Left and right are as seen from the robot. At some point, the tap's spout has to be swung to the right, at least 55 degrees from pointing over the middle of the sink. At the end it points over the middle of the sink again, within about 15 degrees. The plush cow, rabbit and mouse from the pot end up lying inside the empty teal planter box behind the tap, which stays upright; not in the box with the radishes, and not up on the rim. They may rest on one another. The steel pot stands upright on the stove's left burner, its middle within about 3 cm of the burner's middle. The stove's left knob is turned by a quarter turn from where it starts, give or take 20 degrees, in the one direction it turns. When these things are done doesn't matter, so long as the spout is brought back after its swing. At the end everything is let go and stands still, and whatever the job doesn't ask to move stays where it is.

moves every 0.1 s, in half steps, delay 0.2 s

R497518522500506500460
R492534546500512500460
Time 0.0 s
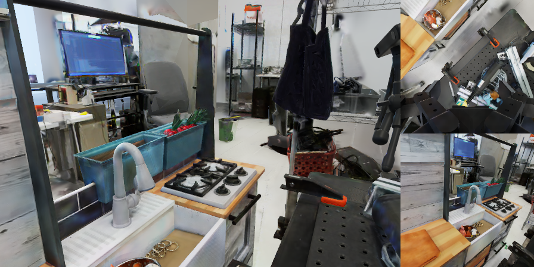C515 R535474334499600498596501529085

R486564584500524500460
R481582603500530500460
R479596620499534497464
R480596618499532497475
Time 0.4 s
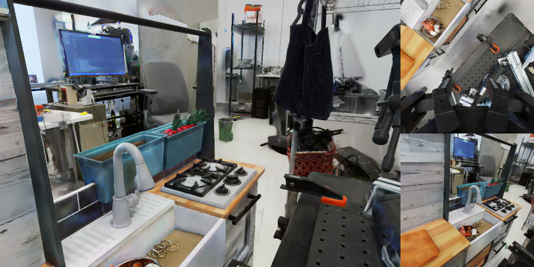C515 R532482347498600499599502517041

R481596621499532497489
R482596619500534500500
R482596619498534499500
R480596618498534499500
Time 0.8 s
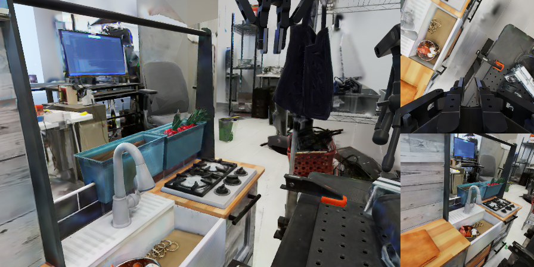C515 R528499368499600500600501497016

R479594620498534499500
R481594621501534498500
R481594621501534498500
R481594621501532498500
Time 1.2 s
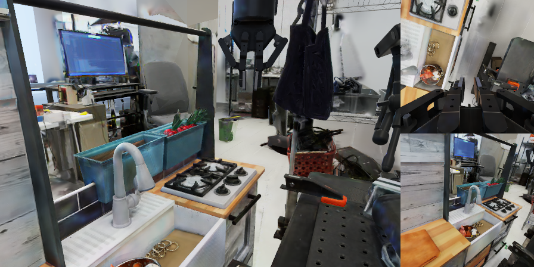C515 R524515390499600500597501476016

R481598616498534499500
R481602614498534499500
R483612604498538499500
R485620598500538500500
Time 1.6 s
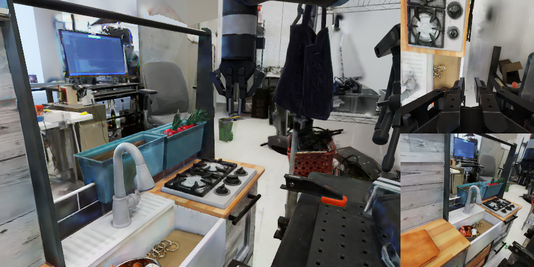C515 R520532411500600500590500457016

R487630580500526500500
R488638572500512500500
R489640551
R492638542
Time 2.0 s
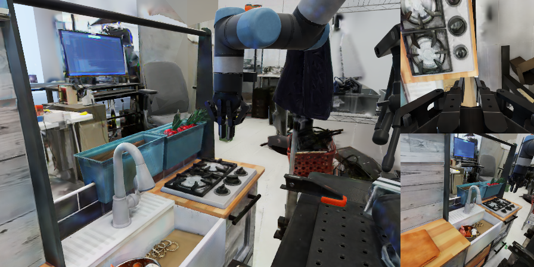C515 R516554427499600501582501443016

R495606520
R499576510
R502536501
R502518501
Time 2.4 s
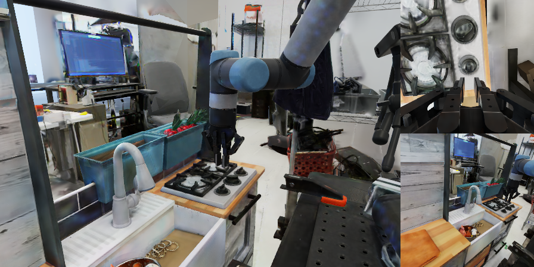C515 R515573432499600501582501443016

R503504499
R503504499
R503504497
R503504497
R503504499
R503504499
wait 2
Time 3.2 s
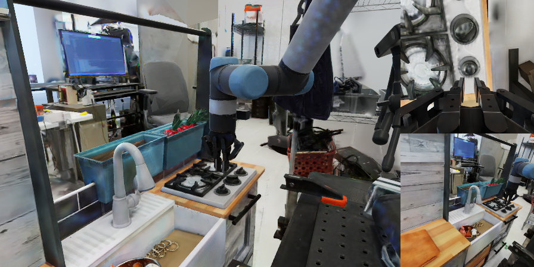C515 R515575433500600500582501442016

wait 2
R503520503
R505542510
R506558513
R504558512
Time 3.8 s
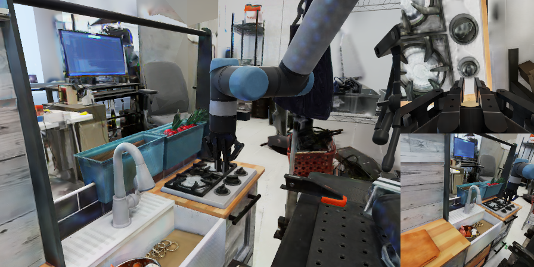C515 R515579433500600500582500442016

R502542507
R499528504
R499512504500492500500
R497508503500486500500
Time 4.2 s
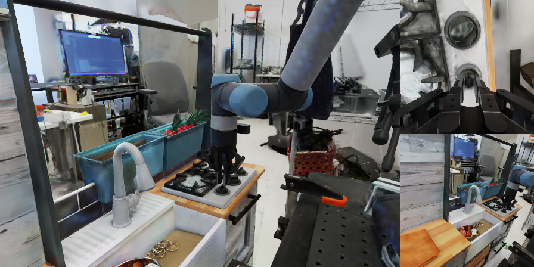C515 R516587434500600500582500442016

R496502505500456500500
R495500502502432501500
R492498504502410501500
R493500502500410500500
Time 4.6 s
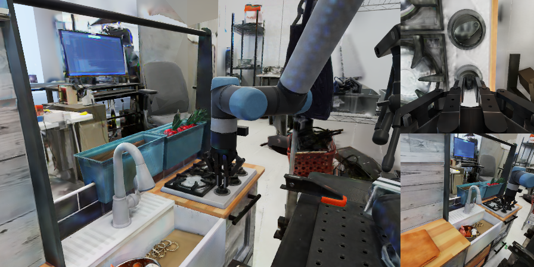C515 R516588434500600500593500462016

R494498500500408500500
R494498498500408500500
R494498498502406501500
R494498498502406501500
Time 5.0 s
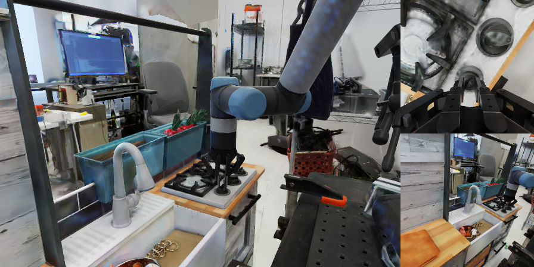C515 R516588434500600499598500518016

R494498498502406501500
R495496496500408500500
R495496496500414500500
R495496496500418500500
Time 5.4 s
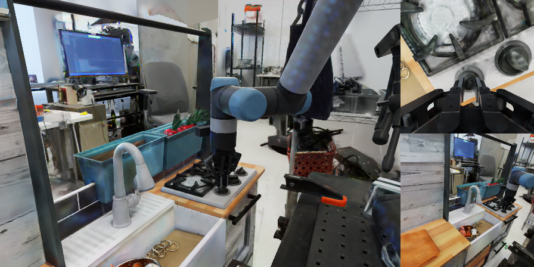C515 R516588434500600500573500569016

R494496498502440501500
R494496498502458501500
R494496498500482500500
R494494498500492500500
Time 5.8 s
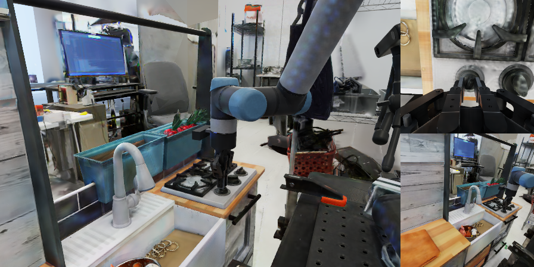C515 R516589434500600500540500592016

R494494498
R494496498
R494496500
R494496500
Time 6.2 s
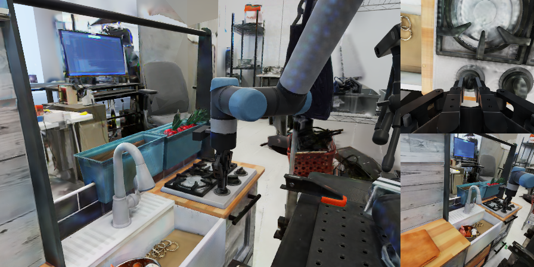C515 R516589434500600499537501593016

R496496501
R497496501
hold
hold
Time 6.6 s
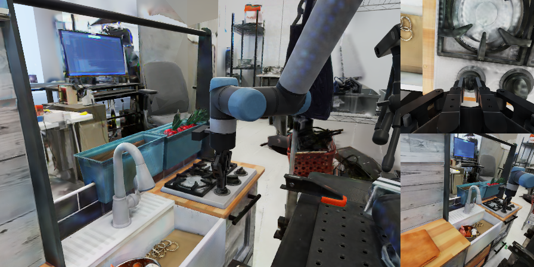C515 R516588434500600500537500593016

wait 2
R500472500
R500444500
R488400485503500503529
R476378471504502508529
R453376441509504518527
R439390426512508527515
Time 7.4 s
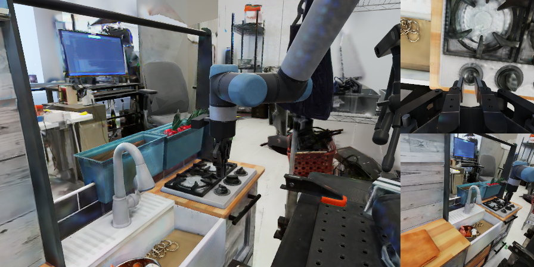C515 R514573432498600501537499593030

R428406409514508532500
R424410408514510532500
R424414403515510531500
R424414403515510531500
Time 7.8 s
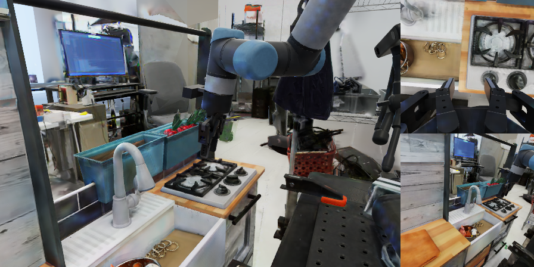C515 R502555418481598510541499591045

R419420404514508532500
R413428404516508533500
R405454408509506522500
R404472411505504510500
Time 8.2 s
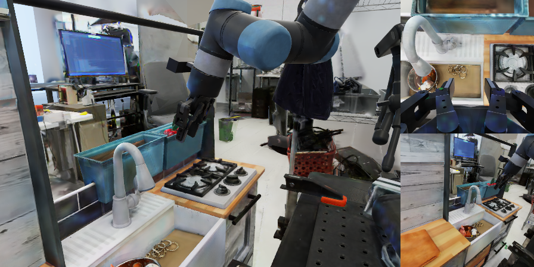C515 R487540400462590520547500588045

R425492436
R448500454
R479506482
R490506492
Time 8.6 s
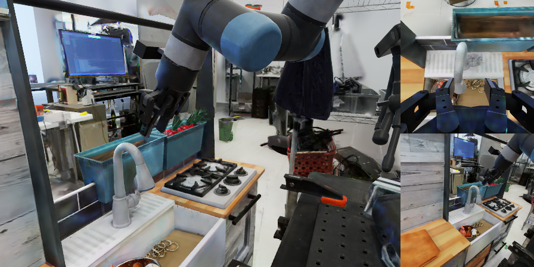C515 R473536388459588523548500588045

R499506502
R499506502
R499504502
hold
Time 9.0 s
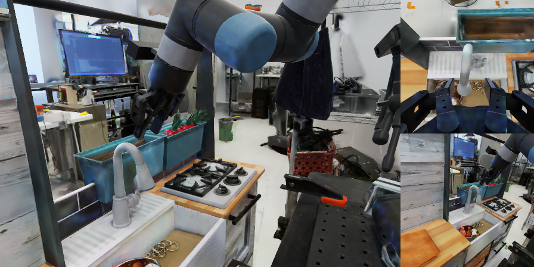C515 R472537387459588523548500588045

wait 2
R487522500500510500500
R473542497500522500500
R463562502500524500482
R466562507500516500482
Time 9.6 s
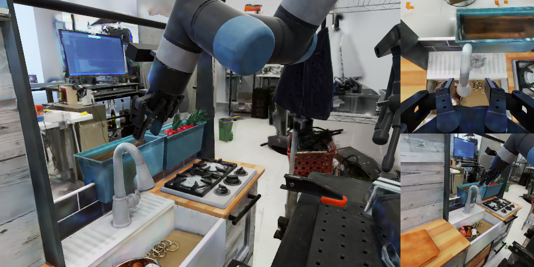C515 R470540387460588525553500585045

R479550518500492500484
R491536520498476499500
R505516529500450500500
R513508534500438500500
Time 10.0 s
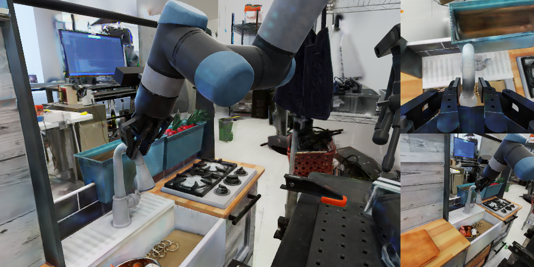C515 R466549389460588525553500585027

R515502541500428500500
R513500543500430500500
R506500544500428500500
R504500544500428500500
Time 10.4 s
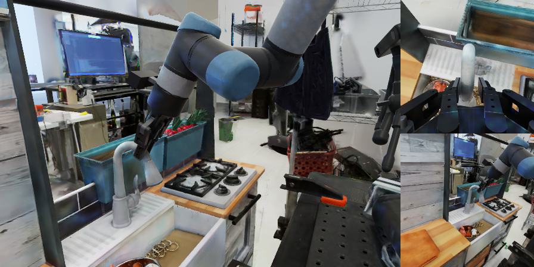C515 R467550395454588507515500599027

R496502543500428500500
R494500542500430500500
R488500540500430500500
R486500540500430500500
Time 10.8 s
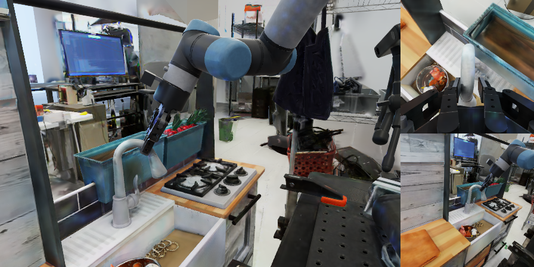C515 R467550403455588486471500596027

R488502530500446500500
R491502520500462500500
R497502509500484500500
R499500504500492500500
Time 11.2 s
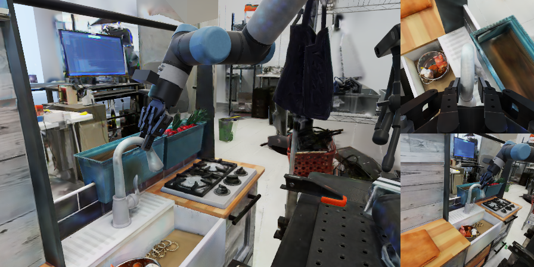C515 R464550408463588472439500580027

R502502501
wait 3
R513476507
R523452514500502500500
R533440503500520494500
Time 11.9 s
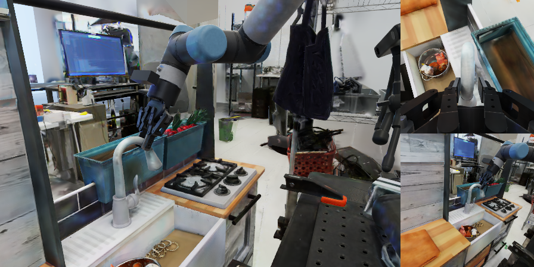C515 R464550409464588470437500577027

R536448487501538485500
R536476457502558475500
R532496445504566472500
R526512431504572470500
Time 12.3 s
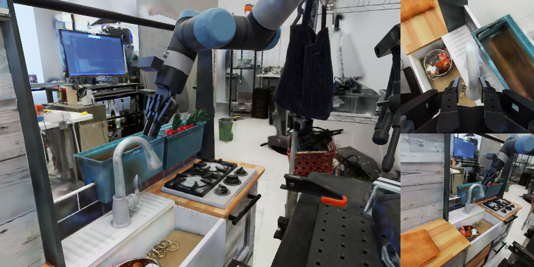C515 R471542408466591477453504588027

R526512431502572469500
R524516430502572469500
R524518432502570469500
R522526438502570469500
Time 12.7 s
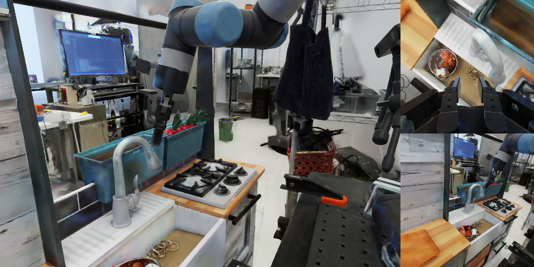C515 R476545396478597491497508600027

R520530441503570467500
R516552442503560473492
R515574438503548478492
R510612442501524490492
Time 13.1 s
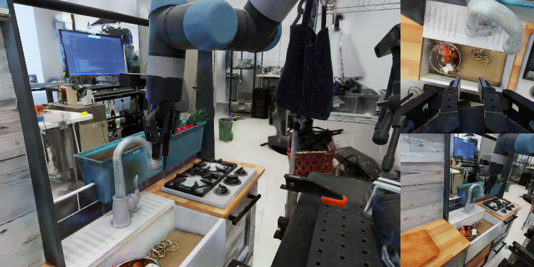C515 R479550385495600499540502591026

R504632451499510496500
R499644461
R496640469
R495608477
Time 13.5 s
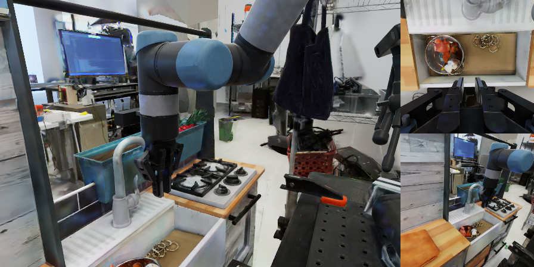C515 R480572377499600500550500587018

R497576484
R496532492
R498514495
hold
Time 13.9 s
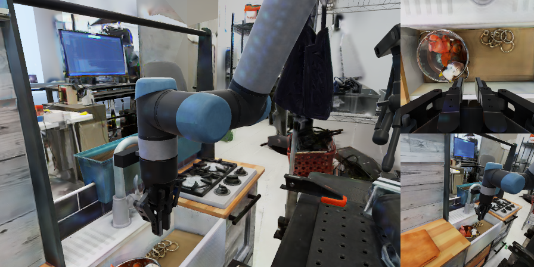C515 R480587374500600500550500587018

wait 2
R490518503
R480538510500498500500
R468564519500496500500
R463574521500494500500
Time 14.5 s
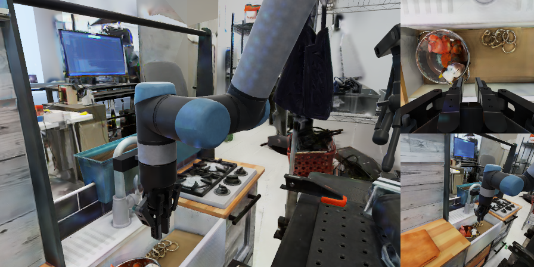C515 R478590375500600500550500587018

R471570517
R482558510
R492548504
R496546501
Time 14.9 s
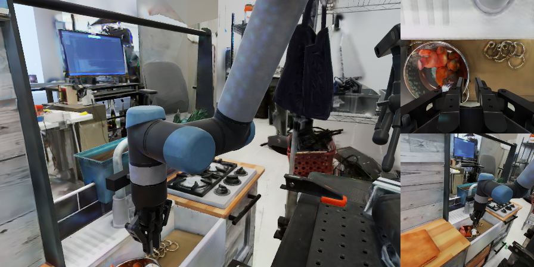C515 R473602378500600500548500588018

R498540499
R498536499
R498520499
R500510500
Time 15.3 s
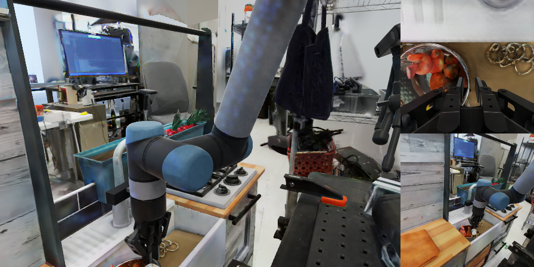C515 R473609378500600500547500588018

hold
hold
R500498500500500500481
R500494500500500500481
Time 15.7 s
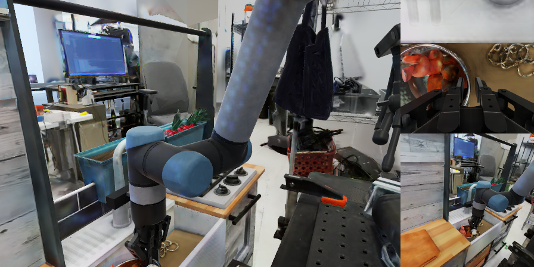C515 R473611378500600500547500588018

R500494500500500500483
R500496500500500500492
R500496500500500500492
R500496500500500500492
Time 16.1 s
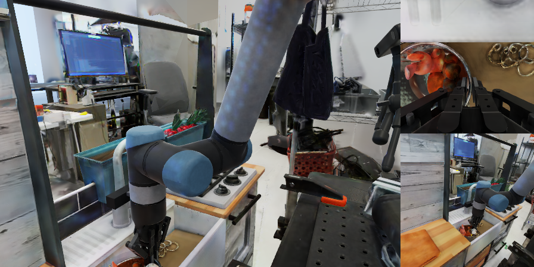C515 R473610378500600500547500588008

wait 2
R501472498
R501446496497500501492
R504406495497504501492
R508386494497508503492
R520364505499518502492
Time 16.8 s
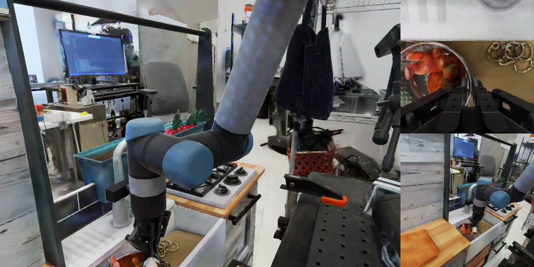C515 R473602377500600499548502588008

R529356514502524501492
R558380548502534501492
R582408575499540502492
R605448600497544503492
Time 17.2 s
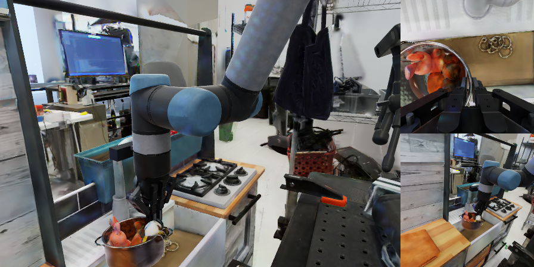C515 R478578379499600499559501581008

R607464605497542501492
R610476608497540501492
R610476608497540501492
R603480617497542503492
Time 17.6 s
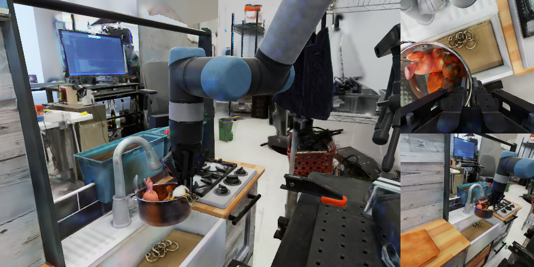C515 R496571397497600498577503563008

R593484621497544503492
R561492640504546506492
R537504649511546506492
R503516649515544505492
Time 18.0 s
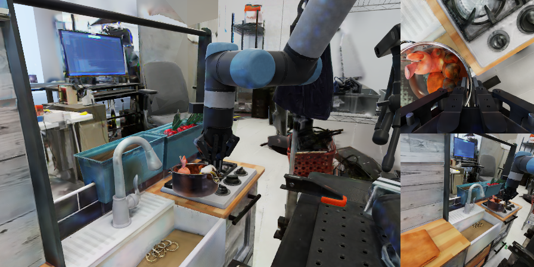C515 R513567418495600498591506540008

R487524641513542505492
R478522605511530504492
R484518575508522503492
R495510532504508499492
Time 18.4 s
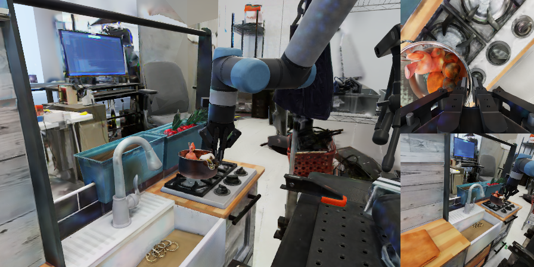C515 R511570443492599509598506517008

R500506517
R504506501
R501504503
R501504503
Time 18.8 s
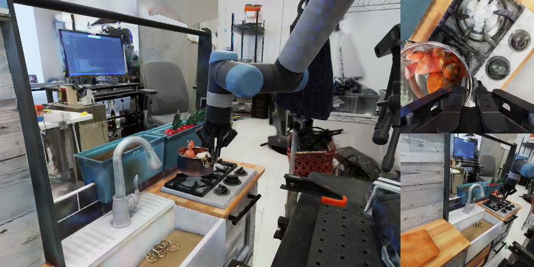C515 R510571447493599511599506514008

R502504501
R502504501
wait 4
R501512504
R499522510
R498530512
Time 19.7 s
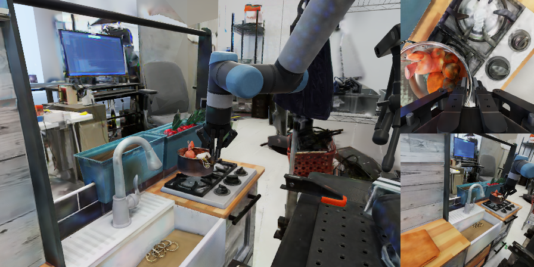C515 R510571447493599511599506513008

R495528513
R497518508
R498508506
R500498500500500500514
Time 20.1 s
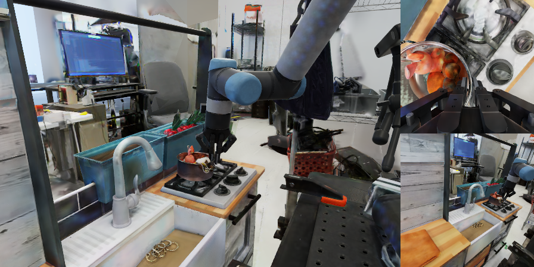C515 R510576449493599511599506513008

R500498500500500500511
R500498500500500500511
hold
hold
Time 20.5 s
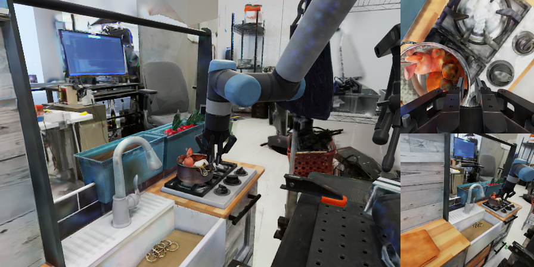C515 R510577449493599511599506513019

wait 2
R500472500
R500448500
R487424500504494501527
R477420498506486502527
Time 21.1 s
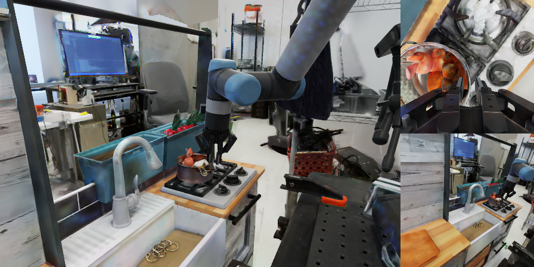C515 R510573449493599511599506513019

R459440496516462503525
R449464493524444504512
R439488492530432504500
R438490491528434504500
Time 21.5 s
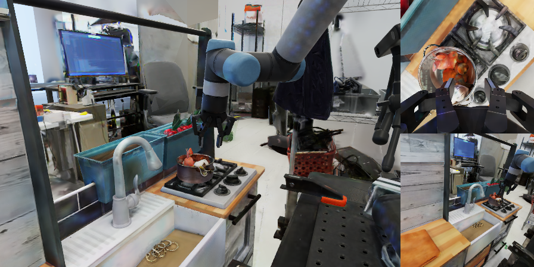C515 R504562449489598517595505532046

R448494492520450503500
R463500491514466503500
R482504492506484502500
R490506492502492501500
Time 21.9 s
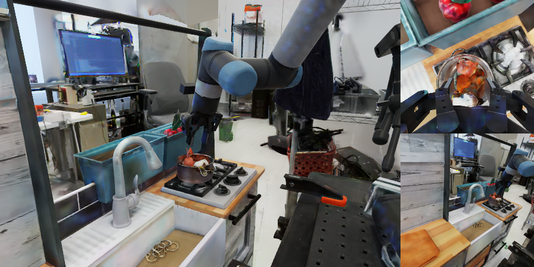C515 R496560449479594526579500561046

R496506494
R496506494
R496506494
R496506494
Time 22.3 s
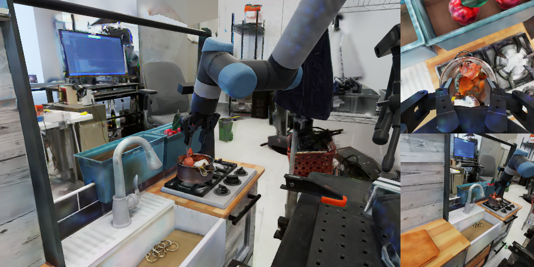C515 R495560449478594527577500564046

R498506495
R499504497
hold
hold
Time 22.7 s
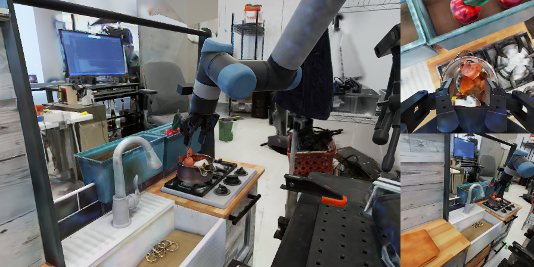C515 R495561448478594526577500564046

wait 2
R494518504
R488534511
R483552517
R482556521
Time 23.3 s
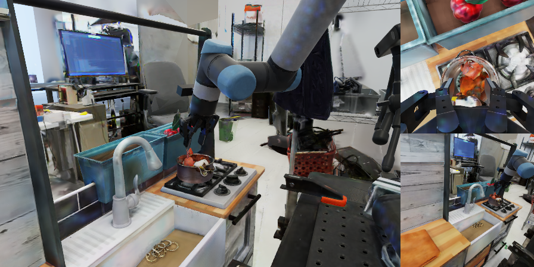C515 R494564449478594526577500564046

R485556520
R485550518
R489540513
R492532512
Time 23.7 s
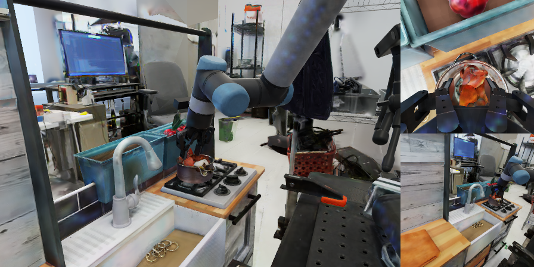C515 R491574452478594526577500564046

R495518509
R498506506
R499498504502502501460
R501496503502502501460
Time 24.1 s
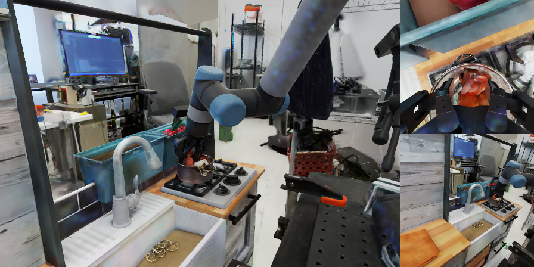C515 R490578453478594526577500564046

R501496503500500500460
R502498501500500500472
R499496502500500500482
R501496504502502501482
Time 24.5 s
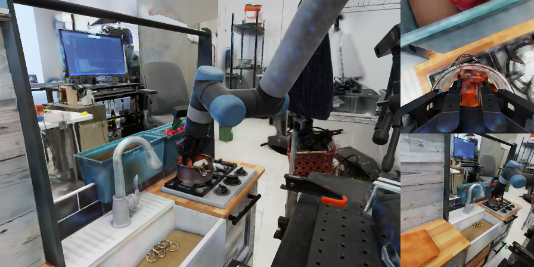C515 R490578453478594526577500564018

R501496503500500500482
hold
hold
hold
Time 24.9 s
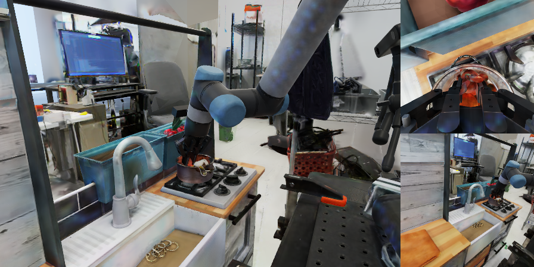C515 R490578453478594526577500564018

R502470501
R503442497
R505392493
R506366489
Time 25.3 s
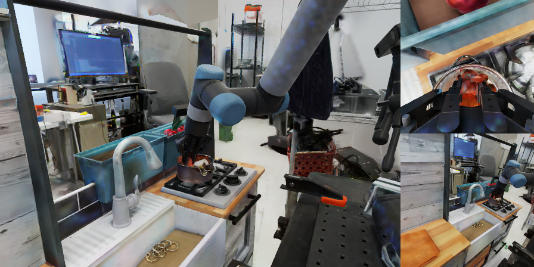C515 R490574453478594526577500564018

R494348481
R482352473
R446384447500490500490
R418412427500480500490
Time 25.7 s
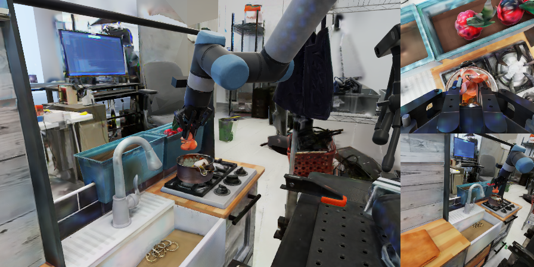C515 R489549450478594526577500564018

R388460408500472500490
R380486407500472500490
R376506406501474498490
R374510405499474497490
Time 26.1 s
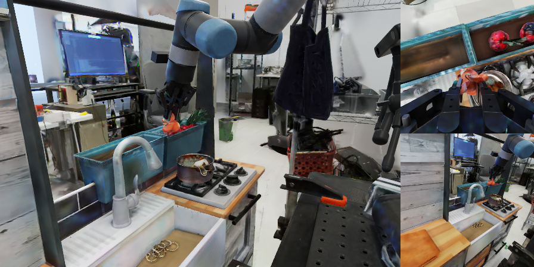C515 R473538436475594523568500573018

R379512409499474497490
R384514413498476499490
R415512434498482499490
R438510453498488499490
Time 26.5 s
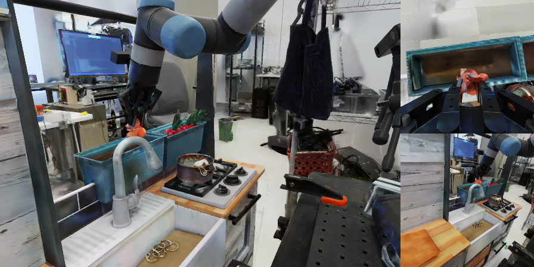C515 R451539421472594519556500583018

R474508478498494499490
R485508488
R498508495
R499506497
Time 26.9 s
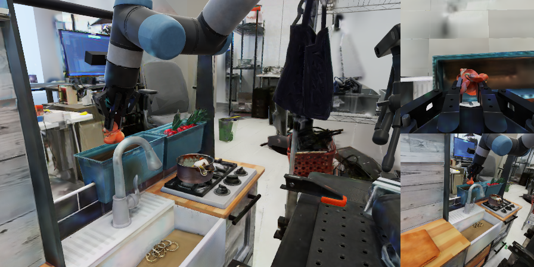C515 R444540415471594517552500586018

R499506497
R499506497
R499506497
R499504497
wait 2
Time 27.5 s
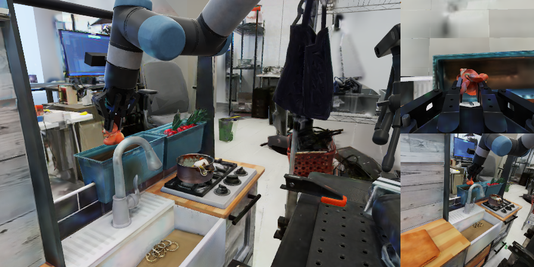C515 R444540415471594517551500586018

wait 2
R492522499
R484544499
R484562499
R487560500
R495552502
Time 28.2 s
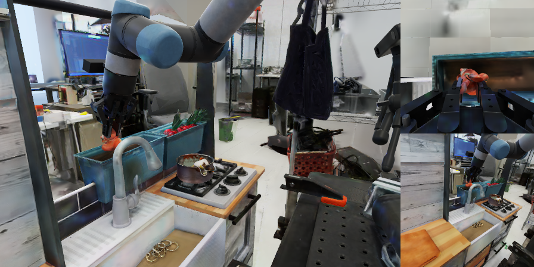C515 R442547414471594516551500586018

R497544501
R499524502
R500510500
R502500501500500500526
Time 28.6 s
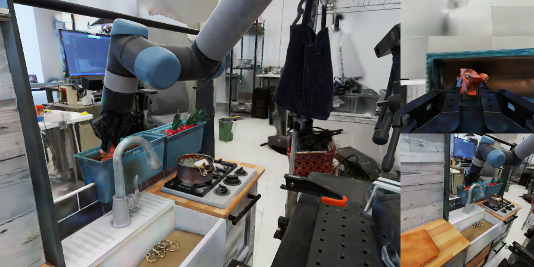C515 R441555414471594517551500586018

R502500501500500500526
R502500501500500500526
R502500501500500500516
hold
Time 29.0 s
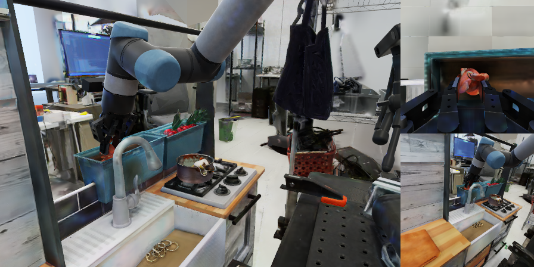C515 R441555414471594517551500586040

hold
hold
R508472501
R513444498
R536420506501488496500
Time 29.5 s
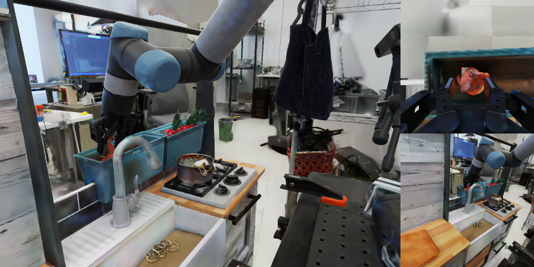C515 R441555414471594516551500586044

R554416515502476494500
R580442532503452486500
R589470542504436482500
R599494551503424480500
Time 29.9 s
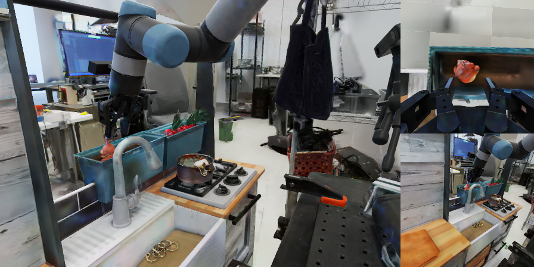C515 R450542416473595513539498592044

R598494553503424480500
R599492556503426480500
R597492555505424480500
R597494555503424480500
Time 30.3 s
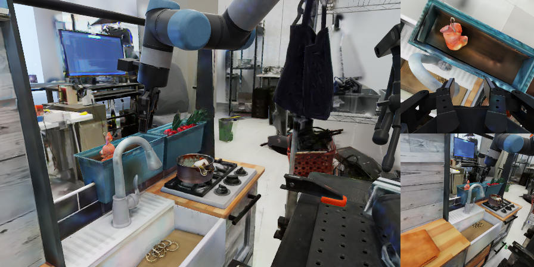C515 R467542425482598504492495600044

R596498553503424480500
R591508549503426480500
R588522546505424480500
R587552543503452486500
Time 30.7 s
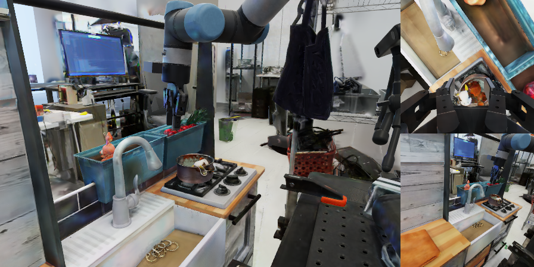C515 R485543433494600499447497585044

R590574540502478494500
R569574526
R545556516
R517528506
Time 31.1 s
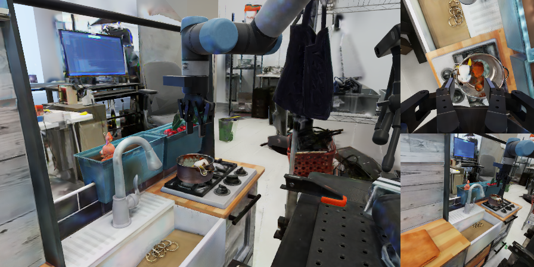C515 R500554440500600500430500572044

R509514503
R502504501
hold
hold
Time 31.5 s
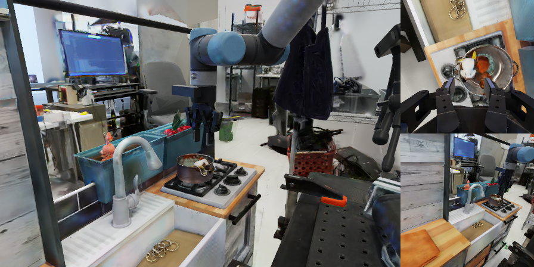C515 R502557441500600500430500572044

hold
hold
R502522501500498500500
R502542501500496500500
R504564501500494500500
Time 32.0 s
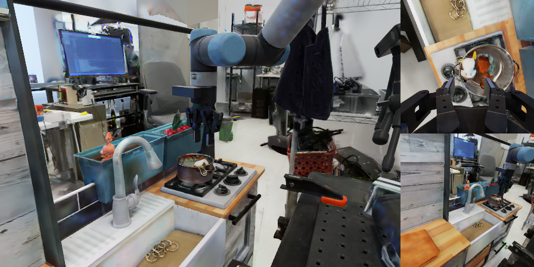C515 R502558441500600500430500572044

R501568503500492500500
R499556504
R494540506
R488516511
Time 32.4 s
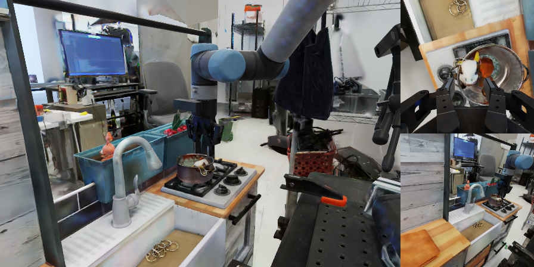C515 R502569441500600500427500568044

R484506516
R481500517
R480504514
R484514509
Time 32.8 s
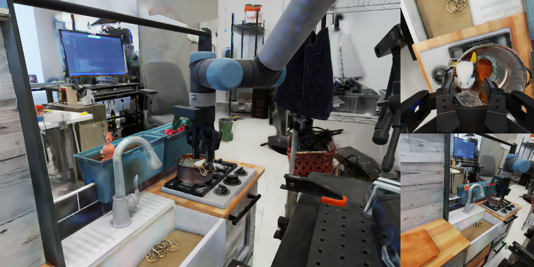C515 R501572444500600500427500568044

R488520504
R491524501
R491524501
R494516500
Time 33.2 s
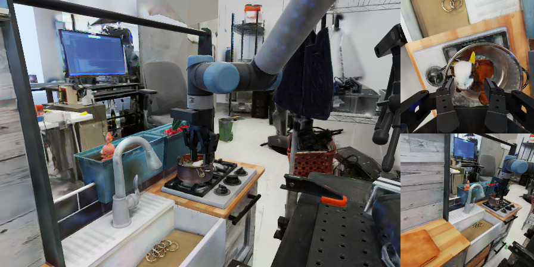C515 R499575445500600500427500568044

R494508498
R494500498500500500460
R494498498500500500460
R494498498500500500460
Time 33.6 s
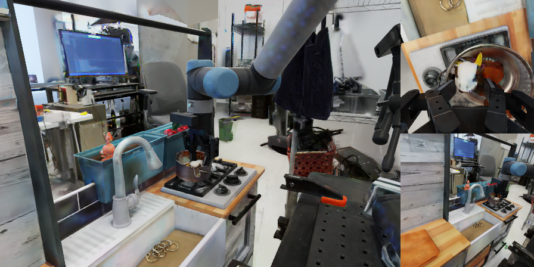C515 R499577445500600500427500568042

R496500499500500500473
R496500499500500500484
hold
hold
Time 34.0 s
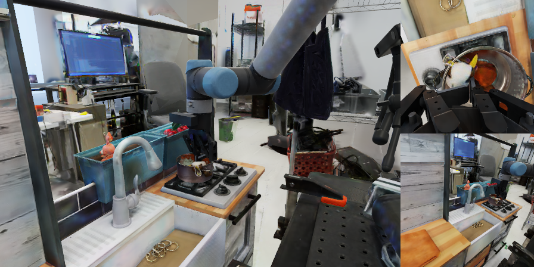C515 R499577445500600500427500569000

hold
hold
R500484500500500500540
R503470499500500500540
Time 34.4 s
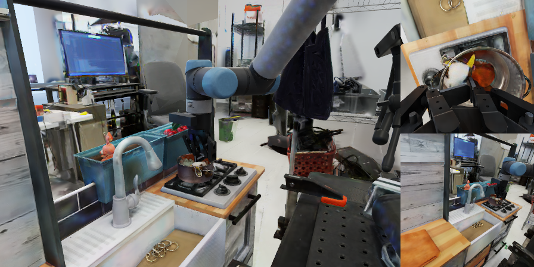C515 R498577445500600500427500569000

R503456499500500500540
R505452498500500500540
R510440491500500500540
R516430484500500500540
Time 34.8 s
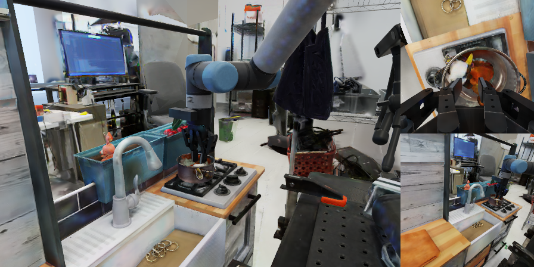C515 R499571445500600500427500569039

R518434485500500500533
R518444490502500501521
R513468494502500501508
R510482497
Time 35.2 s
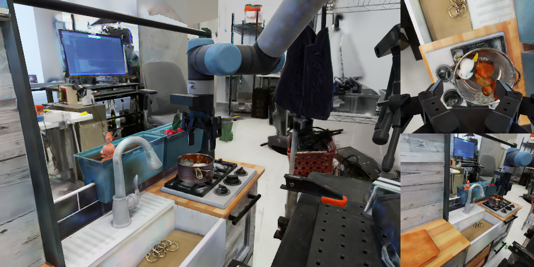C515 R500561442500600499427500568085

R506494502
R505494504
R505494504
R503496503
hold
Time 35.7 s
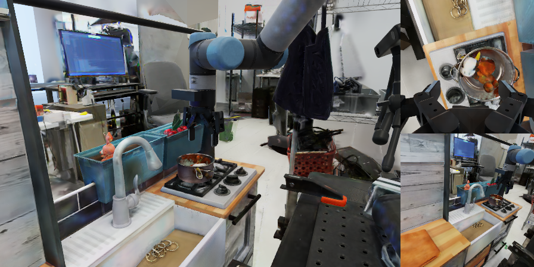C515 R501559442500600500427500568085

hold
hold
R497502514505492498460
R493504527512482496460
R489510545520470492460
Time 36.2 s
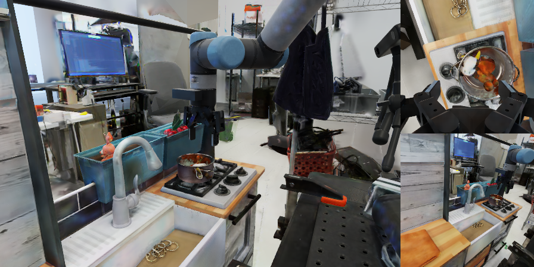C515 R502559442500600501427500568083

R484514552524466491460
R484516545520470492475
R486514533515476495486
R491510514508488496500
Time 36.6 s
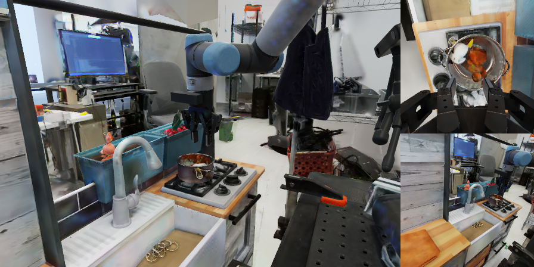C515 R500560451503599515415495553027

R492508504503494499500
R495508496
R495508496
R497508497
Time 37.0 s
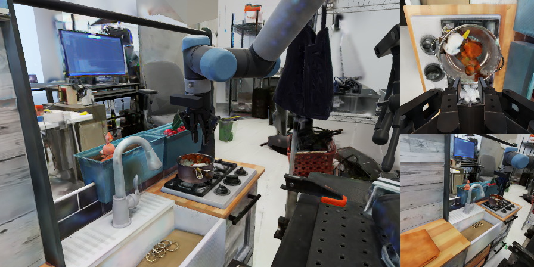C515 R499560453504598518412495548027

R497508497
R497506497
R498504499
hold
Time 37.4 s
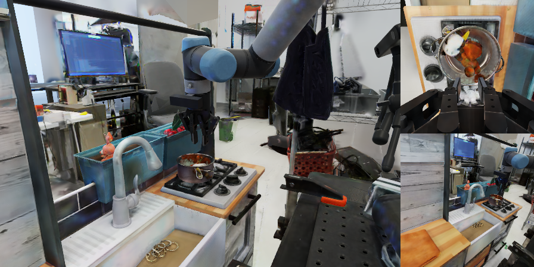C515 R499561453504598518412495548027

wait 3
R499526504500496500500
R499550508500494500500
R502566513502494501500
R504562514
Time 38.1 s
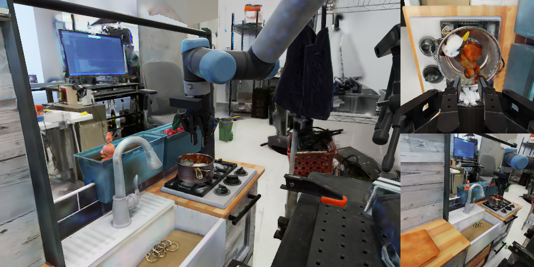C515 R499565453503598517411495546027

R504552512
R504546512
R504526508
R504512506
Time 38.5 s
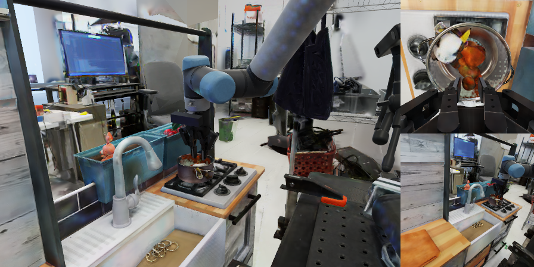C515 R499575455503598518411494545027

R503498503500500500473
R503498503500500500473
R503498503500500500475
R503498503500500500483
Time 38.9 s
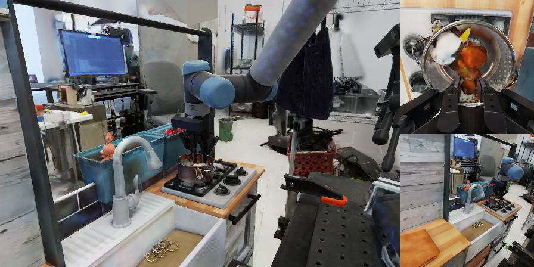C515 R499577455503598518411495545017

R502498501500500500484
R502498501500500500485
R502498501500500500485
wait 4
R496494501500516500490
R493488502500532500490
R489454500500540500490
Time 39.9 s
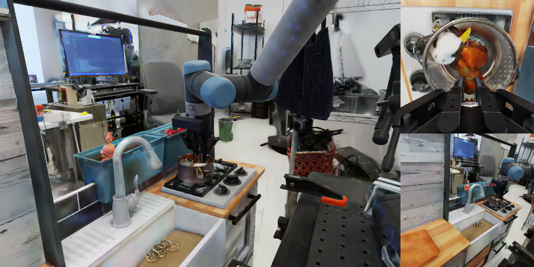C515 R499576455503598518411495546014

R488426498501536498490
R486382497501522498490
R488362498502510501490
R476348496
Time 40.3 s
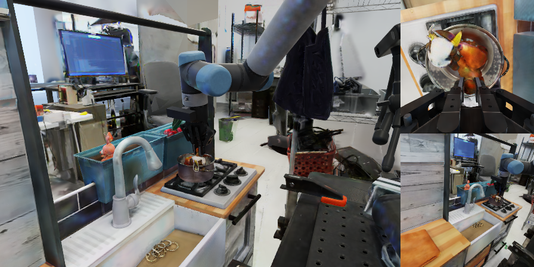C515 R498566455508598516424496565014

R461352491
R417388484502490520490
R381418477503482539490
R357466473504478550490
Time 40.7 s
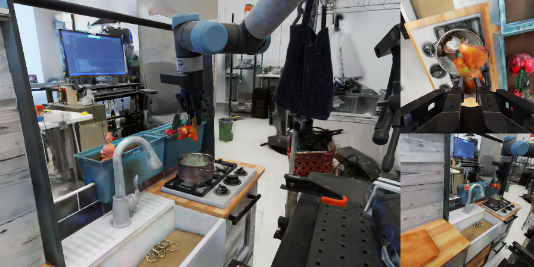C515 R492540454506598517424493565014

R357490471503480546490
R393510478501486532490
R424510482501488522490
R465508492501494509490
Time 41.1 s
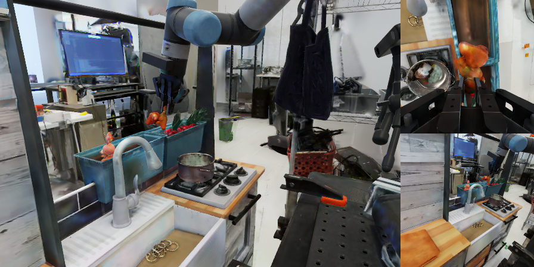C515 R469536450475595518422469555014

R481506493
R495506496
R495506496
R495506496
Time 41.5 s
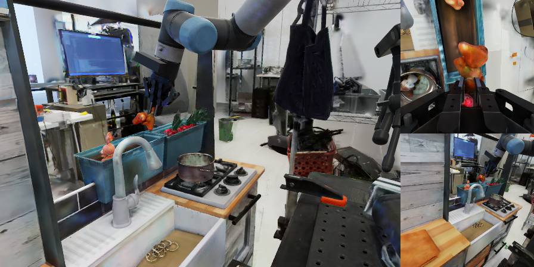C515 R465536450471594518422466553014

R495508496
R497506497
R498504499
hold
hold
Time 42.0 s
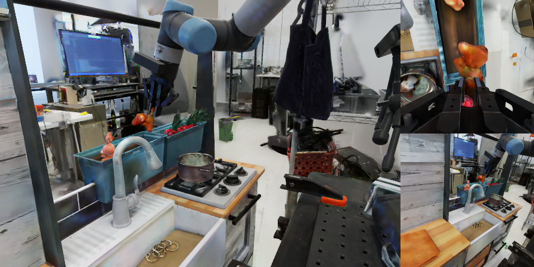C515 R464537449471594517422466553014

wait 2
R492522497
R486544497
R484562497
R489560500
R496552501
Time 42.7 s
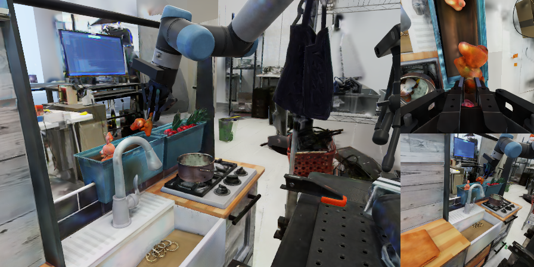C515 R462543449471594517422466553014

R497546501
R500526500
R500512500
R500500500499500502515
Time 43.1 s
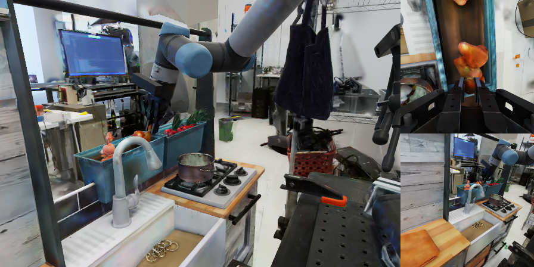C515 R462552449471594517422466552014

R500498500499500502515
R500498500500500500515
R504498501500502500507
hold
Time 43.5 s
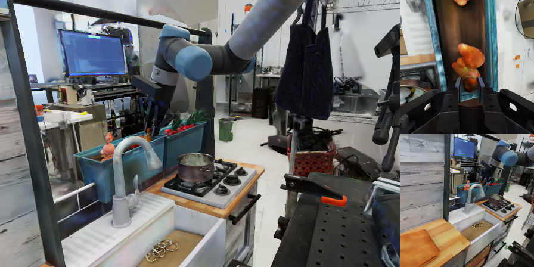C515 R462552449470594517422466552029

hold
R499496502
R501496503
R501496503
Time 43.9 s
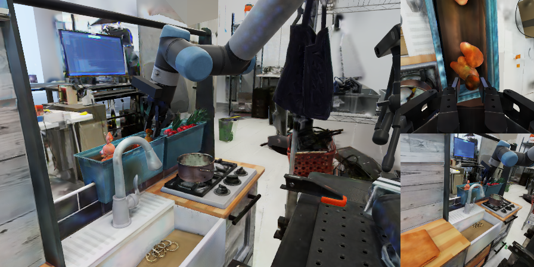C515 R462552449470594517422466553029

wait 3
R507470498
R514440496
R537422490495514496513
R556426486490526492513
R572454481482550485511
R575478480477564481500
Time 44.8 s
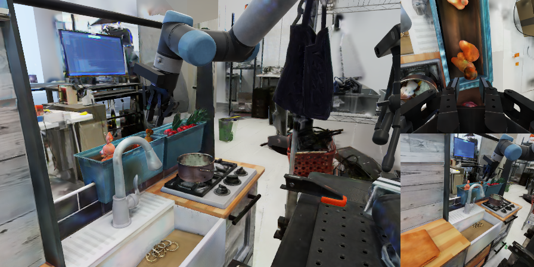C515 R467540447474595517426469559042

R578506476472576477500
R579512479471576479500
R580532483475570481500
R578546489478564484500
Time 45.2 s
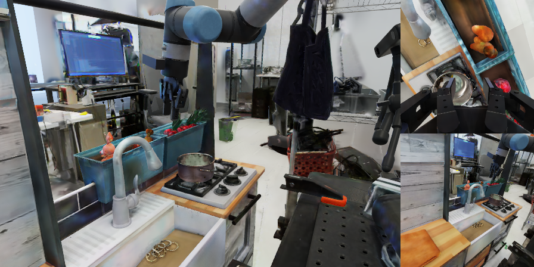C515 R481539443491599508455489589042

R575584497487538489500
R571614504493516495500
R554608504
R535580504
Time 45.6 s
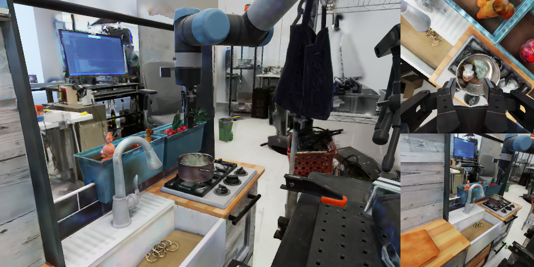C515 R494550442500600500481500598042

R515542501
R509526499
R503512497
R503510497
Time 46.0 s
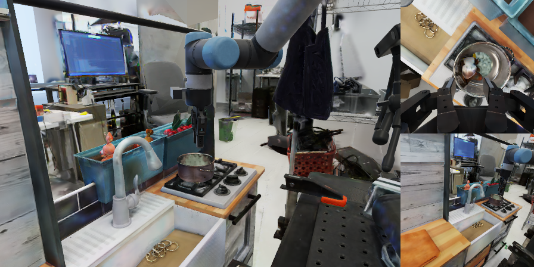C515 R498559443500600500481500598042

R501508498
R501508498
R501506498
hold
hold
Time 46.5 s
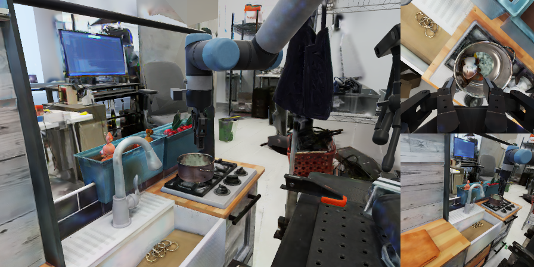C515 R498560443500600500480500598042

hold
R499516504485494505500
R499530510471488511500
R496548518451480519500
R495554520443478523500
R497552516455484518500
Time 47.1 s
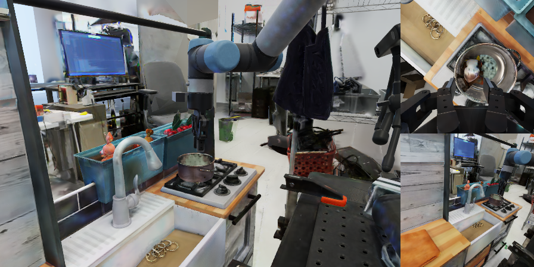C515 R498565444495599484474514596042

R499544508473490512500
R502536501492498504500
R503534499
R501532498
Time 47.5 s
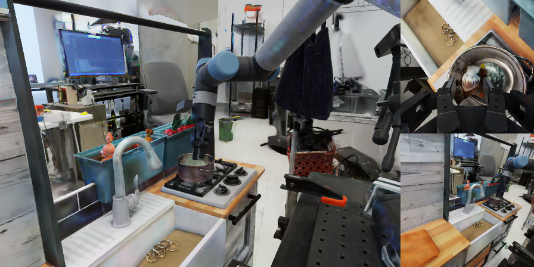C515 R498574446489592463464531588042

R501530498
R501526498
R500520500
R500512500
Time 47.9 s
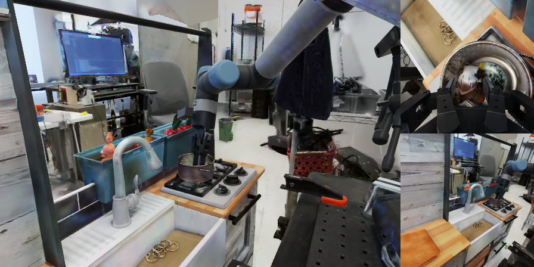C515 R498579445488592463465531588042

R500506500
R498500506507498498500
R497498509514498496500
R494496511520496496500
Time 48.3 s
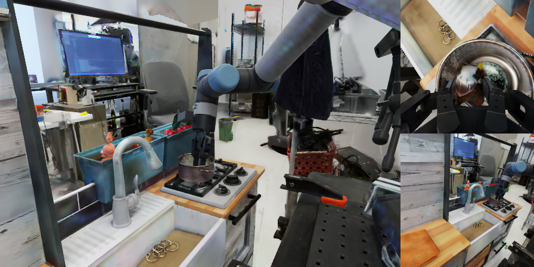C515 R498581446489593464465530589042

R493492508518498496500
R494490506513498498500
R495490502
R496492501
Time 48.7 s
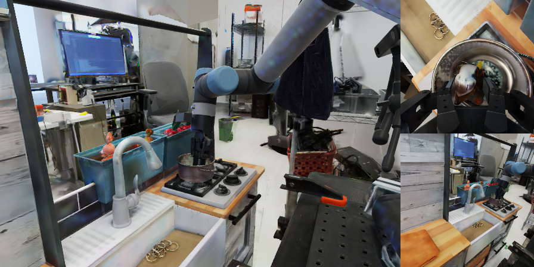C515 R498581447492596474464522591042

R496490501
R496490501
R496490501
R496494501
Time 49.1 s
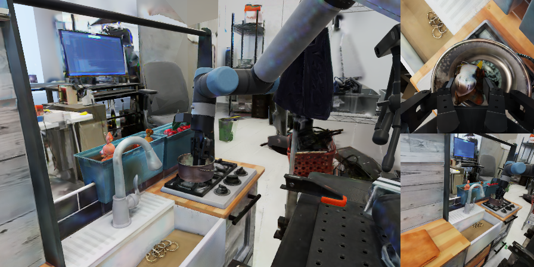C515 R498581447491596474464521591042

R497496501
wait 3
R498506499
R495514496
R497514497
R499512496
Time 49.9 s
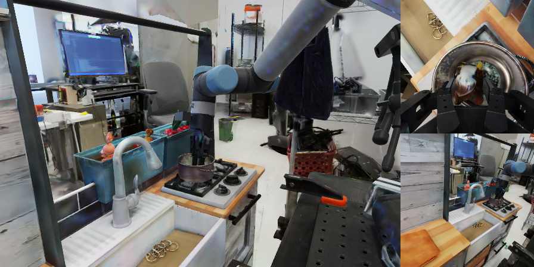C515 R497580447491596475464520591042

R501508496498500499460
R501508496498500499460
R501508496498500499460
R501510496498500499475
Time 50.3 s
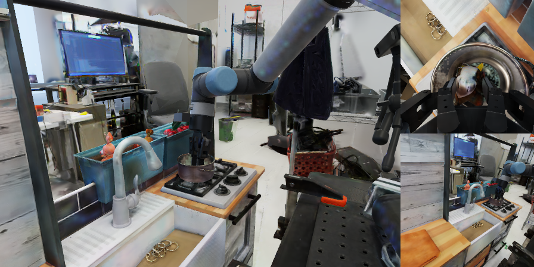C515 R497581447491596475464520591025

R501508498498500499475
R501504498500500500475
hold
hold
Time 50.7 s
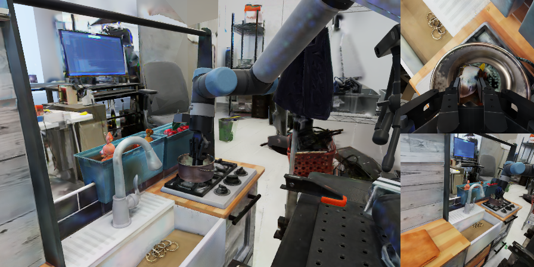C515 R497582447491596475464521591025

hold
hold
R503476499
R503452499
R503414497503496499490
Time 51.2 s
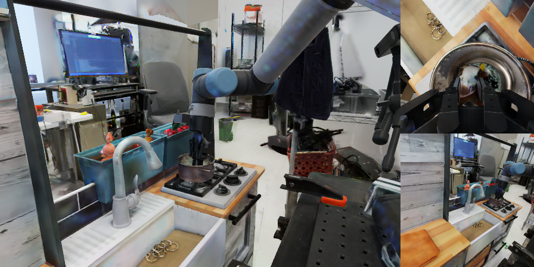C515 R497581447491596475464520591025

R503394499507490498490
R501368496520470498490
R499354497530454498490
R479356488539442497490
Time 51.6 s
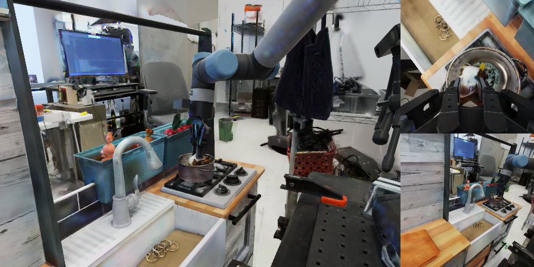C515 R497565446494597478458517589025

R461364484542440496490
R416406467537446509490
R389436455533452522490
R362478446526460530490
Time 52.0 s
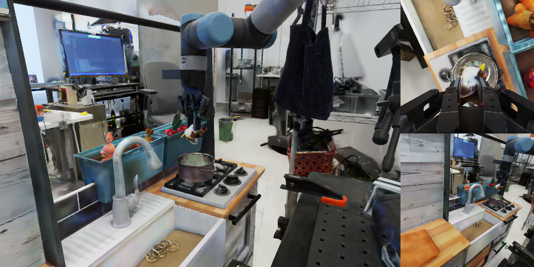C515 R491542443499600501429498570025

R361492443526464528490
R366502447523468525490
R372506447522470522490
R405504463514478515490
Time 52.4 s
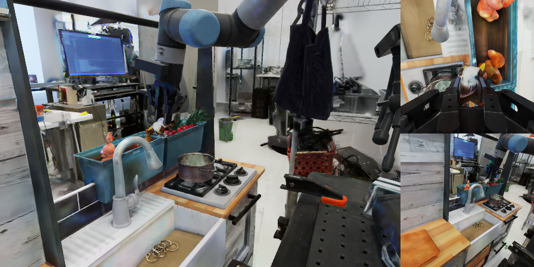C515 R467540433479597514417475550025

R433506472509484512490
R472502488502492505490
R487502493
R500500500500500500476
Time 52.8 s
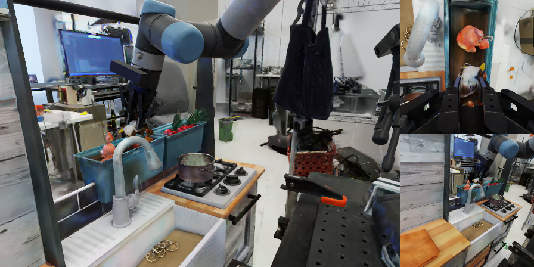C515 R453541428469593518415464539024

R500500500502500501477
R500500500502500501477
hold
hold
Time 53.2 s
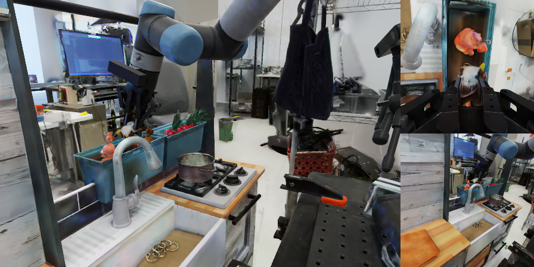C515 R453541428469593518415464538023

hold
R490518505495508496490
R478538507491516495490
R478554509491516495490
R485554505494510498490
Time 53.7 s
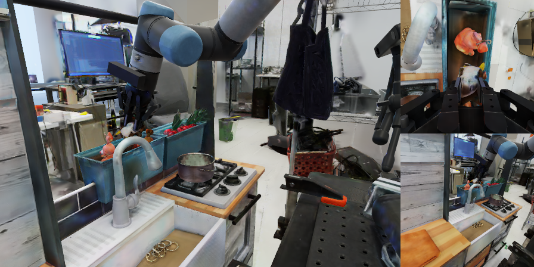C515 R451544428471594517416467543023

R493548502
R496544501
R497526501
R499514502
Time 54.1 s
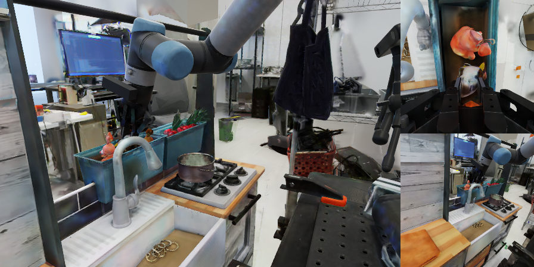C515 R450553429473595516418469547023

R500502500500500500514
R500502500500500500514
R500502500500500500514
R500502500500500500507
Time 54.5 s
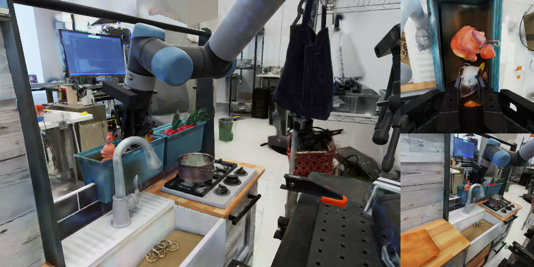C515 R449554429473595516418469547030

hold
hold
hold
R503474497
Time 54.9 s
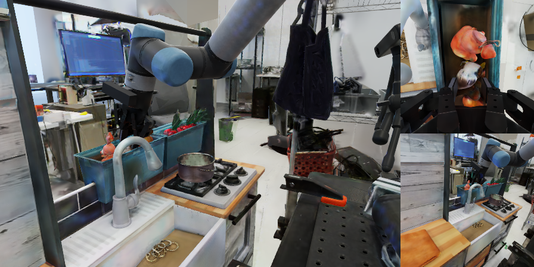C515 R449554429473595516418469547037

R508446494
R526420481490506503508
R542416472480510504508
R559434457458522506507
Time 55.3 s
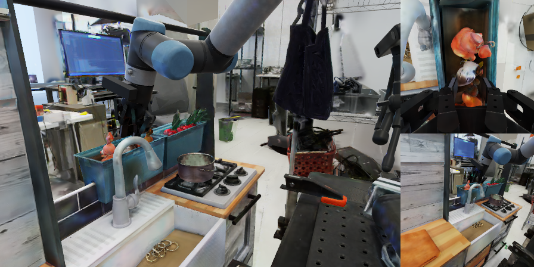C515 R451548428473595515418469548037

R566454451442530507500
R572474447433536509500
R573478449435534509500
R558484461452526509500
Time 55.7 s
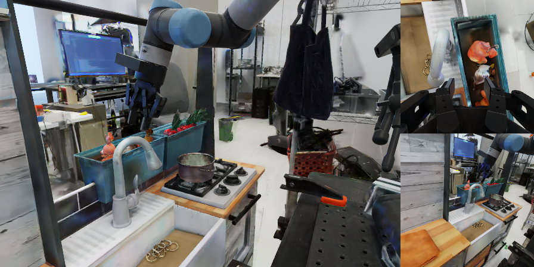C515 R461539419469595489428485568044

R542484472466518505500
R519488488486508504500
R510490497494504500500
R503492503
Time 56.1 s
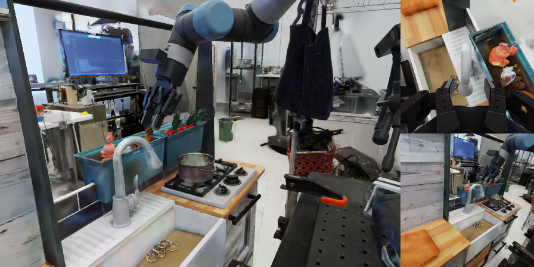C515 R469538413464588470438501578044

R503492503
R504494501
R502494501
R502494501
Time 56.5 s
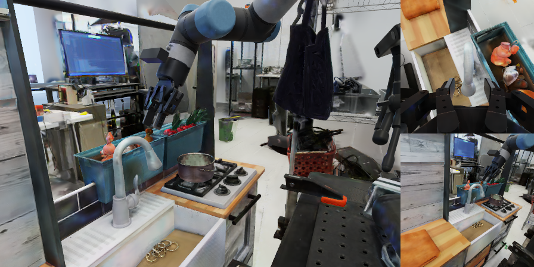C515 R470538413464588471438500578044

hold
hold
hold
hold
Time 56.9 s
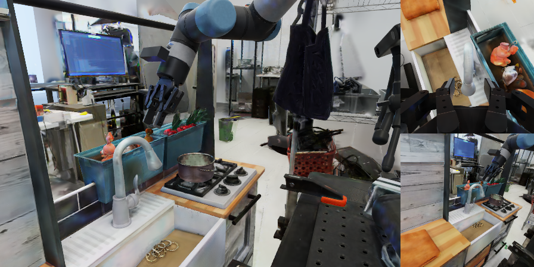C515 R470537413463588471438500578044

R492522493
R484544486
R476562479500502500482
R474566478500502500482
R481556474498514499484
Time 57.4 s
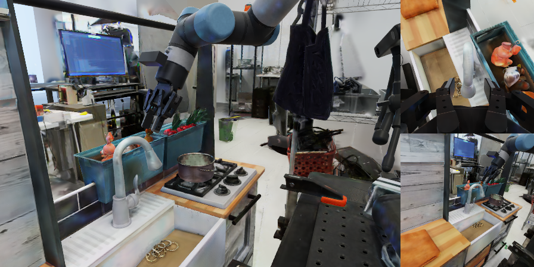C515 R468542412463588472438500579043

R491544471498524499500
R504524465498546499500
R509512461500558500500
R511502457500570500500
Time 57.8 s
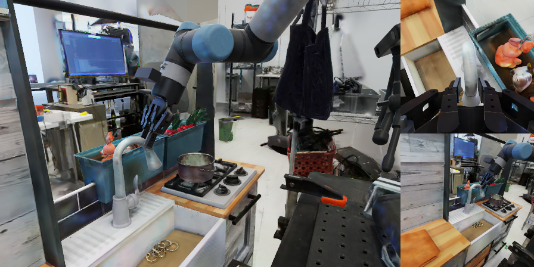C515 R466550407460588477450500586026

R506500458500570500500
R500500458500570500500
R498500457500568500500
R494500456500568500500
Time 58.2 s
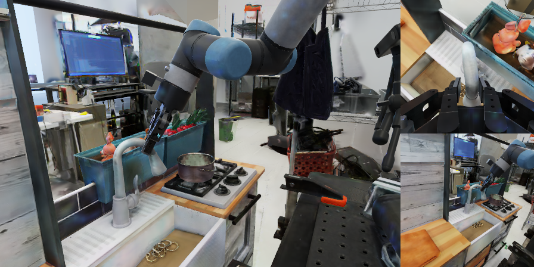C515 R468550400454588496492500600026

R492500457500568500500
R485500459500568500500
R482500460500566500500
R483500469499552502500
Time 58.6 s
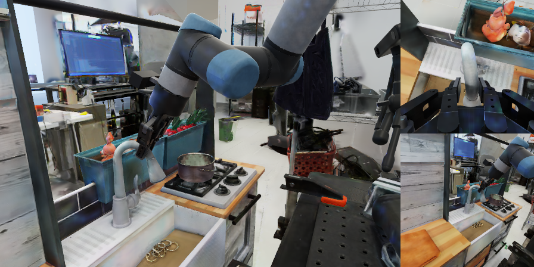C515 R467550393456589516534500594026

R487500476501536503500
R492502487500516500500
R494504492
R498506495
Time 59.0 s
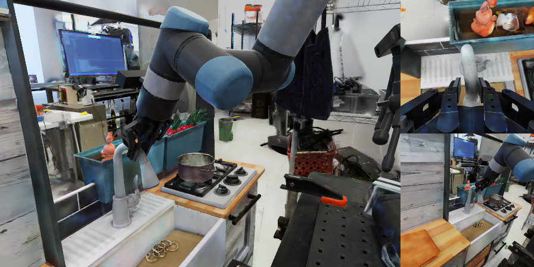C515 R465550389461588527558500582026

R497502497
R497502497
R497502497
R496502499
hold
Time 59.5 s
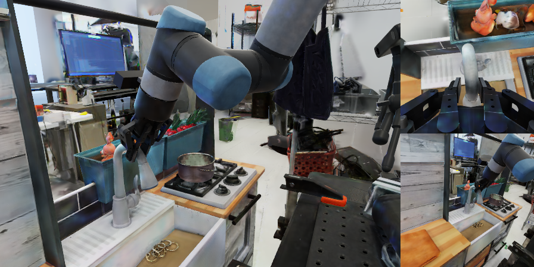C515 R465550389462588527558500582026

hold
R510484497
R519468494
R536442487500500500540
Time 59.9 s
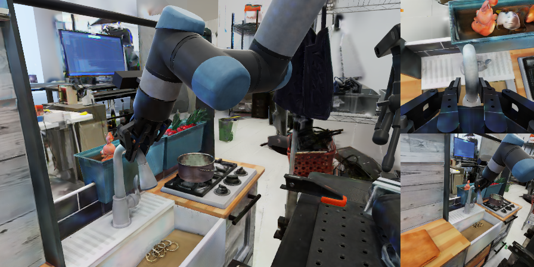C515 R465550389462588527557500582026

R546430484502500501540
R560424474502500501540
R566430470500500500540
R554448472500500500531
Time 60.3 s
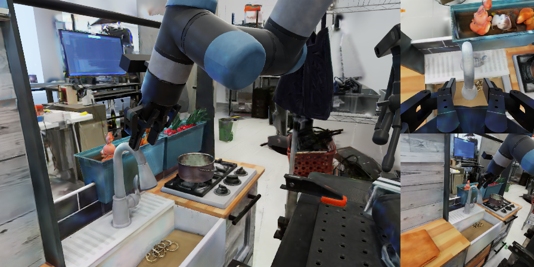C515 R472539385462588527557500582053

R538464482500502500519
R517484493500502500506
R511492500
R503498503
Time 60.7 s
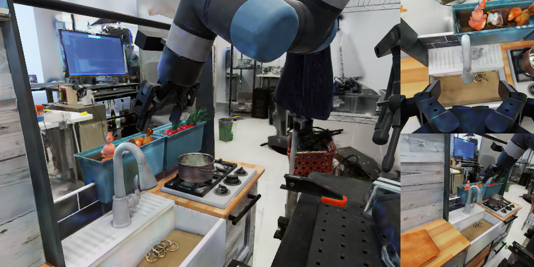C515 R479532381462588527557500582085

R503496503
R503496503
R503496503
hold
hold
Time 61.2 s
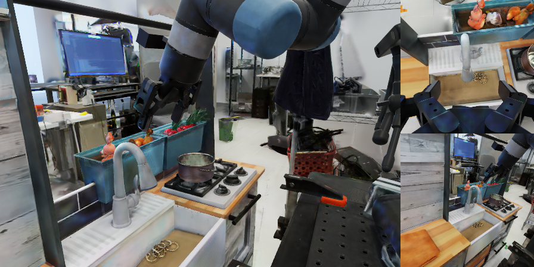C515 R480532381462589527558500582085

hold
hold
hold
hold
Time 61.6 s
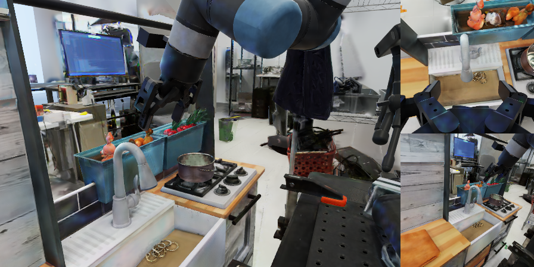C515 R480531381462588527558500582085

hold
hold
hold
hold
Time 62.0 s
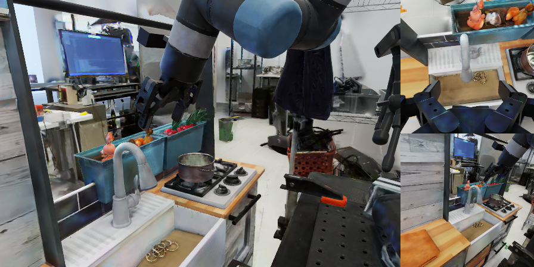C515 R480531381462588527558500582085

hold
hold
hold
hold
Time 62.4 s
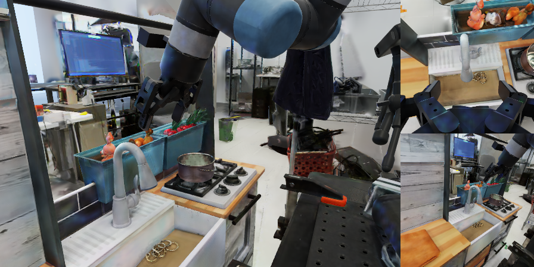C515 R480531381462589527558500582085

done
